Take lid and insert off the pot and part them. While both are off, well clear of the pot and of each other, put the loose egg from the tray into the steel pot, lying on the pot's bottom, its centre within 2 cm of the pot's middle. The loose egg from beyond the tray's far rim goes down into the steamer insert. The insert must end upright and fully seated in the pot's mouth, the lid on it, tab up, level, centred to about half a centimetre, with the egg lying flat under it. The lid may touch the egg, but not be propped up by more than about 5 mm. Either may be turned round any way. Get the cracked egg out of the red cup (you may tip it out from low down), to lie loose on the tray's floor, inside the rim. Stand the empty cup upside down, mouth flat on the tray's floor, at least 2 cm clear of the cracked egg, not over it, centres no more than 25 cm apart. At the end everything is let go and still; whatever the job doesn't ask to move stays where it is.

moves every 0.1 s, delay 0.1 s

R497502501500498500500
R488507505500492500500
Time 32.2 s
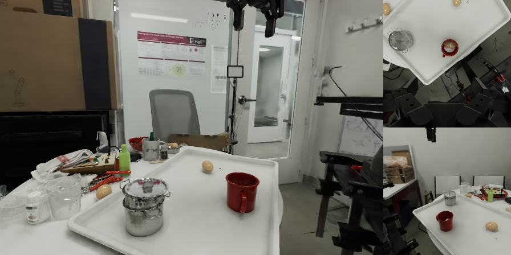C511 R538470364498600499590502543085

R473517509500484500500
R456529513500474500500
R439543515501463500500
R423558513501454500500
R411574508501446500500
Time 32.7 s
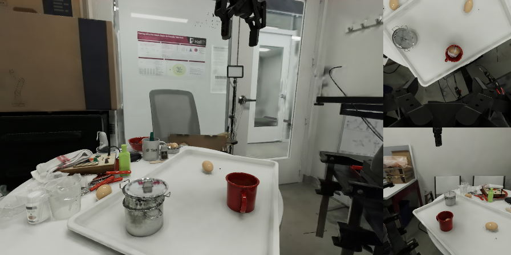C511 R528476367498600499580502560085

R403588499501440500500
R424573496501453500500
R424582487501451499500
R426591478501449499500
R425603468501445499500
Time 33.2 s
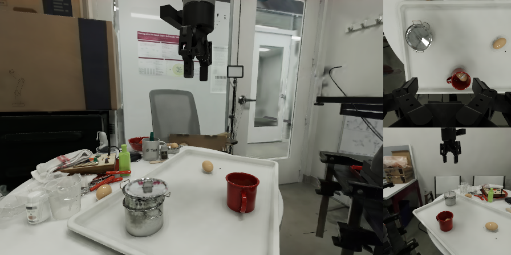C511 R503498368499600499538501593085

R442583472501456499500
R447587465500456500500
R454586462500458500500
R460586459500459500500
R467579460500463500500
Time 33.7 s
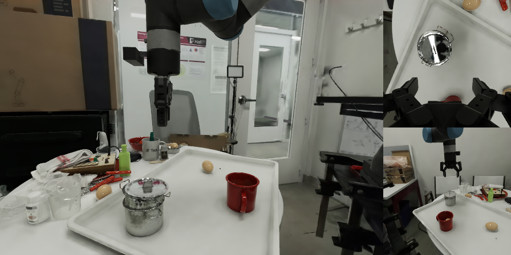C511 R484525359500600500490500599085

R476562467500471499500
R486542477500481499500
R492525486500489499500
R497513493500494500500
R499507496500497500500
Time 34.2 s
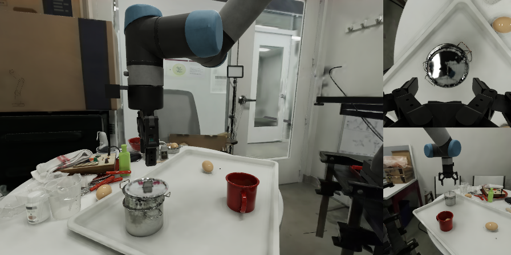C511 R477542350500600500463500593085

R500504498
R501503498
R501502499
R502502499
R502501499
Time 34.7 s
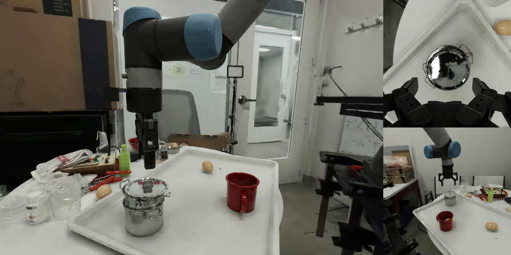C511 R477543350500600500461500592085

hold
hold
hold
hold
hold
R499502501500500500460
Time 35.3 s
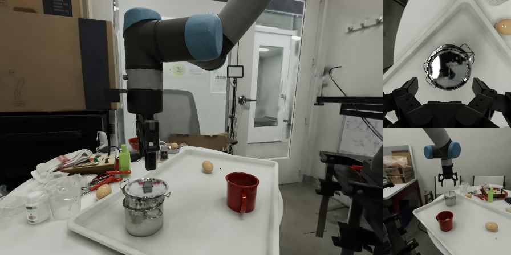C511 R477543349500600500461500592085

R499506502500500500460
R498511504500500500460
R498516505
R498520505500500500460
R498523505500500500460
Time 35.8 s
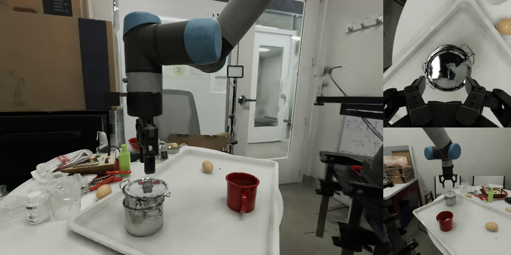C511 R477545350500600500461500592055

R499521504500500500475
R499519504500500500478
R499517503500500500481
R499516502500500500492
R500516502
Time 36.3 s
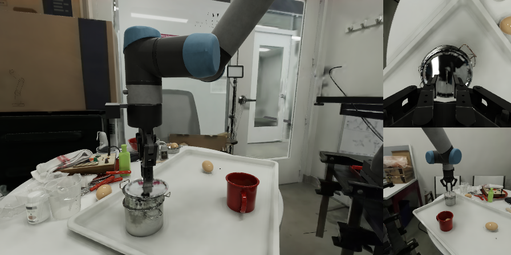C511 R477551350500600500461500592023

R500512502
R500509502
R500505502500500500477
R500503501500500500477
R500502501500500500477
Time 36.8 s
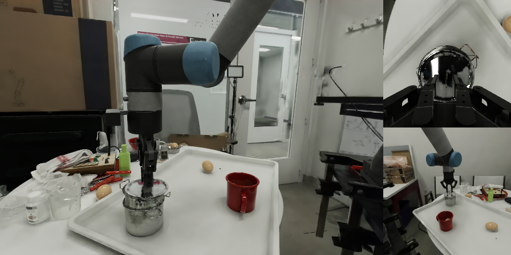C511 R477554351500600500461501592023

hold
R500501501501500500484
hold
hold
hold
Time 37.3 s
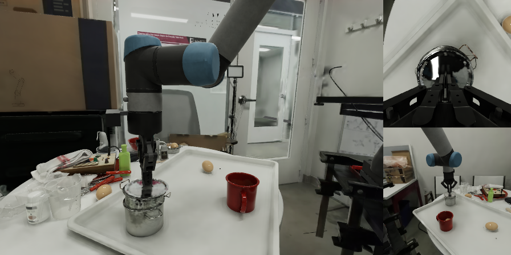C511 R477554351500600500461500592003

R500495500
R500490500
R504478498
R507466497
R521457490500508501497
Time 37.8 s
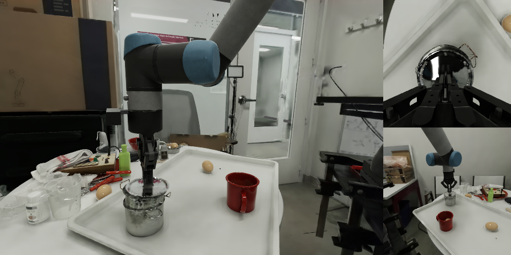C511 R477553351501600500461500592003

R534452484500516501497
R548449478500524501497
R557448474500529500497
R563446471500531500497
R567446469500532500497
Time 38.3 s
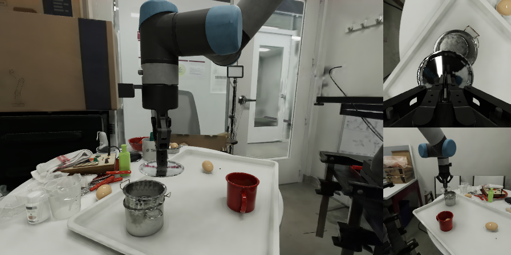C511 R488539346500600500477500597003

R552458476500525500497
R548462478500518500497
R544465479500511501497
R537469483500506501497
R531472485
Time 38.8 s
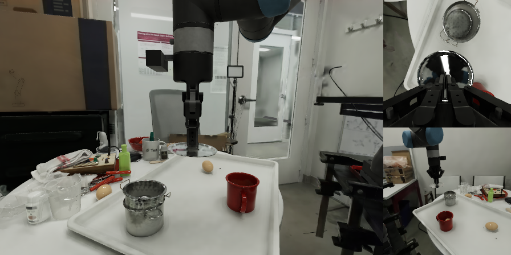C511 R504526339500600500501500600003

R521479490
R512486493
R506492496
R503495497
R502497498
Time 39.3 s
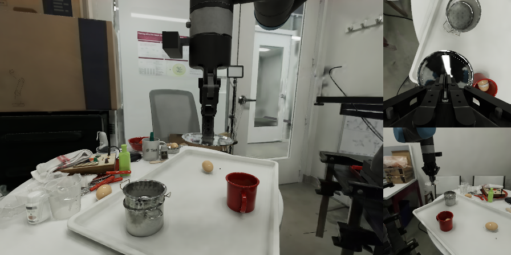C511 R510521337500600500503500600003

R501497498
R500498498
hold
hold
hold
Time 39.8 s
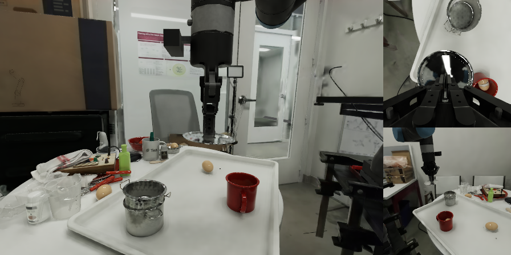C511 R511520336500600500503500600003

hold
R499504501
R496516502
R492533504
R489554505
R489574504
R492590503
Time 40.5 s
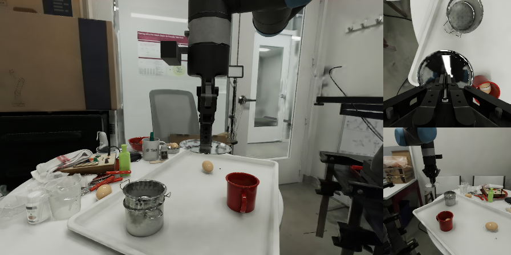C511 R509527337499600500503500600003

R498600501
R506605498
R514604495
R520597492
R524586491
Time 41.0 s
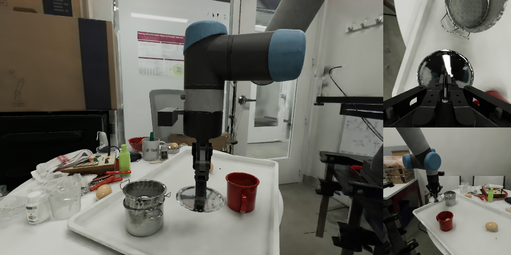C511 R508556337499600500503500600003

R524570491
R520551492
R515533495
R509519497
R506511498
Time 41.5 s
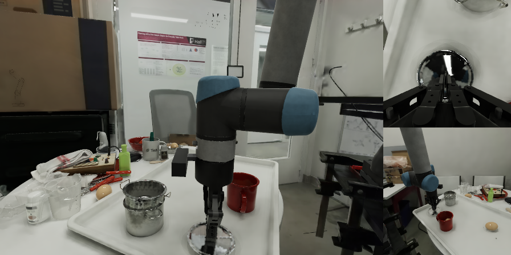C511 R514575335499600500503500600003

R503506499
R502504499
R502502500
R501502500
hold
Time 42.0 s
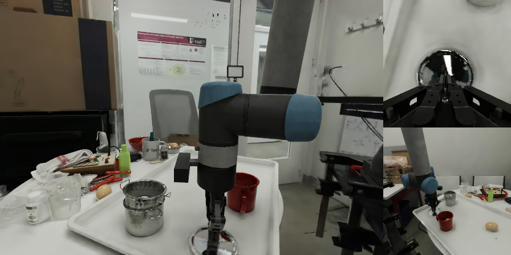C511 R515577334500600500503500600003

hold
hold
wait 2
R500499500500500500527
R500499500500500500527
R500499500500500500527
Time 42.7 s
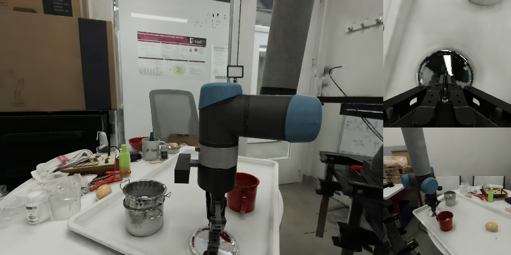C511 R515577334500600500503500600003

R500499500500500500527
R500499500500500500522
R500499500500500500507
R500495500
R500490500
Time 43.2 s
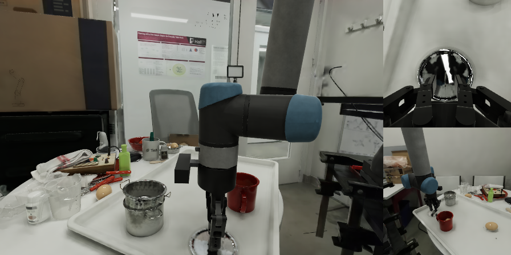C511 R515577334500600500503500600030

R500479500
R500469500
R491458504500508500518
R482450507500516500518
R471451511500523500518
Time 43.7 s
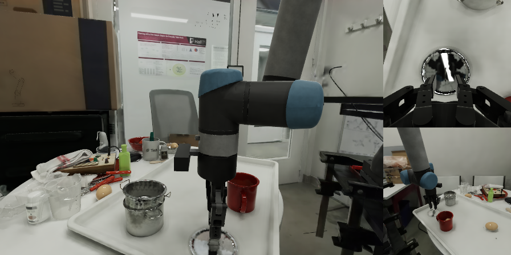C511 R514570334500600500505500600030

R462453514500528500518
R464463513500531500511
R469471511500533500500
R478481508500525500500
R486488505500517500500
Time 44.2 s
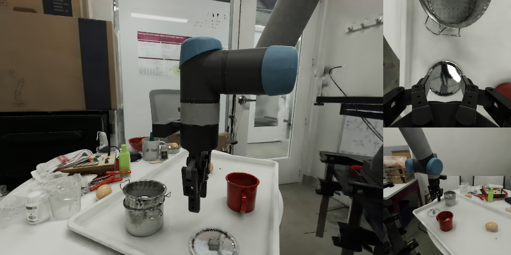C511 R506558338500600500532500595048

R491493503500510501500
R495496502500505501500
R496498501
R497499501
R497499501
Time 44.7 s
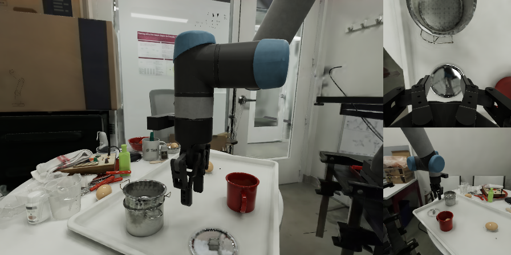C511 R503556338500600500543500590048

R498499501
hold
hold
hold
R486496505
R460489514
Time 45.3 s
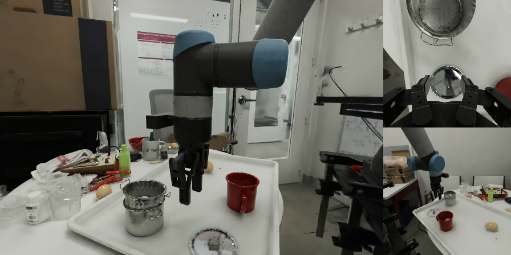C511 R502556339500600500544500590048

R448484519
R455487516
R468491511
R483496505
R492499502
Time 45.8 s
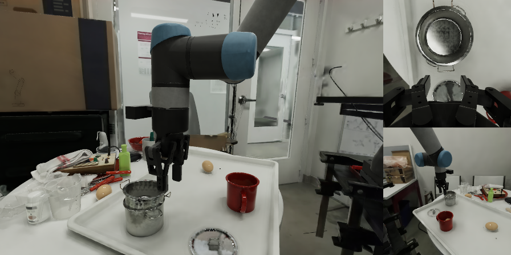C511 R490551343499600500544501590048

R498501500
R500502499
R501503498
R502502498
R501502499
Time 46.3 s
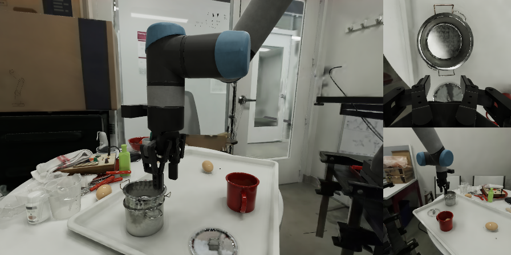C511 R489551344499600500544500590048

R501501499
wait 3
R500502501
R500505501500499500500
R500510501500497500500
R500515502500496500500
R501518502500497500500
R501521501
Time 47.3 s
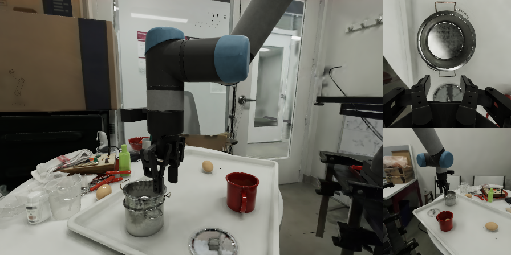C511 R489554343500600500542500591048

R501522501
R501523501
R501518501
R501512501
R501507501500500500460
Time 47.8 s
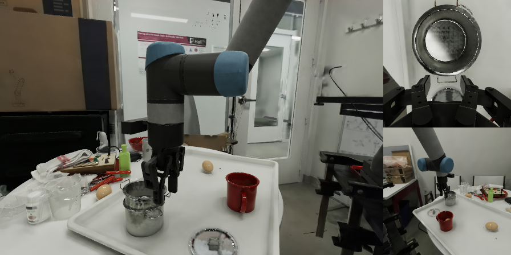C511 R489560344500600500541500591048

R501503501500500500460
R501502501500500500460
hold
R500501501500500500460
R500500501500500500469
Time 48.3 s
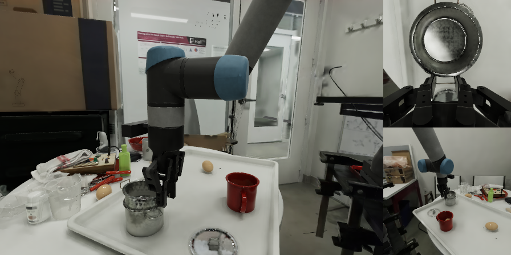C511 R489561344500600500541500591031

R500500501500500499469
R500500500500500499469
R501496500
R500491500
R500479500
R499468501
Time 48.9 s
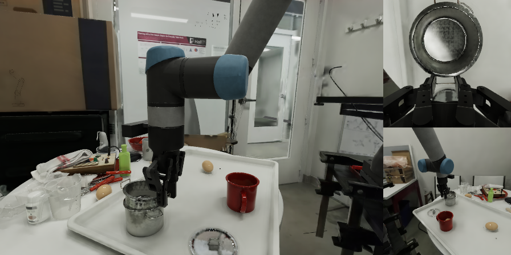C511 R489560344500600499541500591031

R500456510501508501490
R501448520501516501490
R503448531501523501490
R505451540501528501490
R505460537500531501490
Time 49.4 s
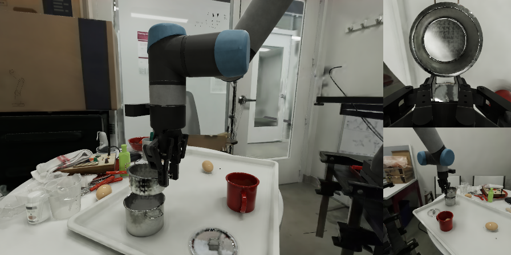C511 R490549347501600500550500587031

R504468533500533501490
R502478523500525500490
R500485514500517500490
R499490508501510500490
R498493504501505501490
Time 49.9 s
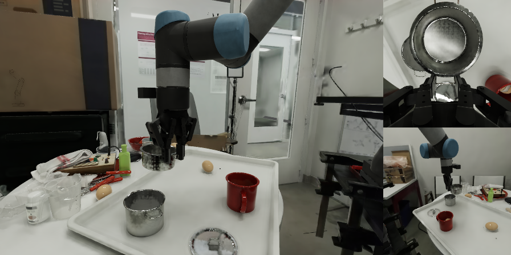C511 R492541356501600499572500570031

R498495503
R498496502
R498497501
R499498500
hold
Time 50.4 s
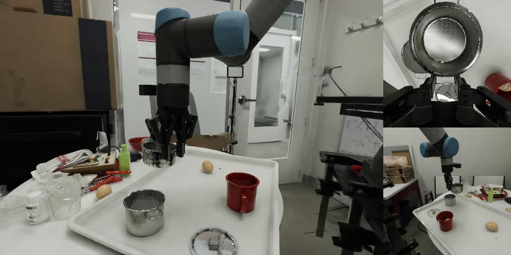C511 R492540357500600500575500567031

hold
hold
hold
hold
R500511507
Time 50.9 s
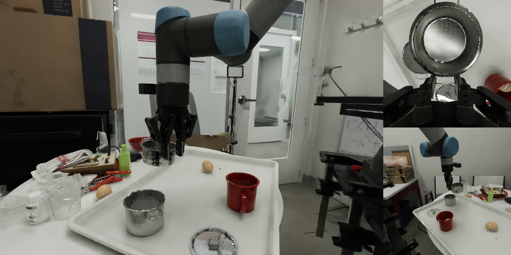C511 R491540357499600500574500567031

R500534527
R503565552
R510592572
R511580562
R518584562
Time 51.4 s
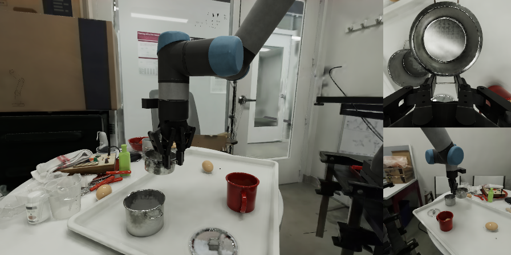C511 R491552367499600501574500567031

R519570549
R516552534
R512535521
R508520511
R505511505
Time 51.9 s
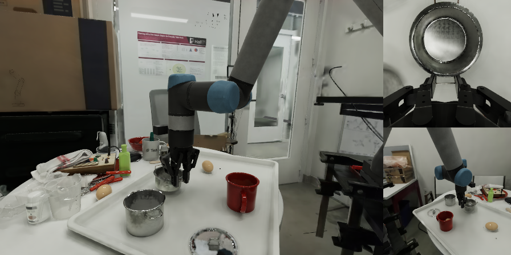C511 R495570381499600501574500567031

R504506501
R502502499
R500499498
R500497497
R499497497
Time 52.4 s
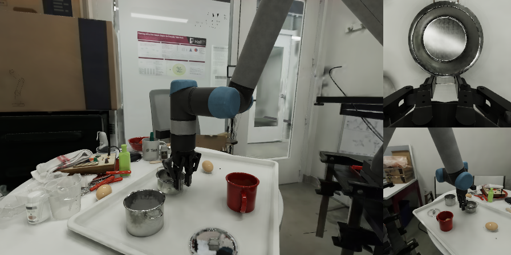C511 R496573382500600500574500567031

R499497497
R499497498
R499497498
R499497499
R499498500
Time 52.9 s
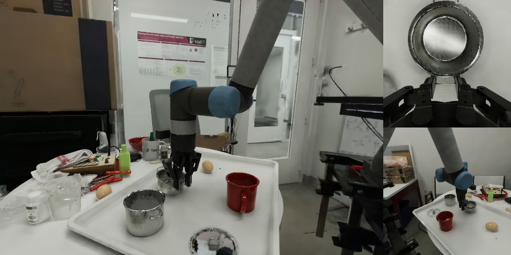C511 R496573381500600500574500567031

hold
hold
hold
hold
R499500501500500500517
R500500501500501500517
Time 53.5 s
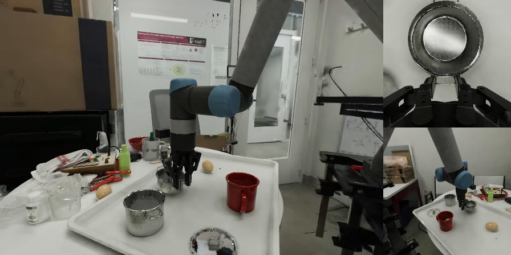C511 R496572381500600500574500567031

R500500501500501500517
R500500501500500500517
R500500501500500500517
R500500501500500500505
R500496501
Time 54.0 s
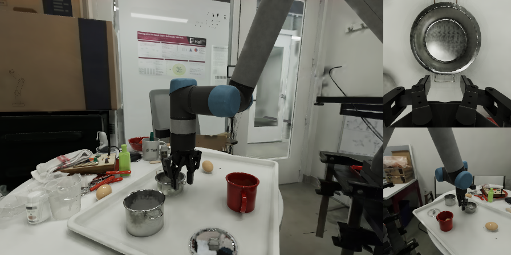C511 R496572381500600500574500567048

R499492500
R500482500
R500473501
R505464511500508500516
R510458520500516500516
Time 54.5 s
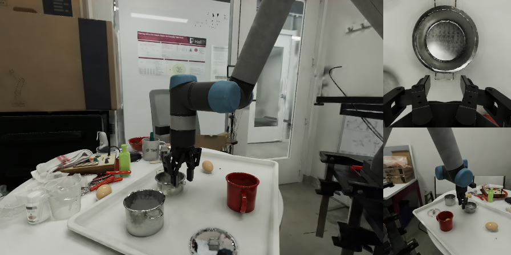C511 R496569382500600500575500567048

R515459528500524500516
R518461534500529500516
R517469530500529500510
R515476525500528500500
R510484517500521500500
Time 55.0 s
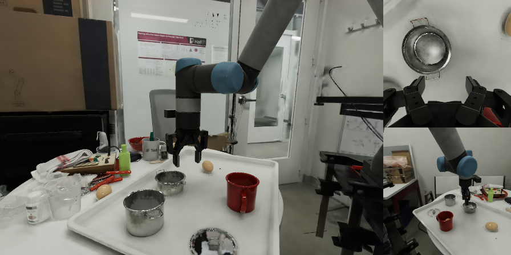C511 R500557389500600500588500548064

R506490511500514500500
R503495506500508500500
R501497503500504500500
R500498502
hold
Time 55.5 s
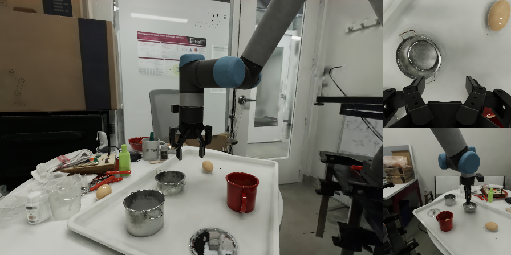C511 R502554393500600500594500534065

R508506525
R531522576
R560538622
R556536611
R546529584
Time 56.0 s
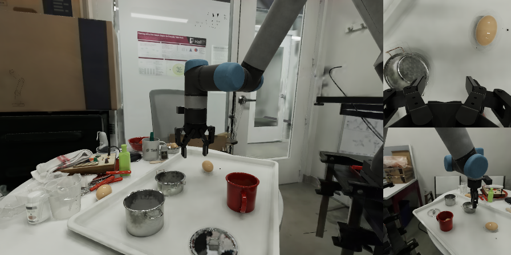C511 R507558407500600500594500533065

R545526570
R531519545
R522514530
R513509517
R507506508
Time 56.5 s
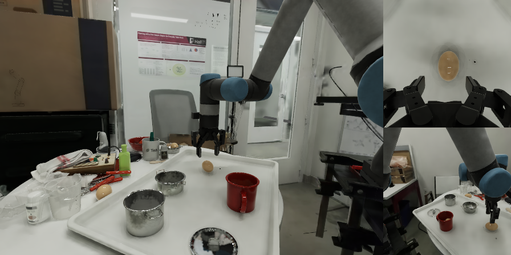C511 R519564428500600500594500533065

R503504503
R501503501
R500502499
hold
hold
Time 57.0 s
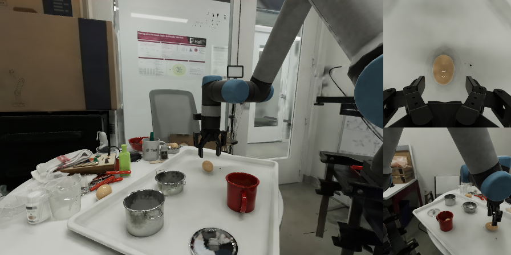C511 R521566430500600500594500534065

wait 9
R499502502
R497505503500502500500
R496510505
R495515506500504500500
R496518505500503500500
R497520504
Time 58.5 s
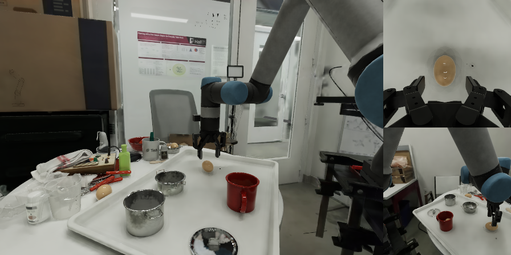C511 R520567430500600500595500532065

R498521503
R498521503
R498521502
R498521502
R499516502
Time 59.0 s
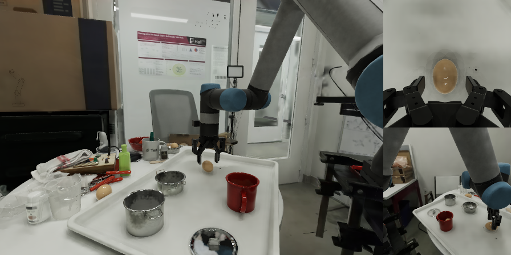C511 R520573430500600500595500531065

R499511502
R499507502500500500460
R499504502500500500460
R499503502500500500460
R499502502
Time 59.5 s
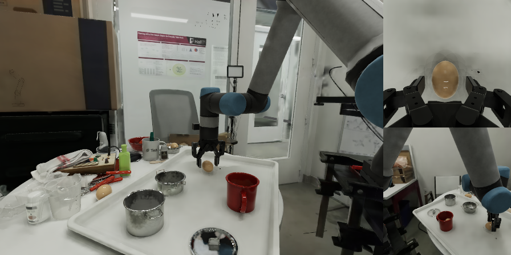C511 R519576430500600500595500531061

R499501501500500500460
R500500501500500500460
R501498500500500500460
R501498499500500500460
R501494499500500500460
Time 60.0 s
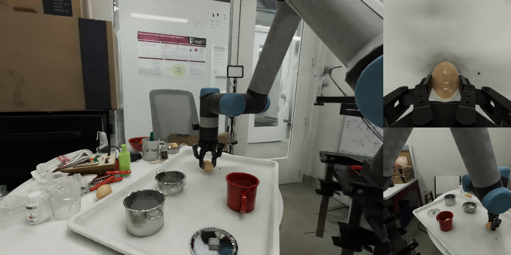C511 R519576431500600500595500531041

R501490499
R499480496500492500490
R497471493500484500490
R491464481500480500490
R485460470500479500490
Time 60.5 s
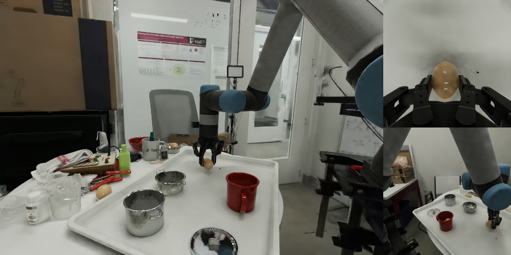C511 R519573430500600500593500536041

R479458459500485500490
R475457452500490500490
R475458451500494500490
R476461452
R481468460
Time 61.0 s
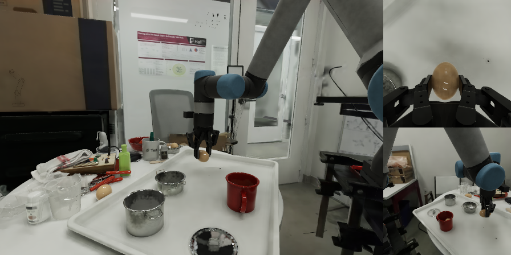C511 R512561419500600500587500549041

R485474468
R491482478
R495489486
R499493492
R500496495
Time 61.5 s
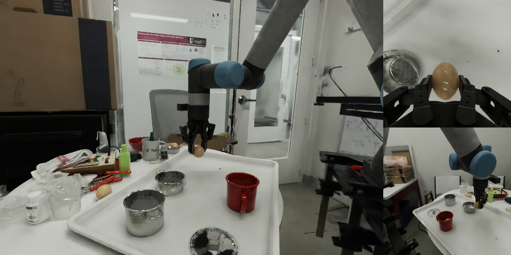C511 R508554411500600500587500550041

R501497497
R501498497
R501498498
R501499498
hold
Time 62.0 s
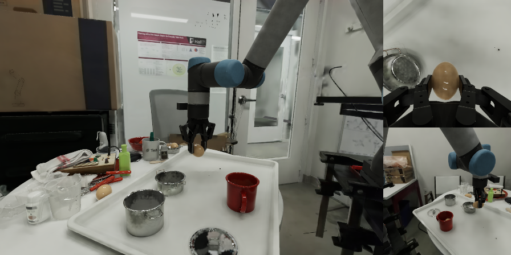C511 R508553410500600500587500550041

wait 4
R494501494
R477501476500499500490
R455502448500497500490
R434503416500495500490
R420504385500494500490
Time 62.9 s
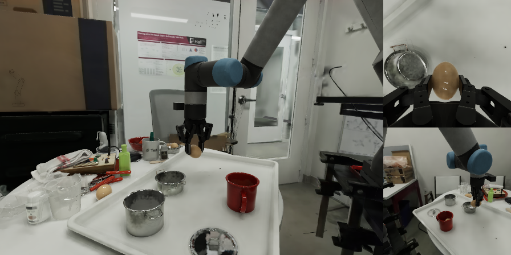C511 R503553404500600500586500551041

R434504402500495500490
R436504387500494500490
R442504381500494500490
R457503406500495499490
R463504407500496499490
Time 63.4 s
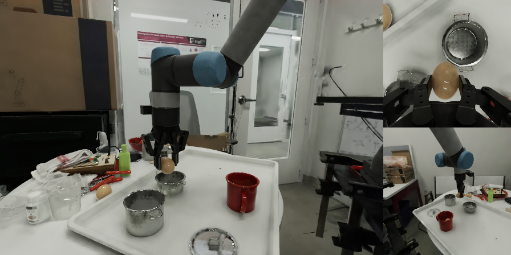C511 R483554372500600500583500556041

R474503426500497499490
R482503448
R489502467
R494502483
R497501492
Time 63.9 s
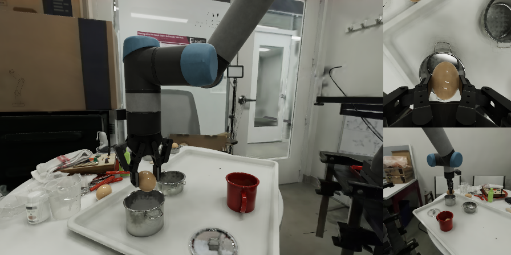C511 R476555351500600500581500559041

R498501497
R498501499
R499501501
R499501501
hold
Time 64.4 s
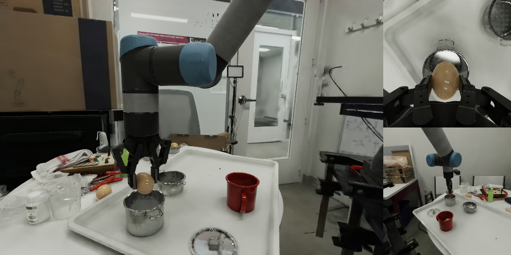C511 R475555350500600500581500559041

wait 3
R500502500
R500505500
R501509500
R500512500
R501516500
R501519500
R501521500
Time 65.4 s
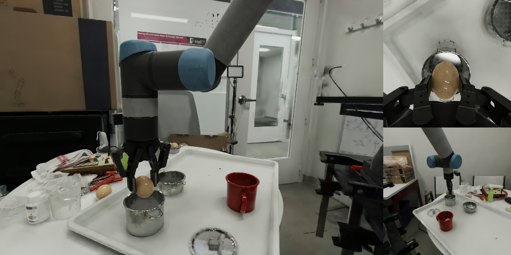C511 R475558350500600500581500559041

R502523500
R502524500
R502524500
R502524500
R502524500
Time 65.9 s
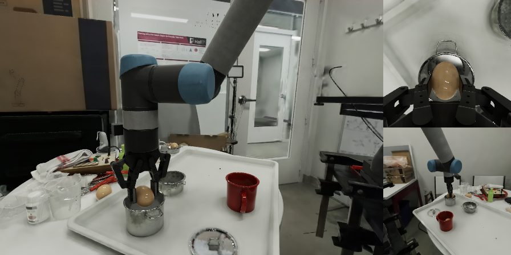C511 R475564350500600500581500559041

R502518500500500500514
R502513500500500500506
R502508500500500500506
R502504500500500500506
R502502500500500500506
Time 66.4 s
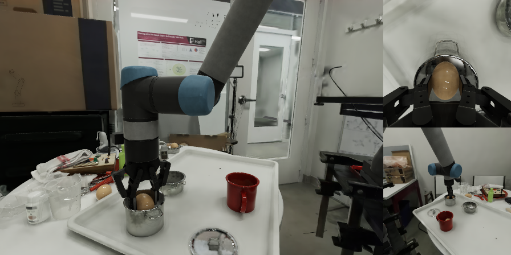C511 R475569350500600500581500559045

hold
R501496499
R500492499
R500482499
R500472500
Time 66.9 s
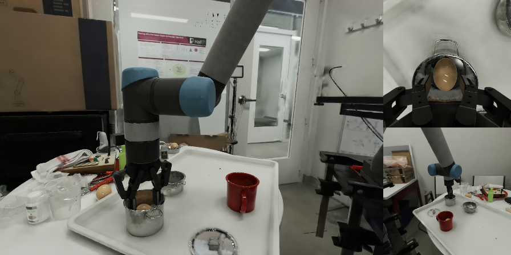C511 R475569350500600500581500559047

R502462504500494500500
R504456507500488500500
R506461510500488501500
R507468512500491501500
R505478510500494501500
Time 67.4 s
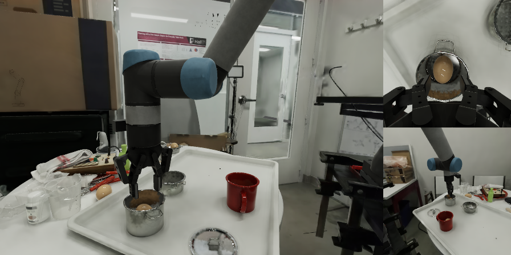C511 R476560351501600500577499564047

R503485507
R501490504
R500493501
R500495500
R499496500
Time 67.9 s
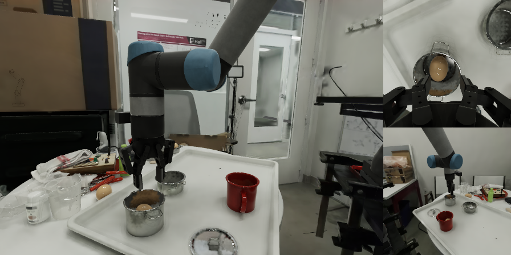C511 R478557353500600500574500567047

R499496500
R499497500
R499498500
hold
hold
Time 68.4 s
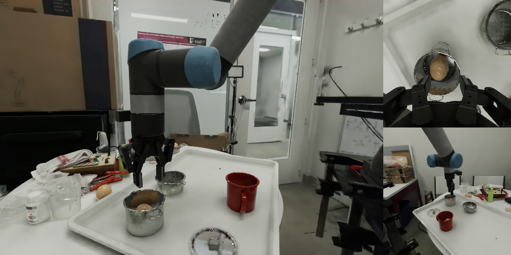C511 R478555353500600500574500567047

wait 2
R509506520
R534519560
R562531596
R559529587
R561528580
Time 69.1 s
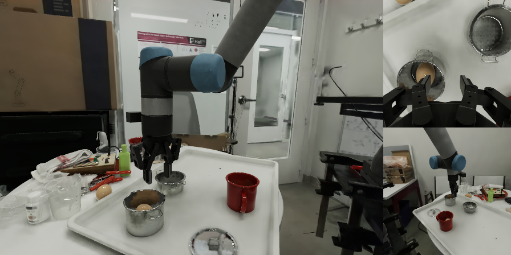C511 R483558365499600500574500567047

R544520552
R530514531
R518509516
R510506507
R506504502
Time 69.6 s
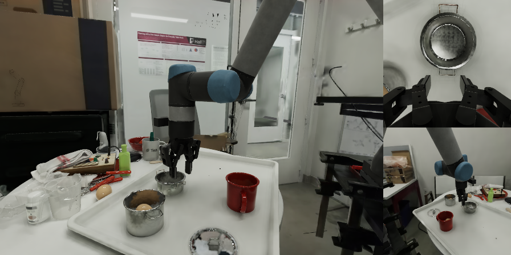C511 R495563381499600501574500567047

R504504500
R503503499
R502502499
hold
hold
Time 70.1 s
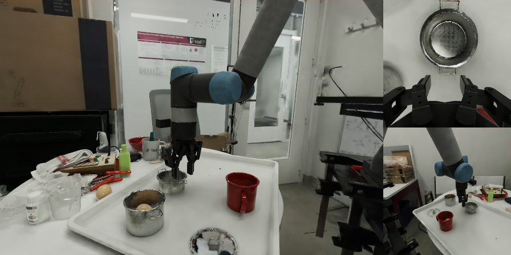C511 R496564382500600500574500567047

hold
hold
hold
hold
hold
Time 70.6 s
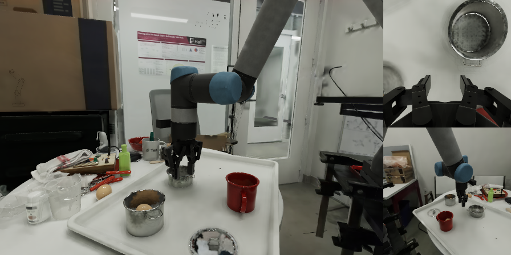C511 R497564382500600500574500567047

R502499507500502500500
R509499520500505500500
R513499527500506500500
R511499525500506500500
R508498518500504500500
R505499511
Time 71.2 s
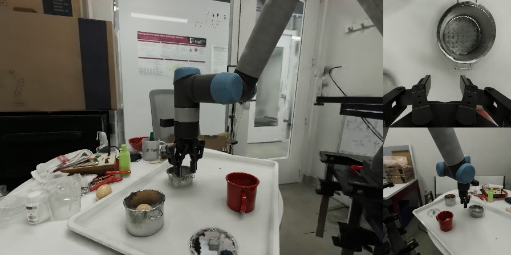C511 R499564386500600500577500564047

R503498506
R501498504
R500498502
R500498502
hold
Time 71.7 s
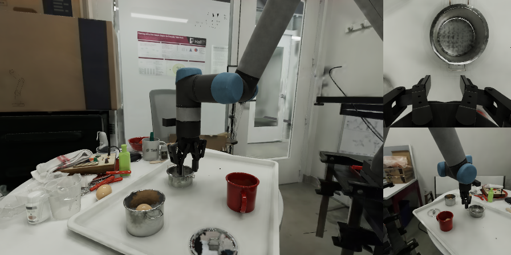C511 R500564388500600500578500563047

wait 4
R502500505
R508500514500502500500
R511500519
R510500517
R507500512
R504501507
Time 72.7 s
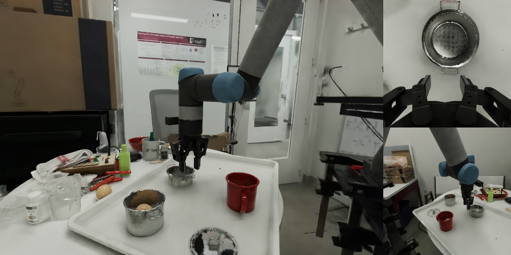C511 R502564392500600500579500562047

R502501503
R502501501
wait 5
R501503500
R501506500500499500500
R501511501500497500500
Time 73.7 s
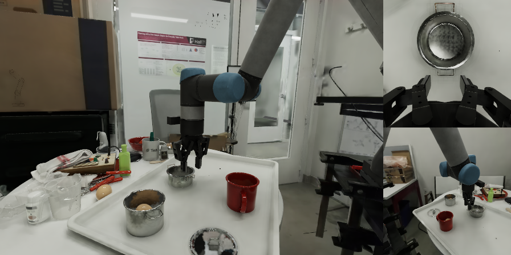C511 R503564394500600500579500561047

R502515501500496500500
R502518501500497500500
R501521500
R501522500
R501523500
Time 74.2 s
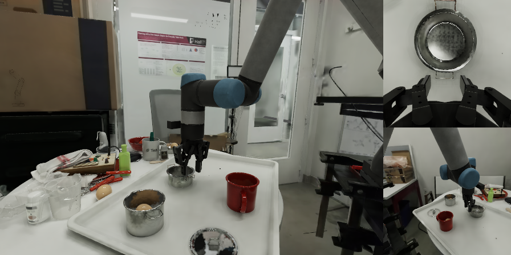C511 R503568394500600500577500564047

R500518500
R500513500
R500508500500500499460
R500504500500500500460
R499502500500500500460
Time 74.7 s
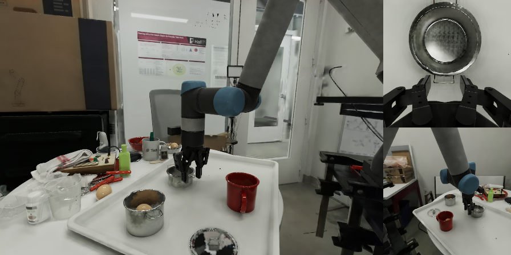C511 R503573394500600500577500564047

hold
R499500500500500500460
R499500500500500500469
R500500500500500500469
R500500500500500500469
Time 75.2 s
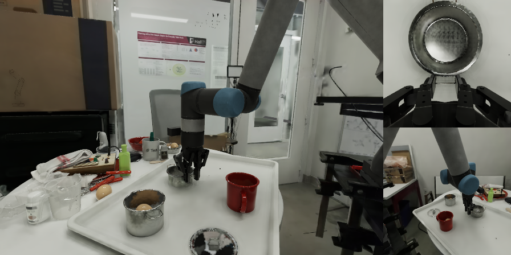C511 R503573394500600500577500564031

R500496500
R500492500
R499482496500492500490
R498472493500484500490
R494464480500476500490
R491460467500471500490
R489457456500468500490
R487456448500467500490
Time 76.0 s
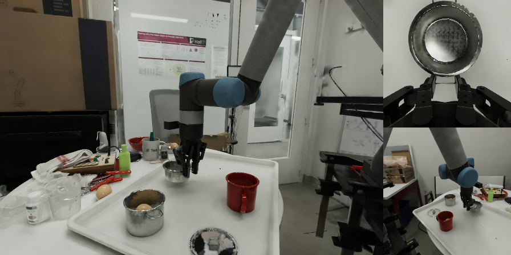C511 R502566390500600500565500576031

R487458447500472500490
R487461448500478500490
R490468457500486500490
R493474465500492500490
R496482477500496500490
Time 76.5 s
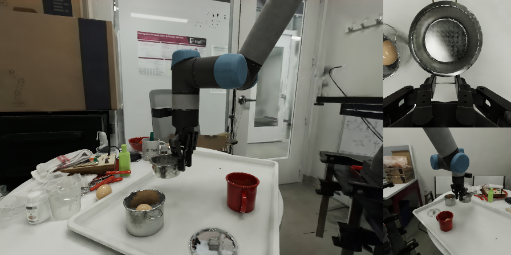C511 R497554376500600500543500590031

R498489485
R500493491
R501496495
R501497497
R501498498
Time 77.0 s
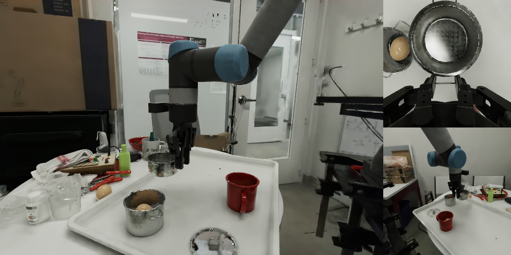C511 R496551372500600500541500591031

R501498498
R501499499
hold
hold
hold
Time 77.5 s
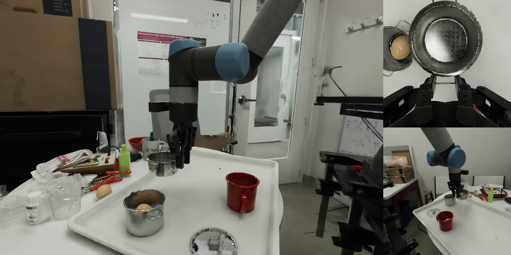C511 R497551371500600500541500591031

R494501483
R482503446
R473504408
R473505398
R479504418
R486503445
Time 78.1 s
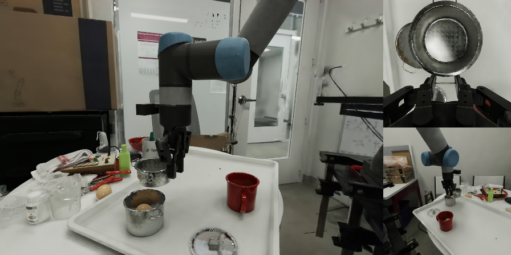C511 R492551354500600500541500591031

R492502470
R495502486
R496501495
R497501499
R497501500
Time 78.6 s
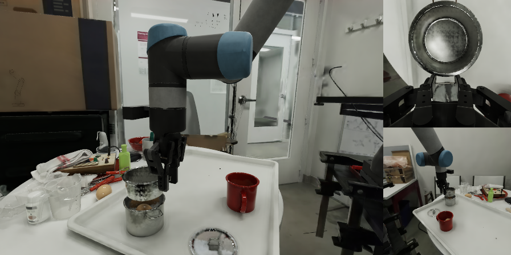C511 R490552343500600500541500591031

R498501501
hold
hold
hold
hold
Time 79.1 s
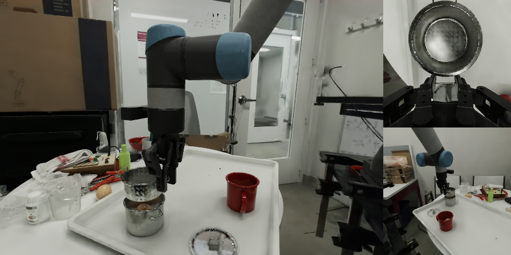C511 R489552343500600500541500591031

hold
R501502501
R501505501
R501510500
R501514500
R501517500
R502518500
R502518499
R502518499
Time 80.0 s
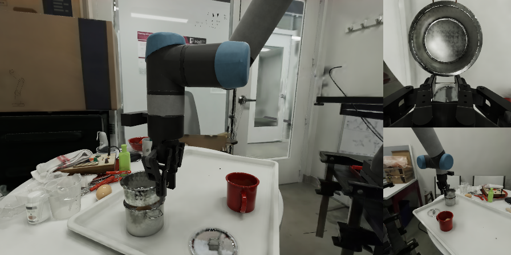C511 R489556344499600500541500591031

R503514499500500499518
R503510499500500499518
R503506499499500499518
R502504499499500499518
R502502499499500499518
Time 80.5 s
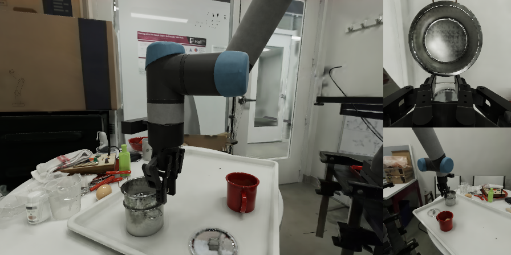C511 R489559344500600500541500591037

R502502499500500500505
R501497499
R501492499
R500481500
R500471500
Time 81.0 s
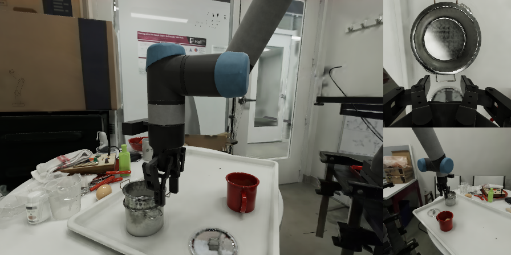C511 R489559344500600500541500591049

R491461506500494506527
R481454513500489512527
R471454519500484518527
R465456523500481521527
R468465521500482520520
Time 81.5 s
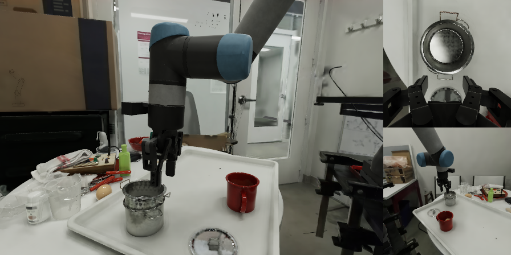C511 R486549346493600499534503594063

R473472518501485517505
R482480513501490512500
R489487508501494508500
R494491504500497504500
R497494502
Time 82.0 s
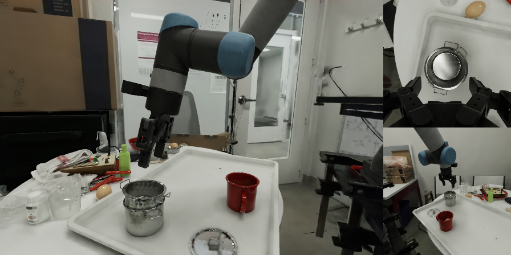C511 R479542351478597497519507598075

R498496501
R498496501
R498497501
R499497501
R499498501
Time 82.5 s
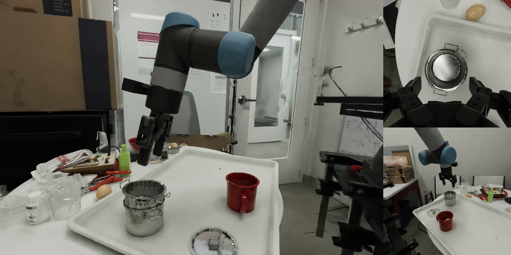C511 R479541351476597497518508598075

hold
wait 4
R494503504
R478509514
R456520529501499500500
R433533545
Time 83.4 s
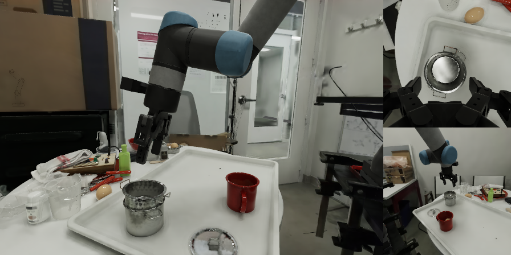C511 R476541352476597497518508598075

R416547559
R408559567
R428550554
R433554552
R443553546500499500500
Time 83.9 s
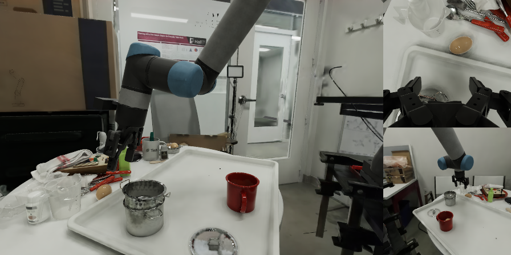C511 R453553368476597498518507598075

R455546537
R469535526
R482523515
R492514508
R497509503
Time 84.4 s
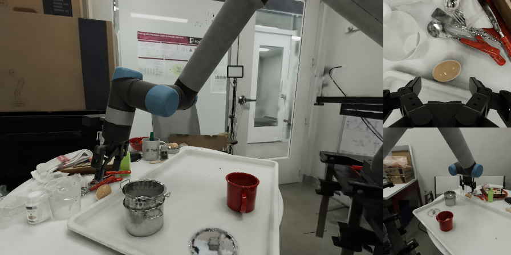C511 R440564379475597498517507598075

R500506501
R501503499
R502500498
R502498498
R501498498
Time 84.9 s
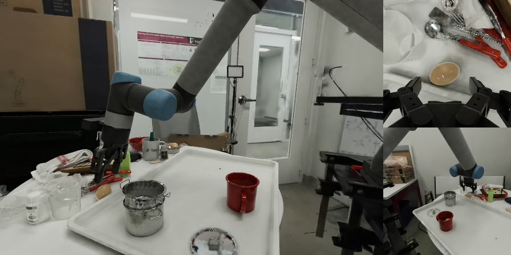C511 R439567379476597497517507598075

R501498499
R501497499
R500497499
R500497500
hold
hold
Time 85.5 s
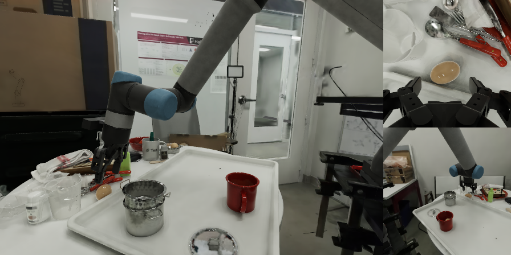C511 R440566379476597497517507598075

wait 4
R499503499
R499506499
R498511499
R497515499
R496519499
R495522499
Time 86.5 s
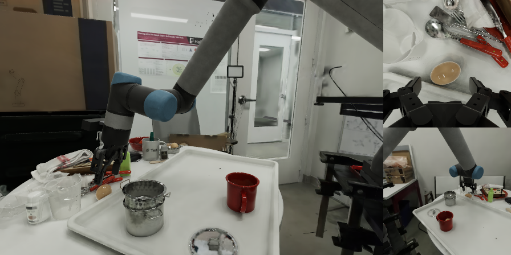C511 R439568379476597497517507598075

R495524499
R494525499
R494526500
R494526500
R495521500
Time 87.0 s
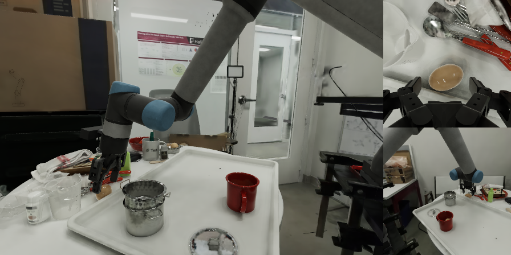C511 R438574378476597497517507598075

R497515500
R498510500500500499460
R499506500500500499460
R499504500500500500460
R500503500
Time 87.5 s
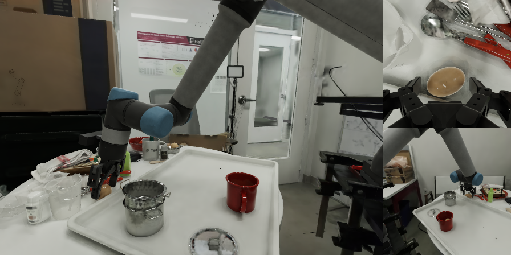C511 R437577378476597497517507598072

R500503500500500500460
R501503500500500500460
R501503500500500499460
R501503500500500499460
R501498500
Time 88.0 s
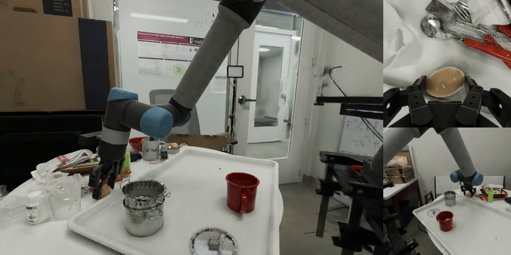C511 R437578378475597497517507598058

R502494500
R502480500
R501467500
R507452495
R513442490
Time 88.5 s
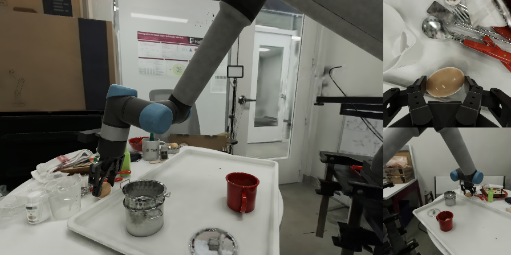C511 R437574378476597497517507598058

R528439479501498493490
R541440470502496485490
R551442463504494479490
R557444459504493476490
R557448459504494481490
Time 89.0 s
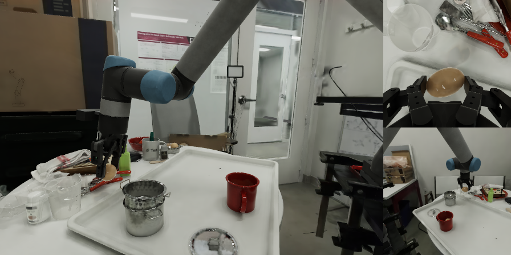C511 R445557372486599498515504599058

R554452461503496487490
R544461468501497493490
R534470475501499496490
R523480484
R514488490
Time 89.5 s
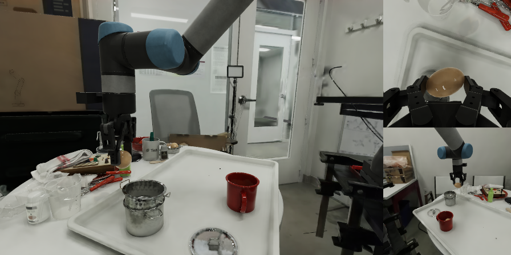C511 R459544362499600501511499599058

R509493495
R505496497
R503497499
hold
hold
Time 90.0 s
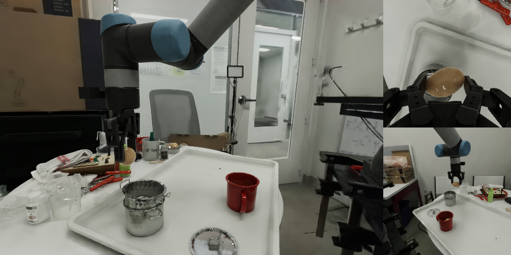C511 R462542360500600501511499599058

hold
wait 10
R513505489500499500490
R538514470500496501490
R552518460500495500490
R546515464500496500490
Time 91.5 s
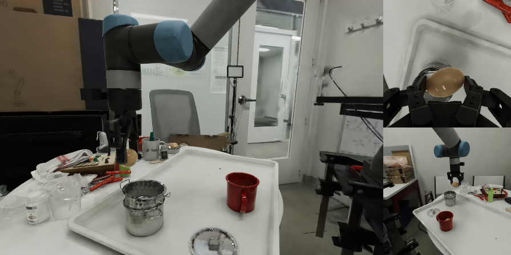C511 R465543358500600501510499599058

R534510473500497500490
R520505484
R511502491
R506500495
R504499496
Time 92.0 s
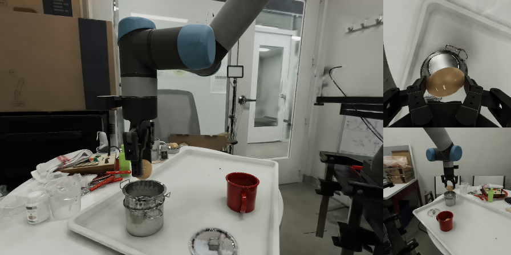C511 R474547351500600501507499600058

R502499497
R501499498
hold
hold
hold
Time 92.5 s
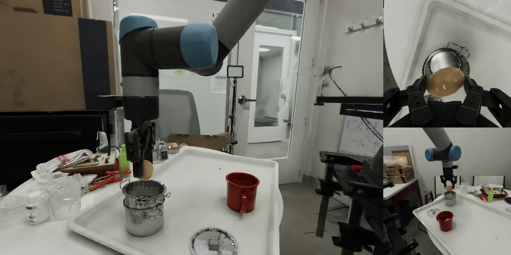C511 R475547350500600501507499600058

hold
R500502501
R500504502
R500509502
R500513502
R501517502
R501520501
R501522501
R501524501
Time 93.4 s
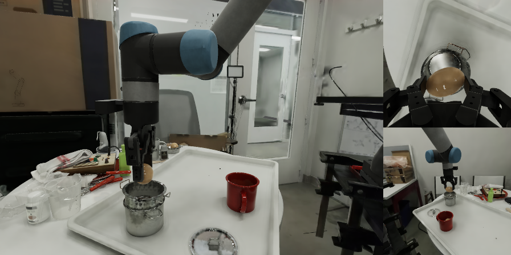C511 R475550350499600501507499600058

R501524501
R502525501
R502520501500500500514
R502514501500500500506
R502509501500500500506
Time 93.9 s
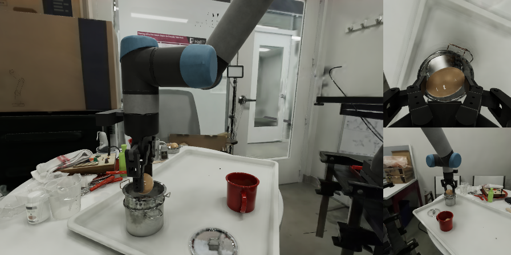C511 R475556350499600501507499600058

R502506501500500499506
R502505501500500499506
R502504501
R501499501
R501494501
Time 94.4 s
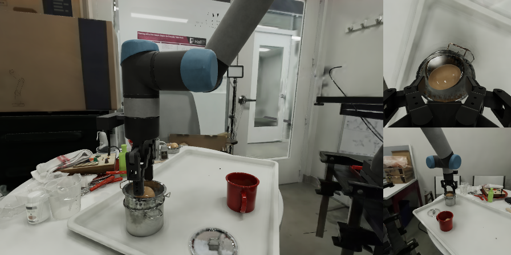C511 R475557350499600501507499600064

R500481501
R499469501
R509458502499498500467
R519450502499496500467
R529450503499496500467
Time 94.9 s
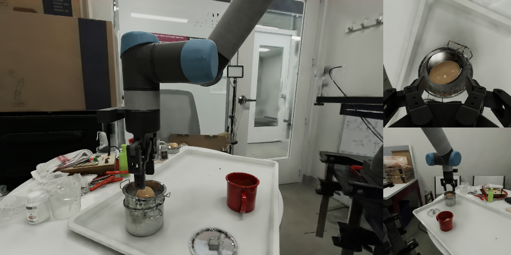C511 R476552350501600501506499600064

R537454503499497501490
R535463502499498501474
R530471501499499501489
R521481501
R513488500
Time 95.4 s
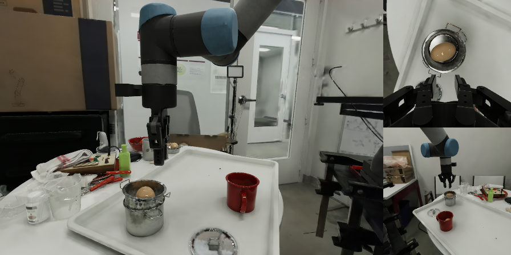C511 R486540351500600500503500600031

R507492500
R503495500
R502496500
R501497500
hold
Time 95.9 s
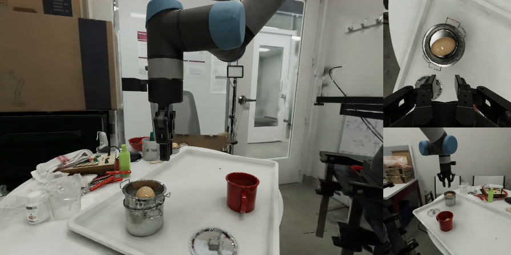C511 R488538351500600500503500600031

hold
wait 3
R502507498
R509523492
R520545484
R534566474
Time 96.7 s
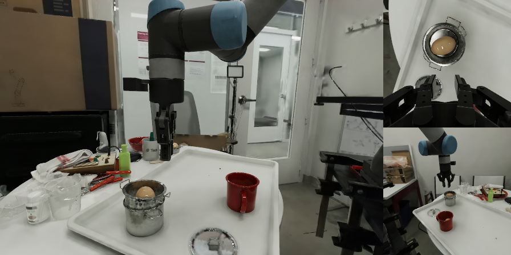C511 R489539351500600500503500600031

R549580465
R561584459
R568579457
R566566460
R555548468
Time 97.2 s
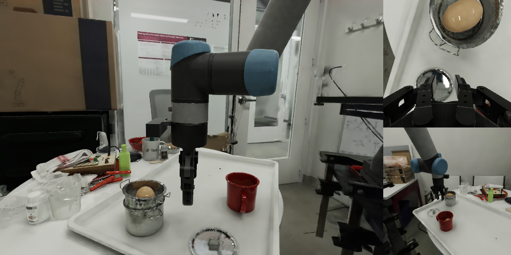C511 R503561341500600500503500600031

R538531478
R523517486
R512509492
R506505496
R503503498
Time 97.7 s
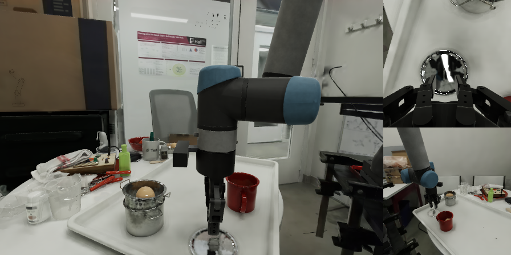C511 R514570335500600500503500600031

R502502498
R501502499
hold
hold
hold
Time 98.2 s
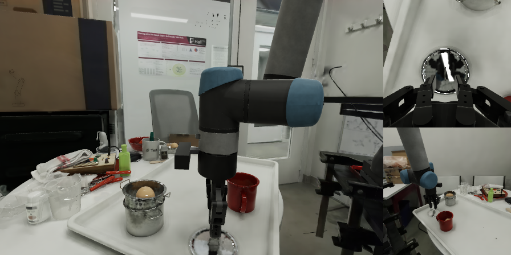C511 R515571334500600500503500600031

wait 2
R499502500501500500492
R499504500501500500492
R499508500501500500492
R499512500
R498514501
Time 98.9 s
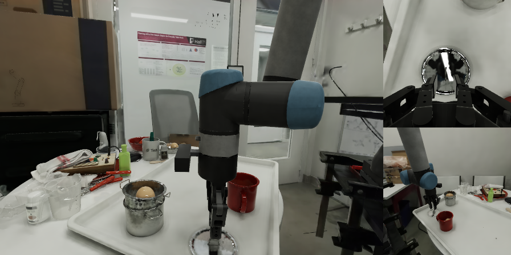C511 R515572334500600500503500600025

R498515501
R498515501
R498514501
R498510501
R498507501
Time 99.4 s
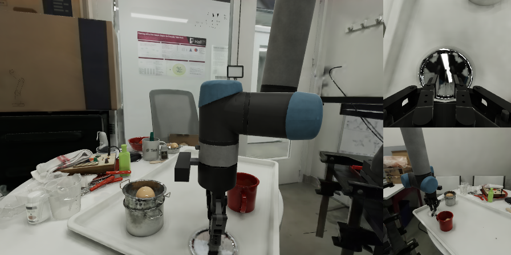C511 R515577334500600500503500600023

R498504501500500500477
R498501501500500500477
R498500501500500500477
hold
R499500501500500500484
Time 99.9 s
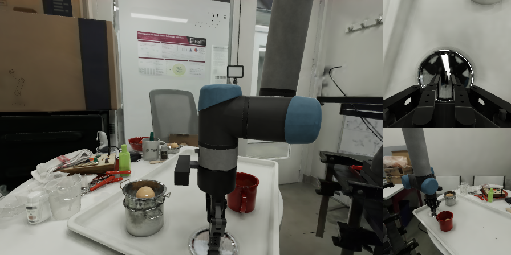C511 R515578334500600500503500600009

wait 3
R500496500
R501492500
R500480500
R500470500
R500455500
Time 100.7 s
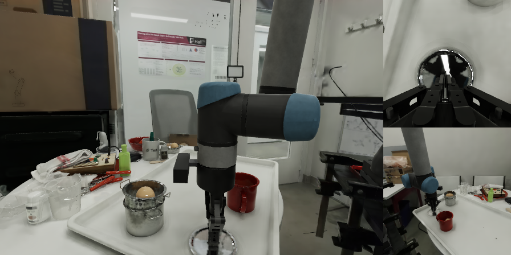C511 R514576334500600500503500600003

R501444500
R491439499500492500497
R481438498500484500497
R470444497500476500497
R462451497500471501497
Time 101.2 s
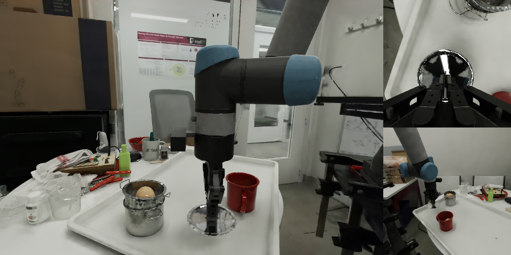C511 R512561334501600500498500600003

R465462497500469501497
R470471498500467501497
R479481498500475500497
R487488498500483500497
R492493498500490500497
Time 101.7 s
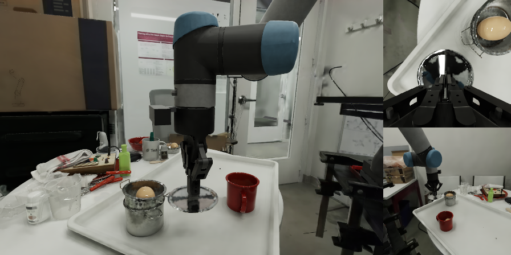C511 R503550334500600500468500595003

R496495499500495501497
R498497499
R499497499
R499498499
hold
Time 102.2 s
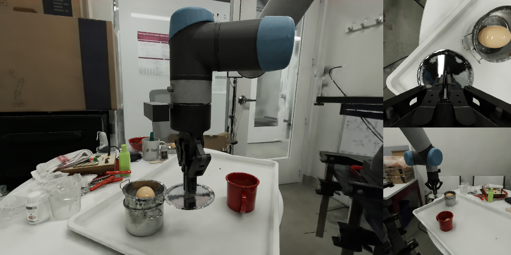C511 R502549334500600500462500592003

hold
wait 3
R495501504500498499497
R479500513500492499497
R457499526500484499497
R437499539500477499497
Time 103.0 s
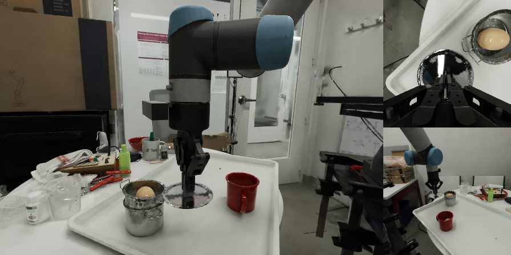C511 R500549334500600500459500591003

R425499549500472500497
R425500551500471500497
R437501544500475500497
R456501532500483500497
R474502520500490499497
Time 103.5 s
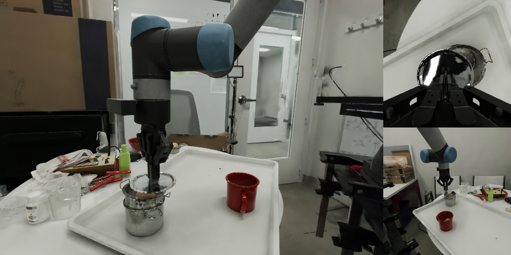C511 R480548346500600500437500578003

R486502512500495499497
R493502507
R497501504
R498501503
R499501503
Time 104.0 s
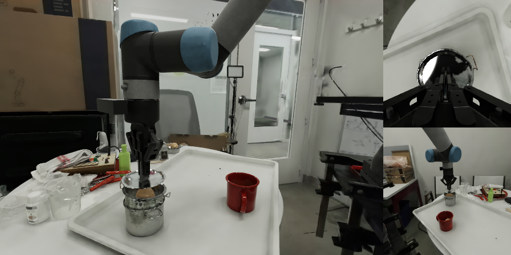C511 R475548350500600500432500573003

R500501502
hold
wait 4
R500503499
R500505499
R500510499
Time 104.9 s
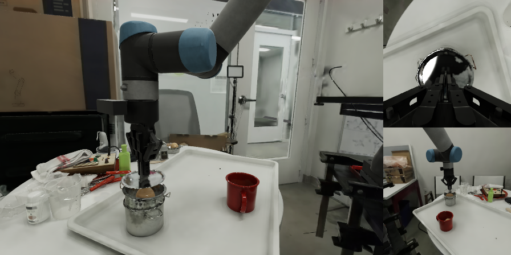C511 R475549351500600500432500573003

R501514499
R501515499
R501515499
R501512499500500500519
R501508499500500500519
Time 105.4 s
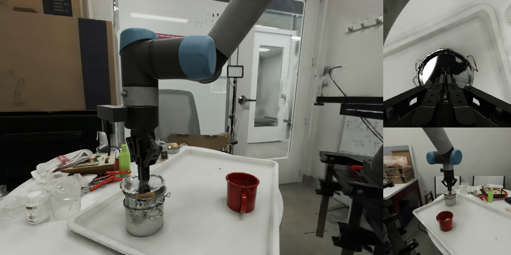C511 R475552351500600500432500573003

R501505499500500500519
R501503499500500500519
R501502499500500500514
R501501499
R501497499
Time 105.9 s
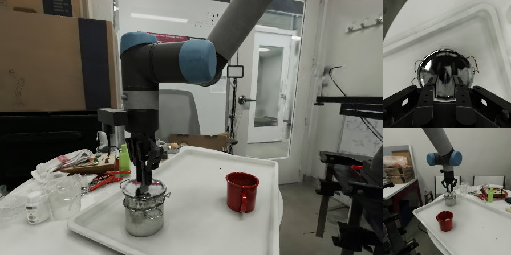C511 R475553351500600500432500573022

R501492499
R501482499
R501471499
R512463499505494497513
R522457499510488495513
R531457500515483492513
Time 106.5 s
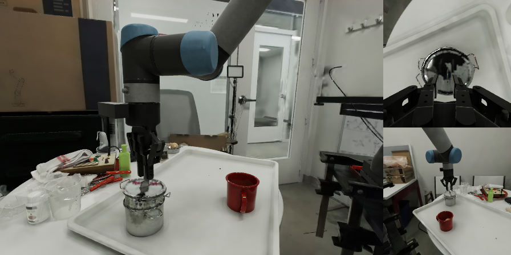C511 R476549350501600501431500573022

R538459499518479491513
R534467500519477490507
R529473500520477489500
R519481500515482492500
R512487500510488494500
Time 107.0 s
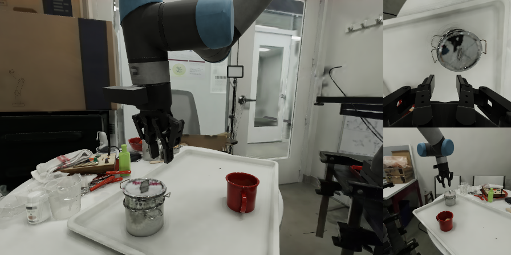C511 R486538350508598520418496557035

R506492500506493497500
R503495500503496498500
R501496499
R500497499
R500497499
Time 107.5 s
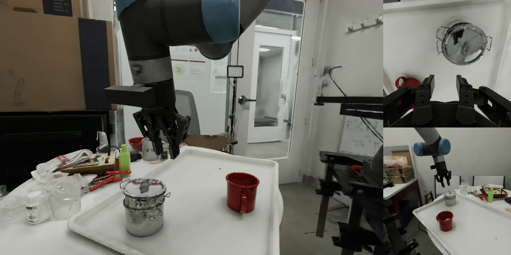C511 R488537350510596527413495549035

R499497500
R499498500
hold
hold
hold
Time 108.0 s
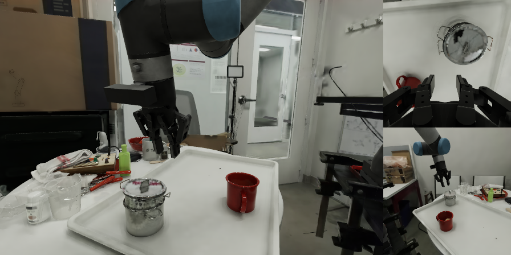C511 R488536350511596528413495549035

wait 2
R502504500
R511514499502498499500
R523528498505494498500
R540544497508491496500
R558555495511487494500
R574560494513484492500
R587559494515482491500
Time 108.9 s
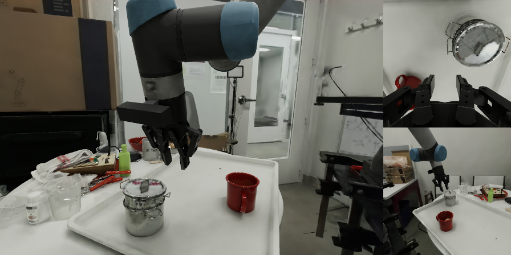C511 R496544350510594534410494543035

R595551494516482490500
R597541495516482490500
R593529496515484491500
R582519497513486492500
R564511498509490494500
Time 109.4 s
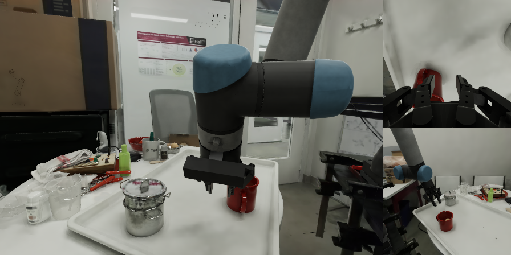C511 R522559348510586550403497525035

R543506499506493495500
R527503500504496497500
R515502500502498498500
R509501500
R506501500
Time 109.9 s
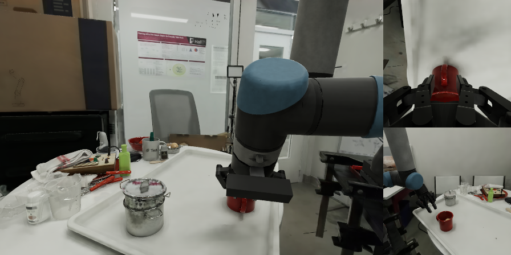C511 R534560348510582556402499518035

R505501500
R504501500
R503501500
hold
hold
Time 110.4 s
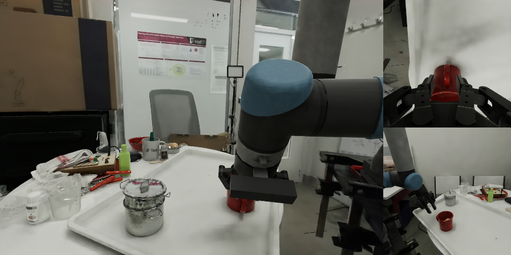C511 R535561348510582556402500518035

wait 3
R498502501
R497504503
R496507506500501500500
R496510508
R496513511500502500500
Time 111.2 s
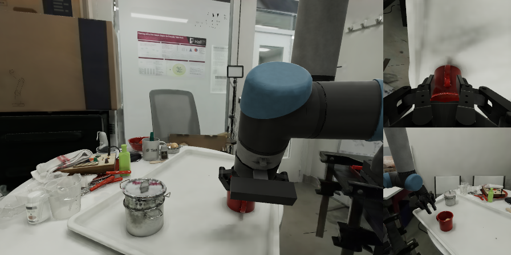C511 R535562349511582556402500518035

R496516513
R497517514
R498517514
R499517513
R500517513
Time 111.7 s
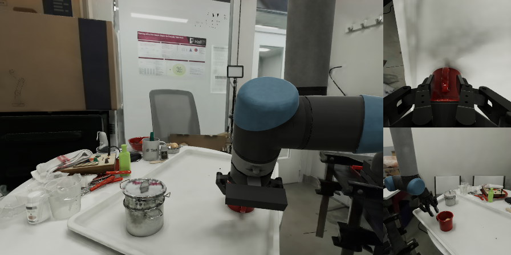C511 R535566352511582556402500519035

R500517513
R501517513
R500513510
R500508507500501501465
R499504505500501501465
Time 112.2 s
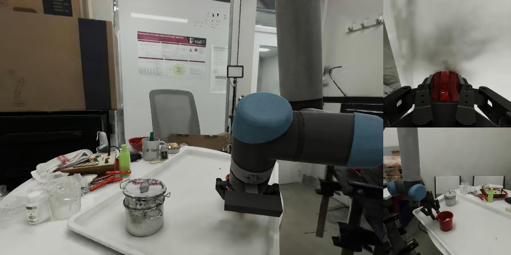C511 R535571355512582556402500519035

R499502503500501500465
R499501502
R499501501500501500472
R499500501500501500487
R499500501500500500488
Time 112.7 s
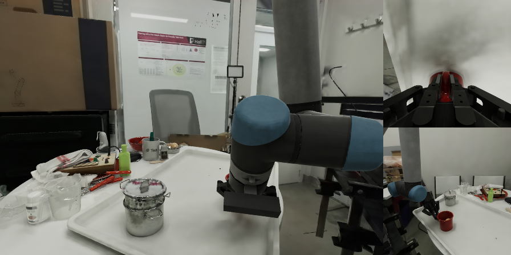C511 R535572356512582556402500520012

R499500500500500500488
R499500500500500500488
hold
R498492500497499501490
R498484501494498502490
R496478501488495503490
R495474502484493503490
R494474502480492503490
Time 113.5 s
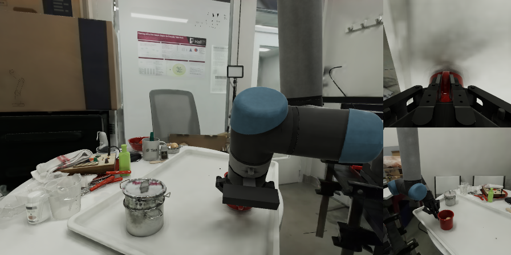C511 R534569356510585552402500519012

R493476502477491503490
R495482502482493503490
R496488501487495502490
R498492500493497502490
R500496500496498501490
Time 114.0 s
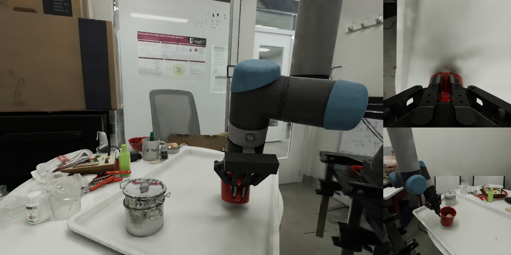C511 R532563357504593536401500511012

R501497499
R501498499
hold
hold
hold
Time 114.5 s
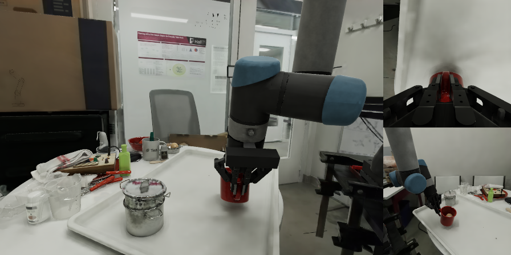C511 R532562357503594533400500510012

hold
R498496501494497500490
R495491502487495501490
R493488502480492501490
R491485503475490502490
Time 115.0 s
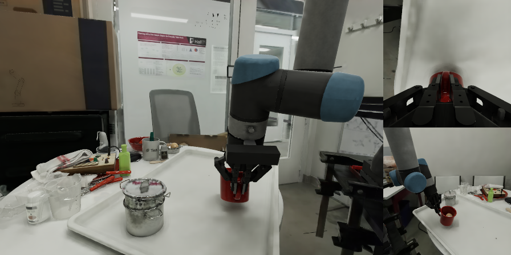C511 R532561357503596529400501508012

R490484503473490502490
R489483504472489501490
R488484504471489501490
R488484505471489500490
R488485505471489499490
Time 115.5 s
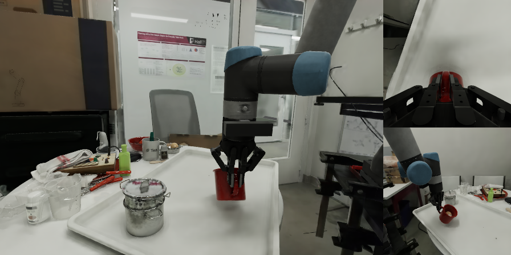C511 R530557358501600501400501497012

R488485505471489499490
R488487505471489498490
R488488505471489497490
R488492505472489496490
R489496504472489496490
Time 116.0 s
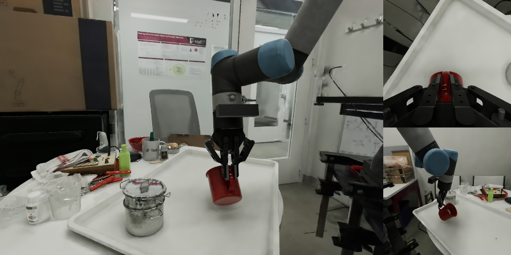C511 R527554358505596471401501485012

R490500504473490495490
R491503504475491495490
R492504504478492495490
R492505503481493496490
R493505503483493496490
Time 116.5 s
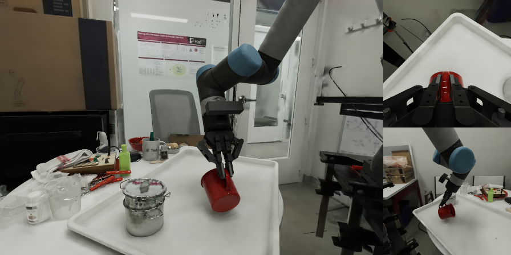C511 R524553359514584448403500474012

R494506503485494496490
R494506503487495496490
R495505503489496497490
R496505503490496497490
R496504502491496497490
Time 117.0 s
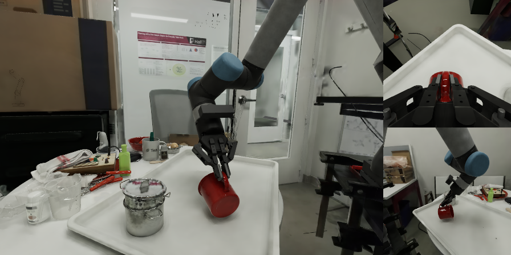C511 R523555360521575437405500468012

R496504502491496497490
R496504502492497497490
R496504502492497497490
R496504502492497497490
R496504501493497497490
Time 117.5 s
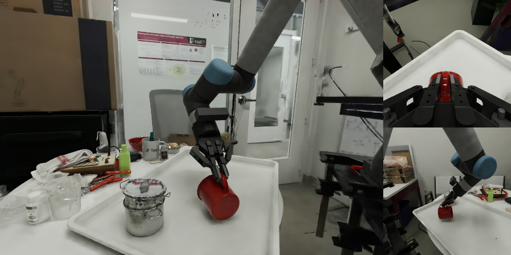C511 R522555360526568431406500465012

R497503501495497498514
R497502501497498499511
R498502501498499499511
R499502501499499500511
R499502501499500500510
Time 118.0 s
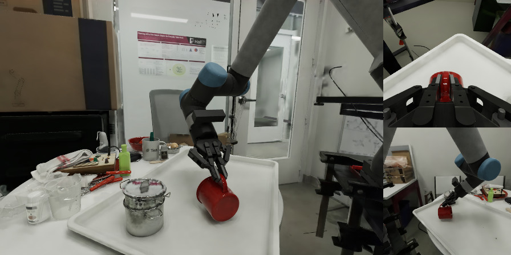C511 R521556360528564429407500463018

R499502500
R499502500507500503500
R499502501514500505500
R500502500521500508500
R500501500526500510500
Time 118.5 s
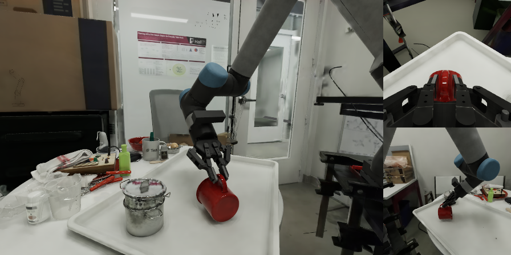C511 R521557360528567431407500463023

R501500500528500511500
R501500499529500511500
R501500499529500512500
R501499499530500512500
R501499499530501512500
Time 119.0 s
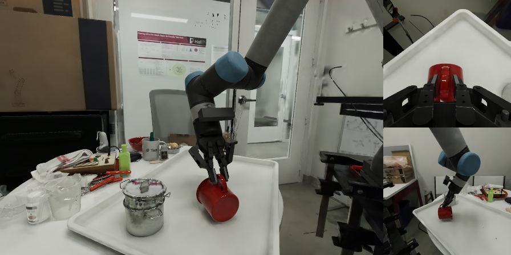C511 R521557360519586453407500462023

R501499500530501512500
R501498500530501512500
R501498501530501512500
R501498501530500512500
R500498501530500512500
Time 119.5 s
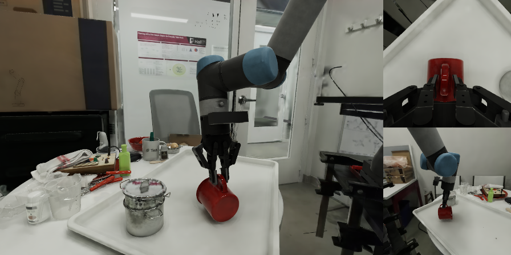C511 R521558361508598482407500462023

R500497501529500512500
R500497502529501512500
R501497502529501512500
R501497502529501512500
R501497501530501512500
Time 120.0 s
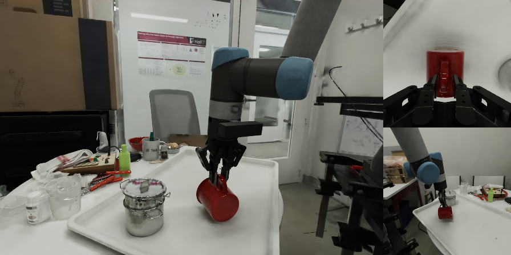C511 R520558361495599512407500462023

R501497501530500512500
R502497501530500512500
R502496501529500512500
R502496501529501512500
R502496501529501512500
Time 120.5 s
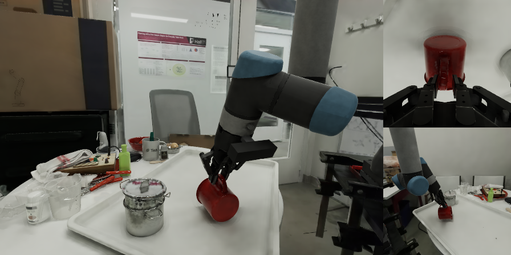C511 R520558362484589542407501462023

R502496500522501510500
R503497499515501507500
R503497499508500504500
R503498499504500502500
R502498500
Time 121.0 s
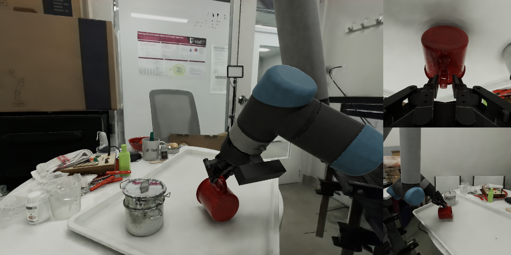C511 R520557362476577559407500463023

R502498500
R502498500
R502499500
hold
hold
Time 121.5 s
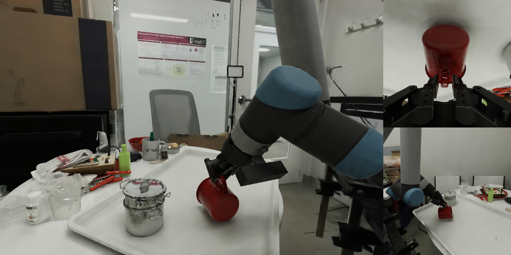C511 R520557362476576560407500463023

hold
R499500500500500500478
R499500500500500500478
R499500500500500500478
hold
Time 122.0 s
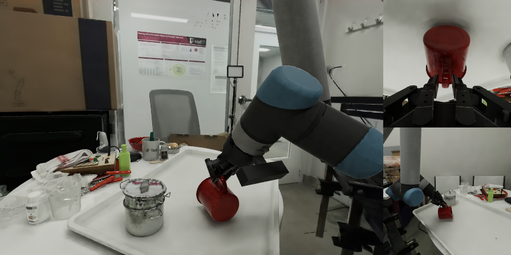C511 R520557362476576560407500463019

R499499500500500501485
R499499500500500501488
R499499500500500501488
R499500500500500500488
R500499500498500499490
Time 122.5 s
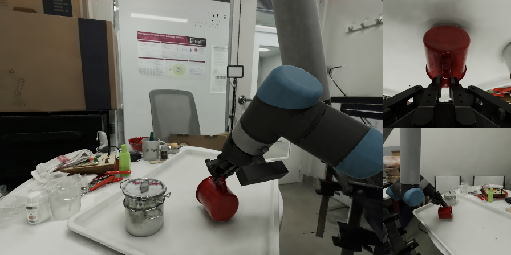C511 R520557362476576560407500462012

R500498500496500498490
R500494500490500496490
R500491499485500494490
R501489499480500492490
R502488498476500490490
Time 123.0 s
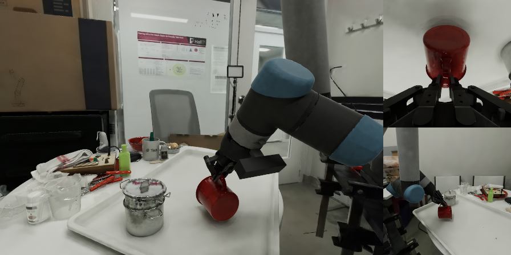C511 R520555362478581555407500462012

R503490498473500489490
R503492497472500489490
R502495497472501489490
R502497497472501489490
R501498497472501490490
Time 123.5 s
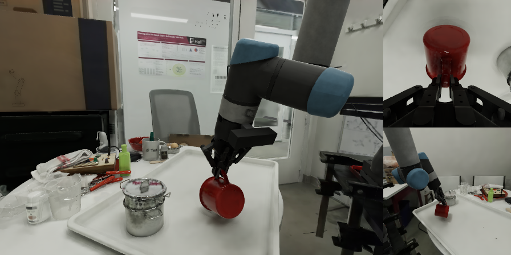C511 R520553361488594531407500462012

R501499498473500490490
R501499498473500490490
R501499498474500490490
R501499498475500491490
R501499499476500491490
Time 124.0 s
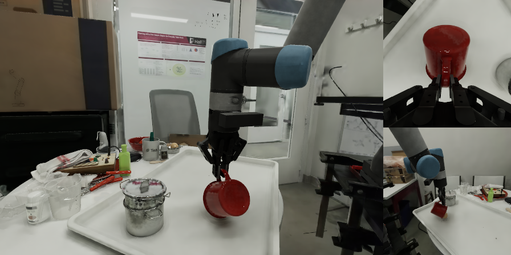C511 R521553361499600503407500463012

R500498499483500493490
R500498500488500496490
R500499500494500497490
R500500500497500499490
hold
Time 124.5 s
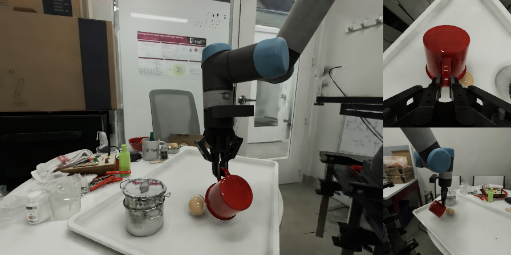C511 R521553360505599487407500463012

hold
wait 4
R502502497495506498490
R503504494491511497490
R505507491487517496490
R506509489484520495490
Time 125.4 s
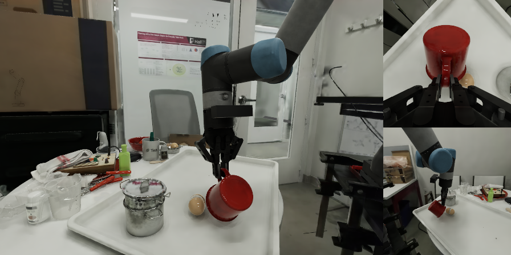C511 R521554360506598482406500466012

R506510488482522496490
R506511488481523496490
R505512488480523497490
R505512488479523498490
R505513489479523499490
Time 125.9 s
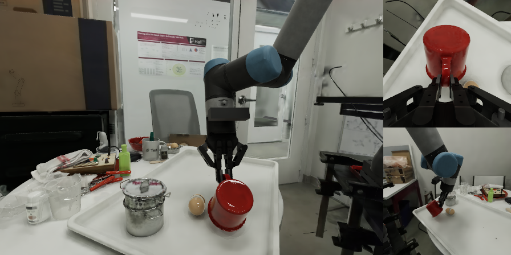C511 R523557356504593463401500488012

R505514488479522500490
R506515488478522501490
R506516487478522502490
R506517487478521503490
R505518487478521503490
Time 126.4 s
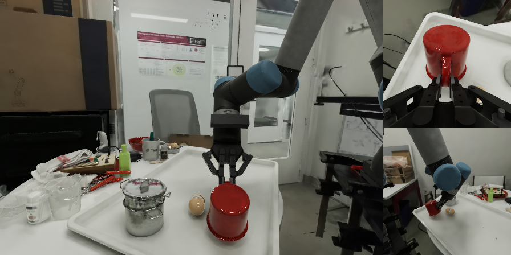C511 R524561353493582444401499511012

R505519487478519504490
R504520488478518505490
R504517490482515505490
R503518491484512505490
R503519492486510505490
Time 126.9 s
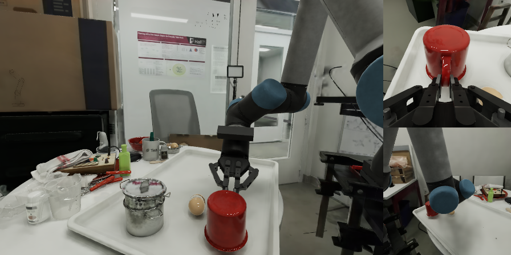C511 R526567350478568430405500530012

R502521493486509505490
R502519494488507504490
R501514495491505503524
R501508497495503502524
R501504498497502501524
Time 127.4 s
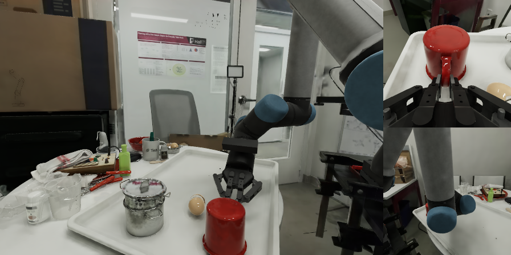C511 R526572349469557424408500538012

R501502499499501501524
R500501499499500500522
R500500499500500500507
R501497502
R503494506
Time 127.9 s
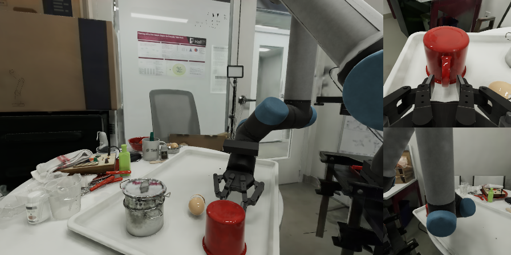C511 R526573348467555423408500539036

R506485514
R509477521
R510461523500500500540
R509448522500500500540
R507440516501500500540
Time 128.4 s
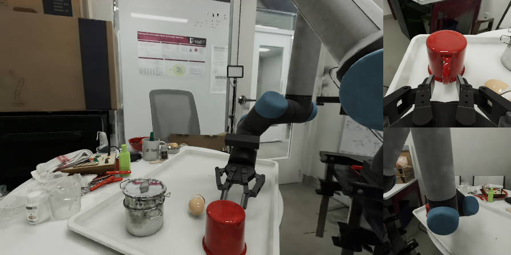C511 R528568352467555423408500539035

R504436511501500500540
R503445506501500500540
R501455503501499500528
R501470502501499500513
R501481501501499500510
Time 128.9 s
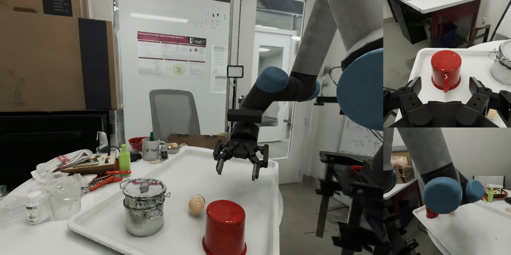C511 R529552355467555423408500540077

R500490501501500500507
R500495501
R500497501
R500498501
hold
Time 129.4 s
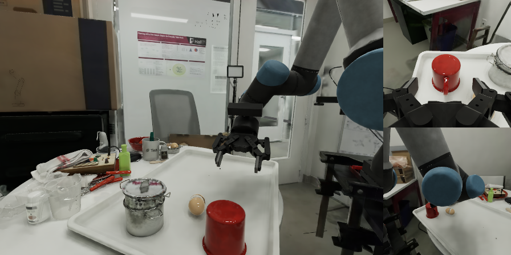C511 R529548355467555423408500539085

hold
hold
hold
hold
hold
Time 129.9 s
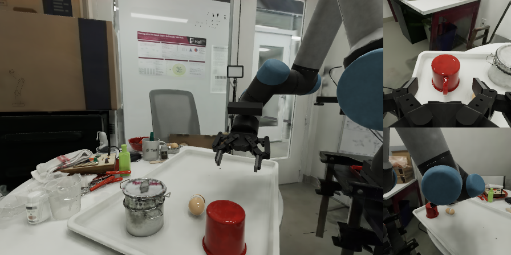C511 R529548356467555424408500540085

hold
hold
hold
hold
hold
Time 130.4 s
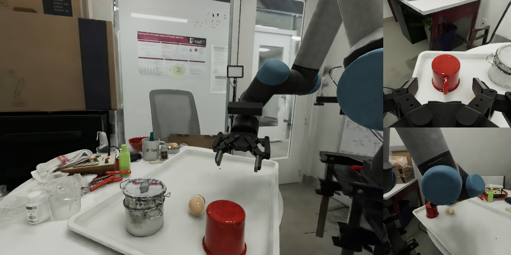C511 R529548356467555424408500540085

hold
hold
hold
hold
hold
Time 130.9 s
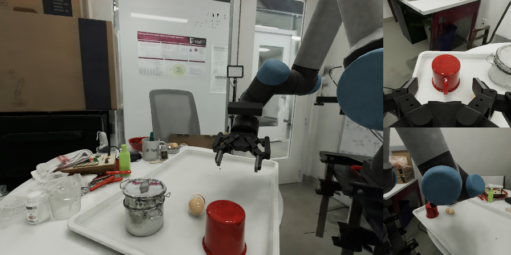C511 R529548356467555424408500540085

done
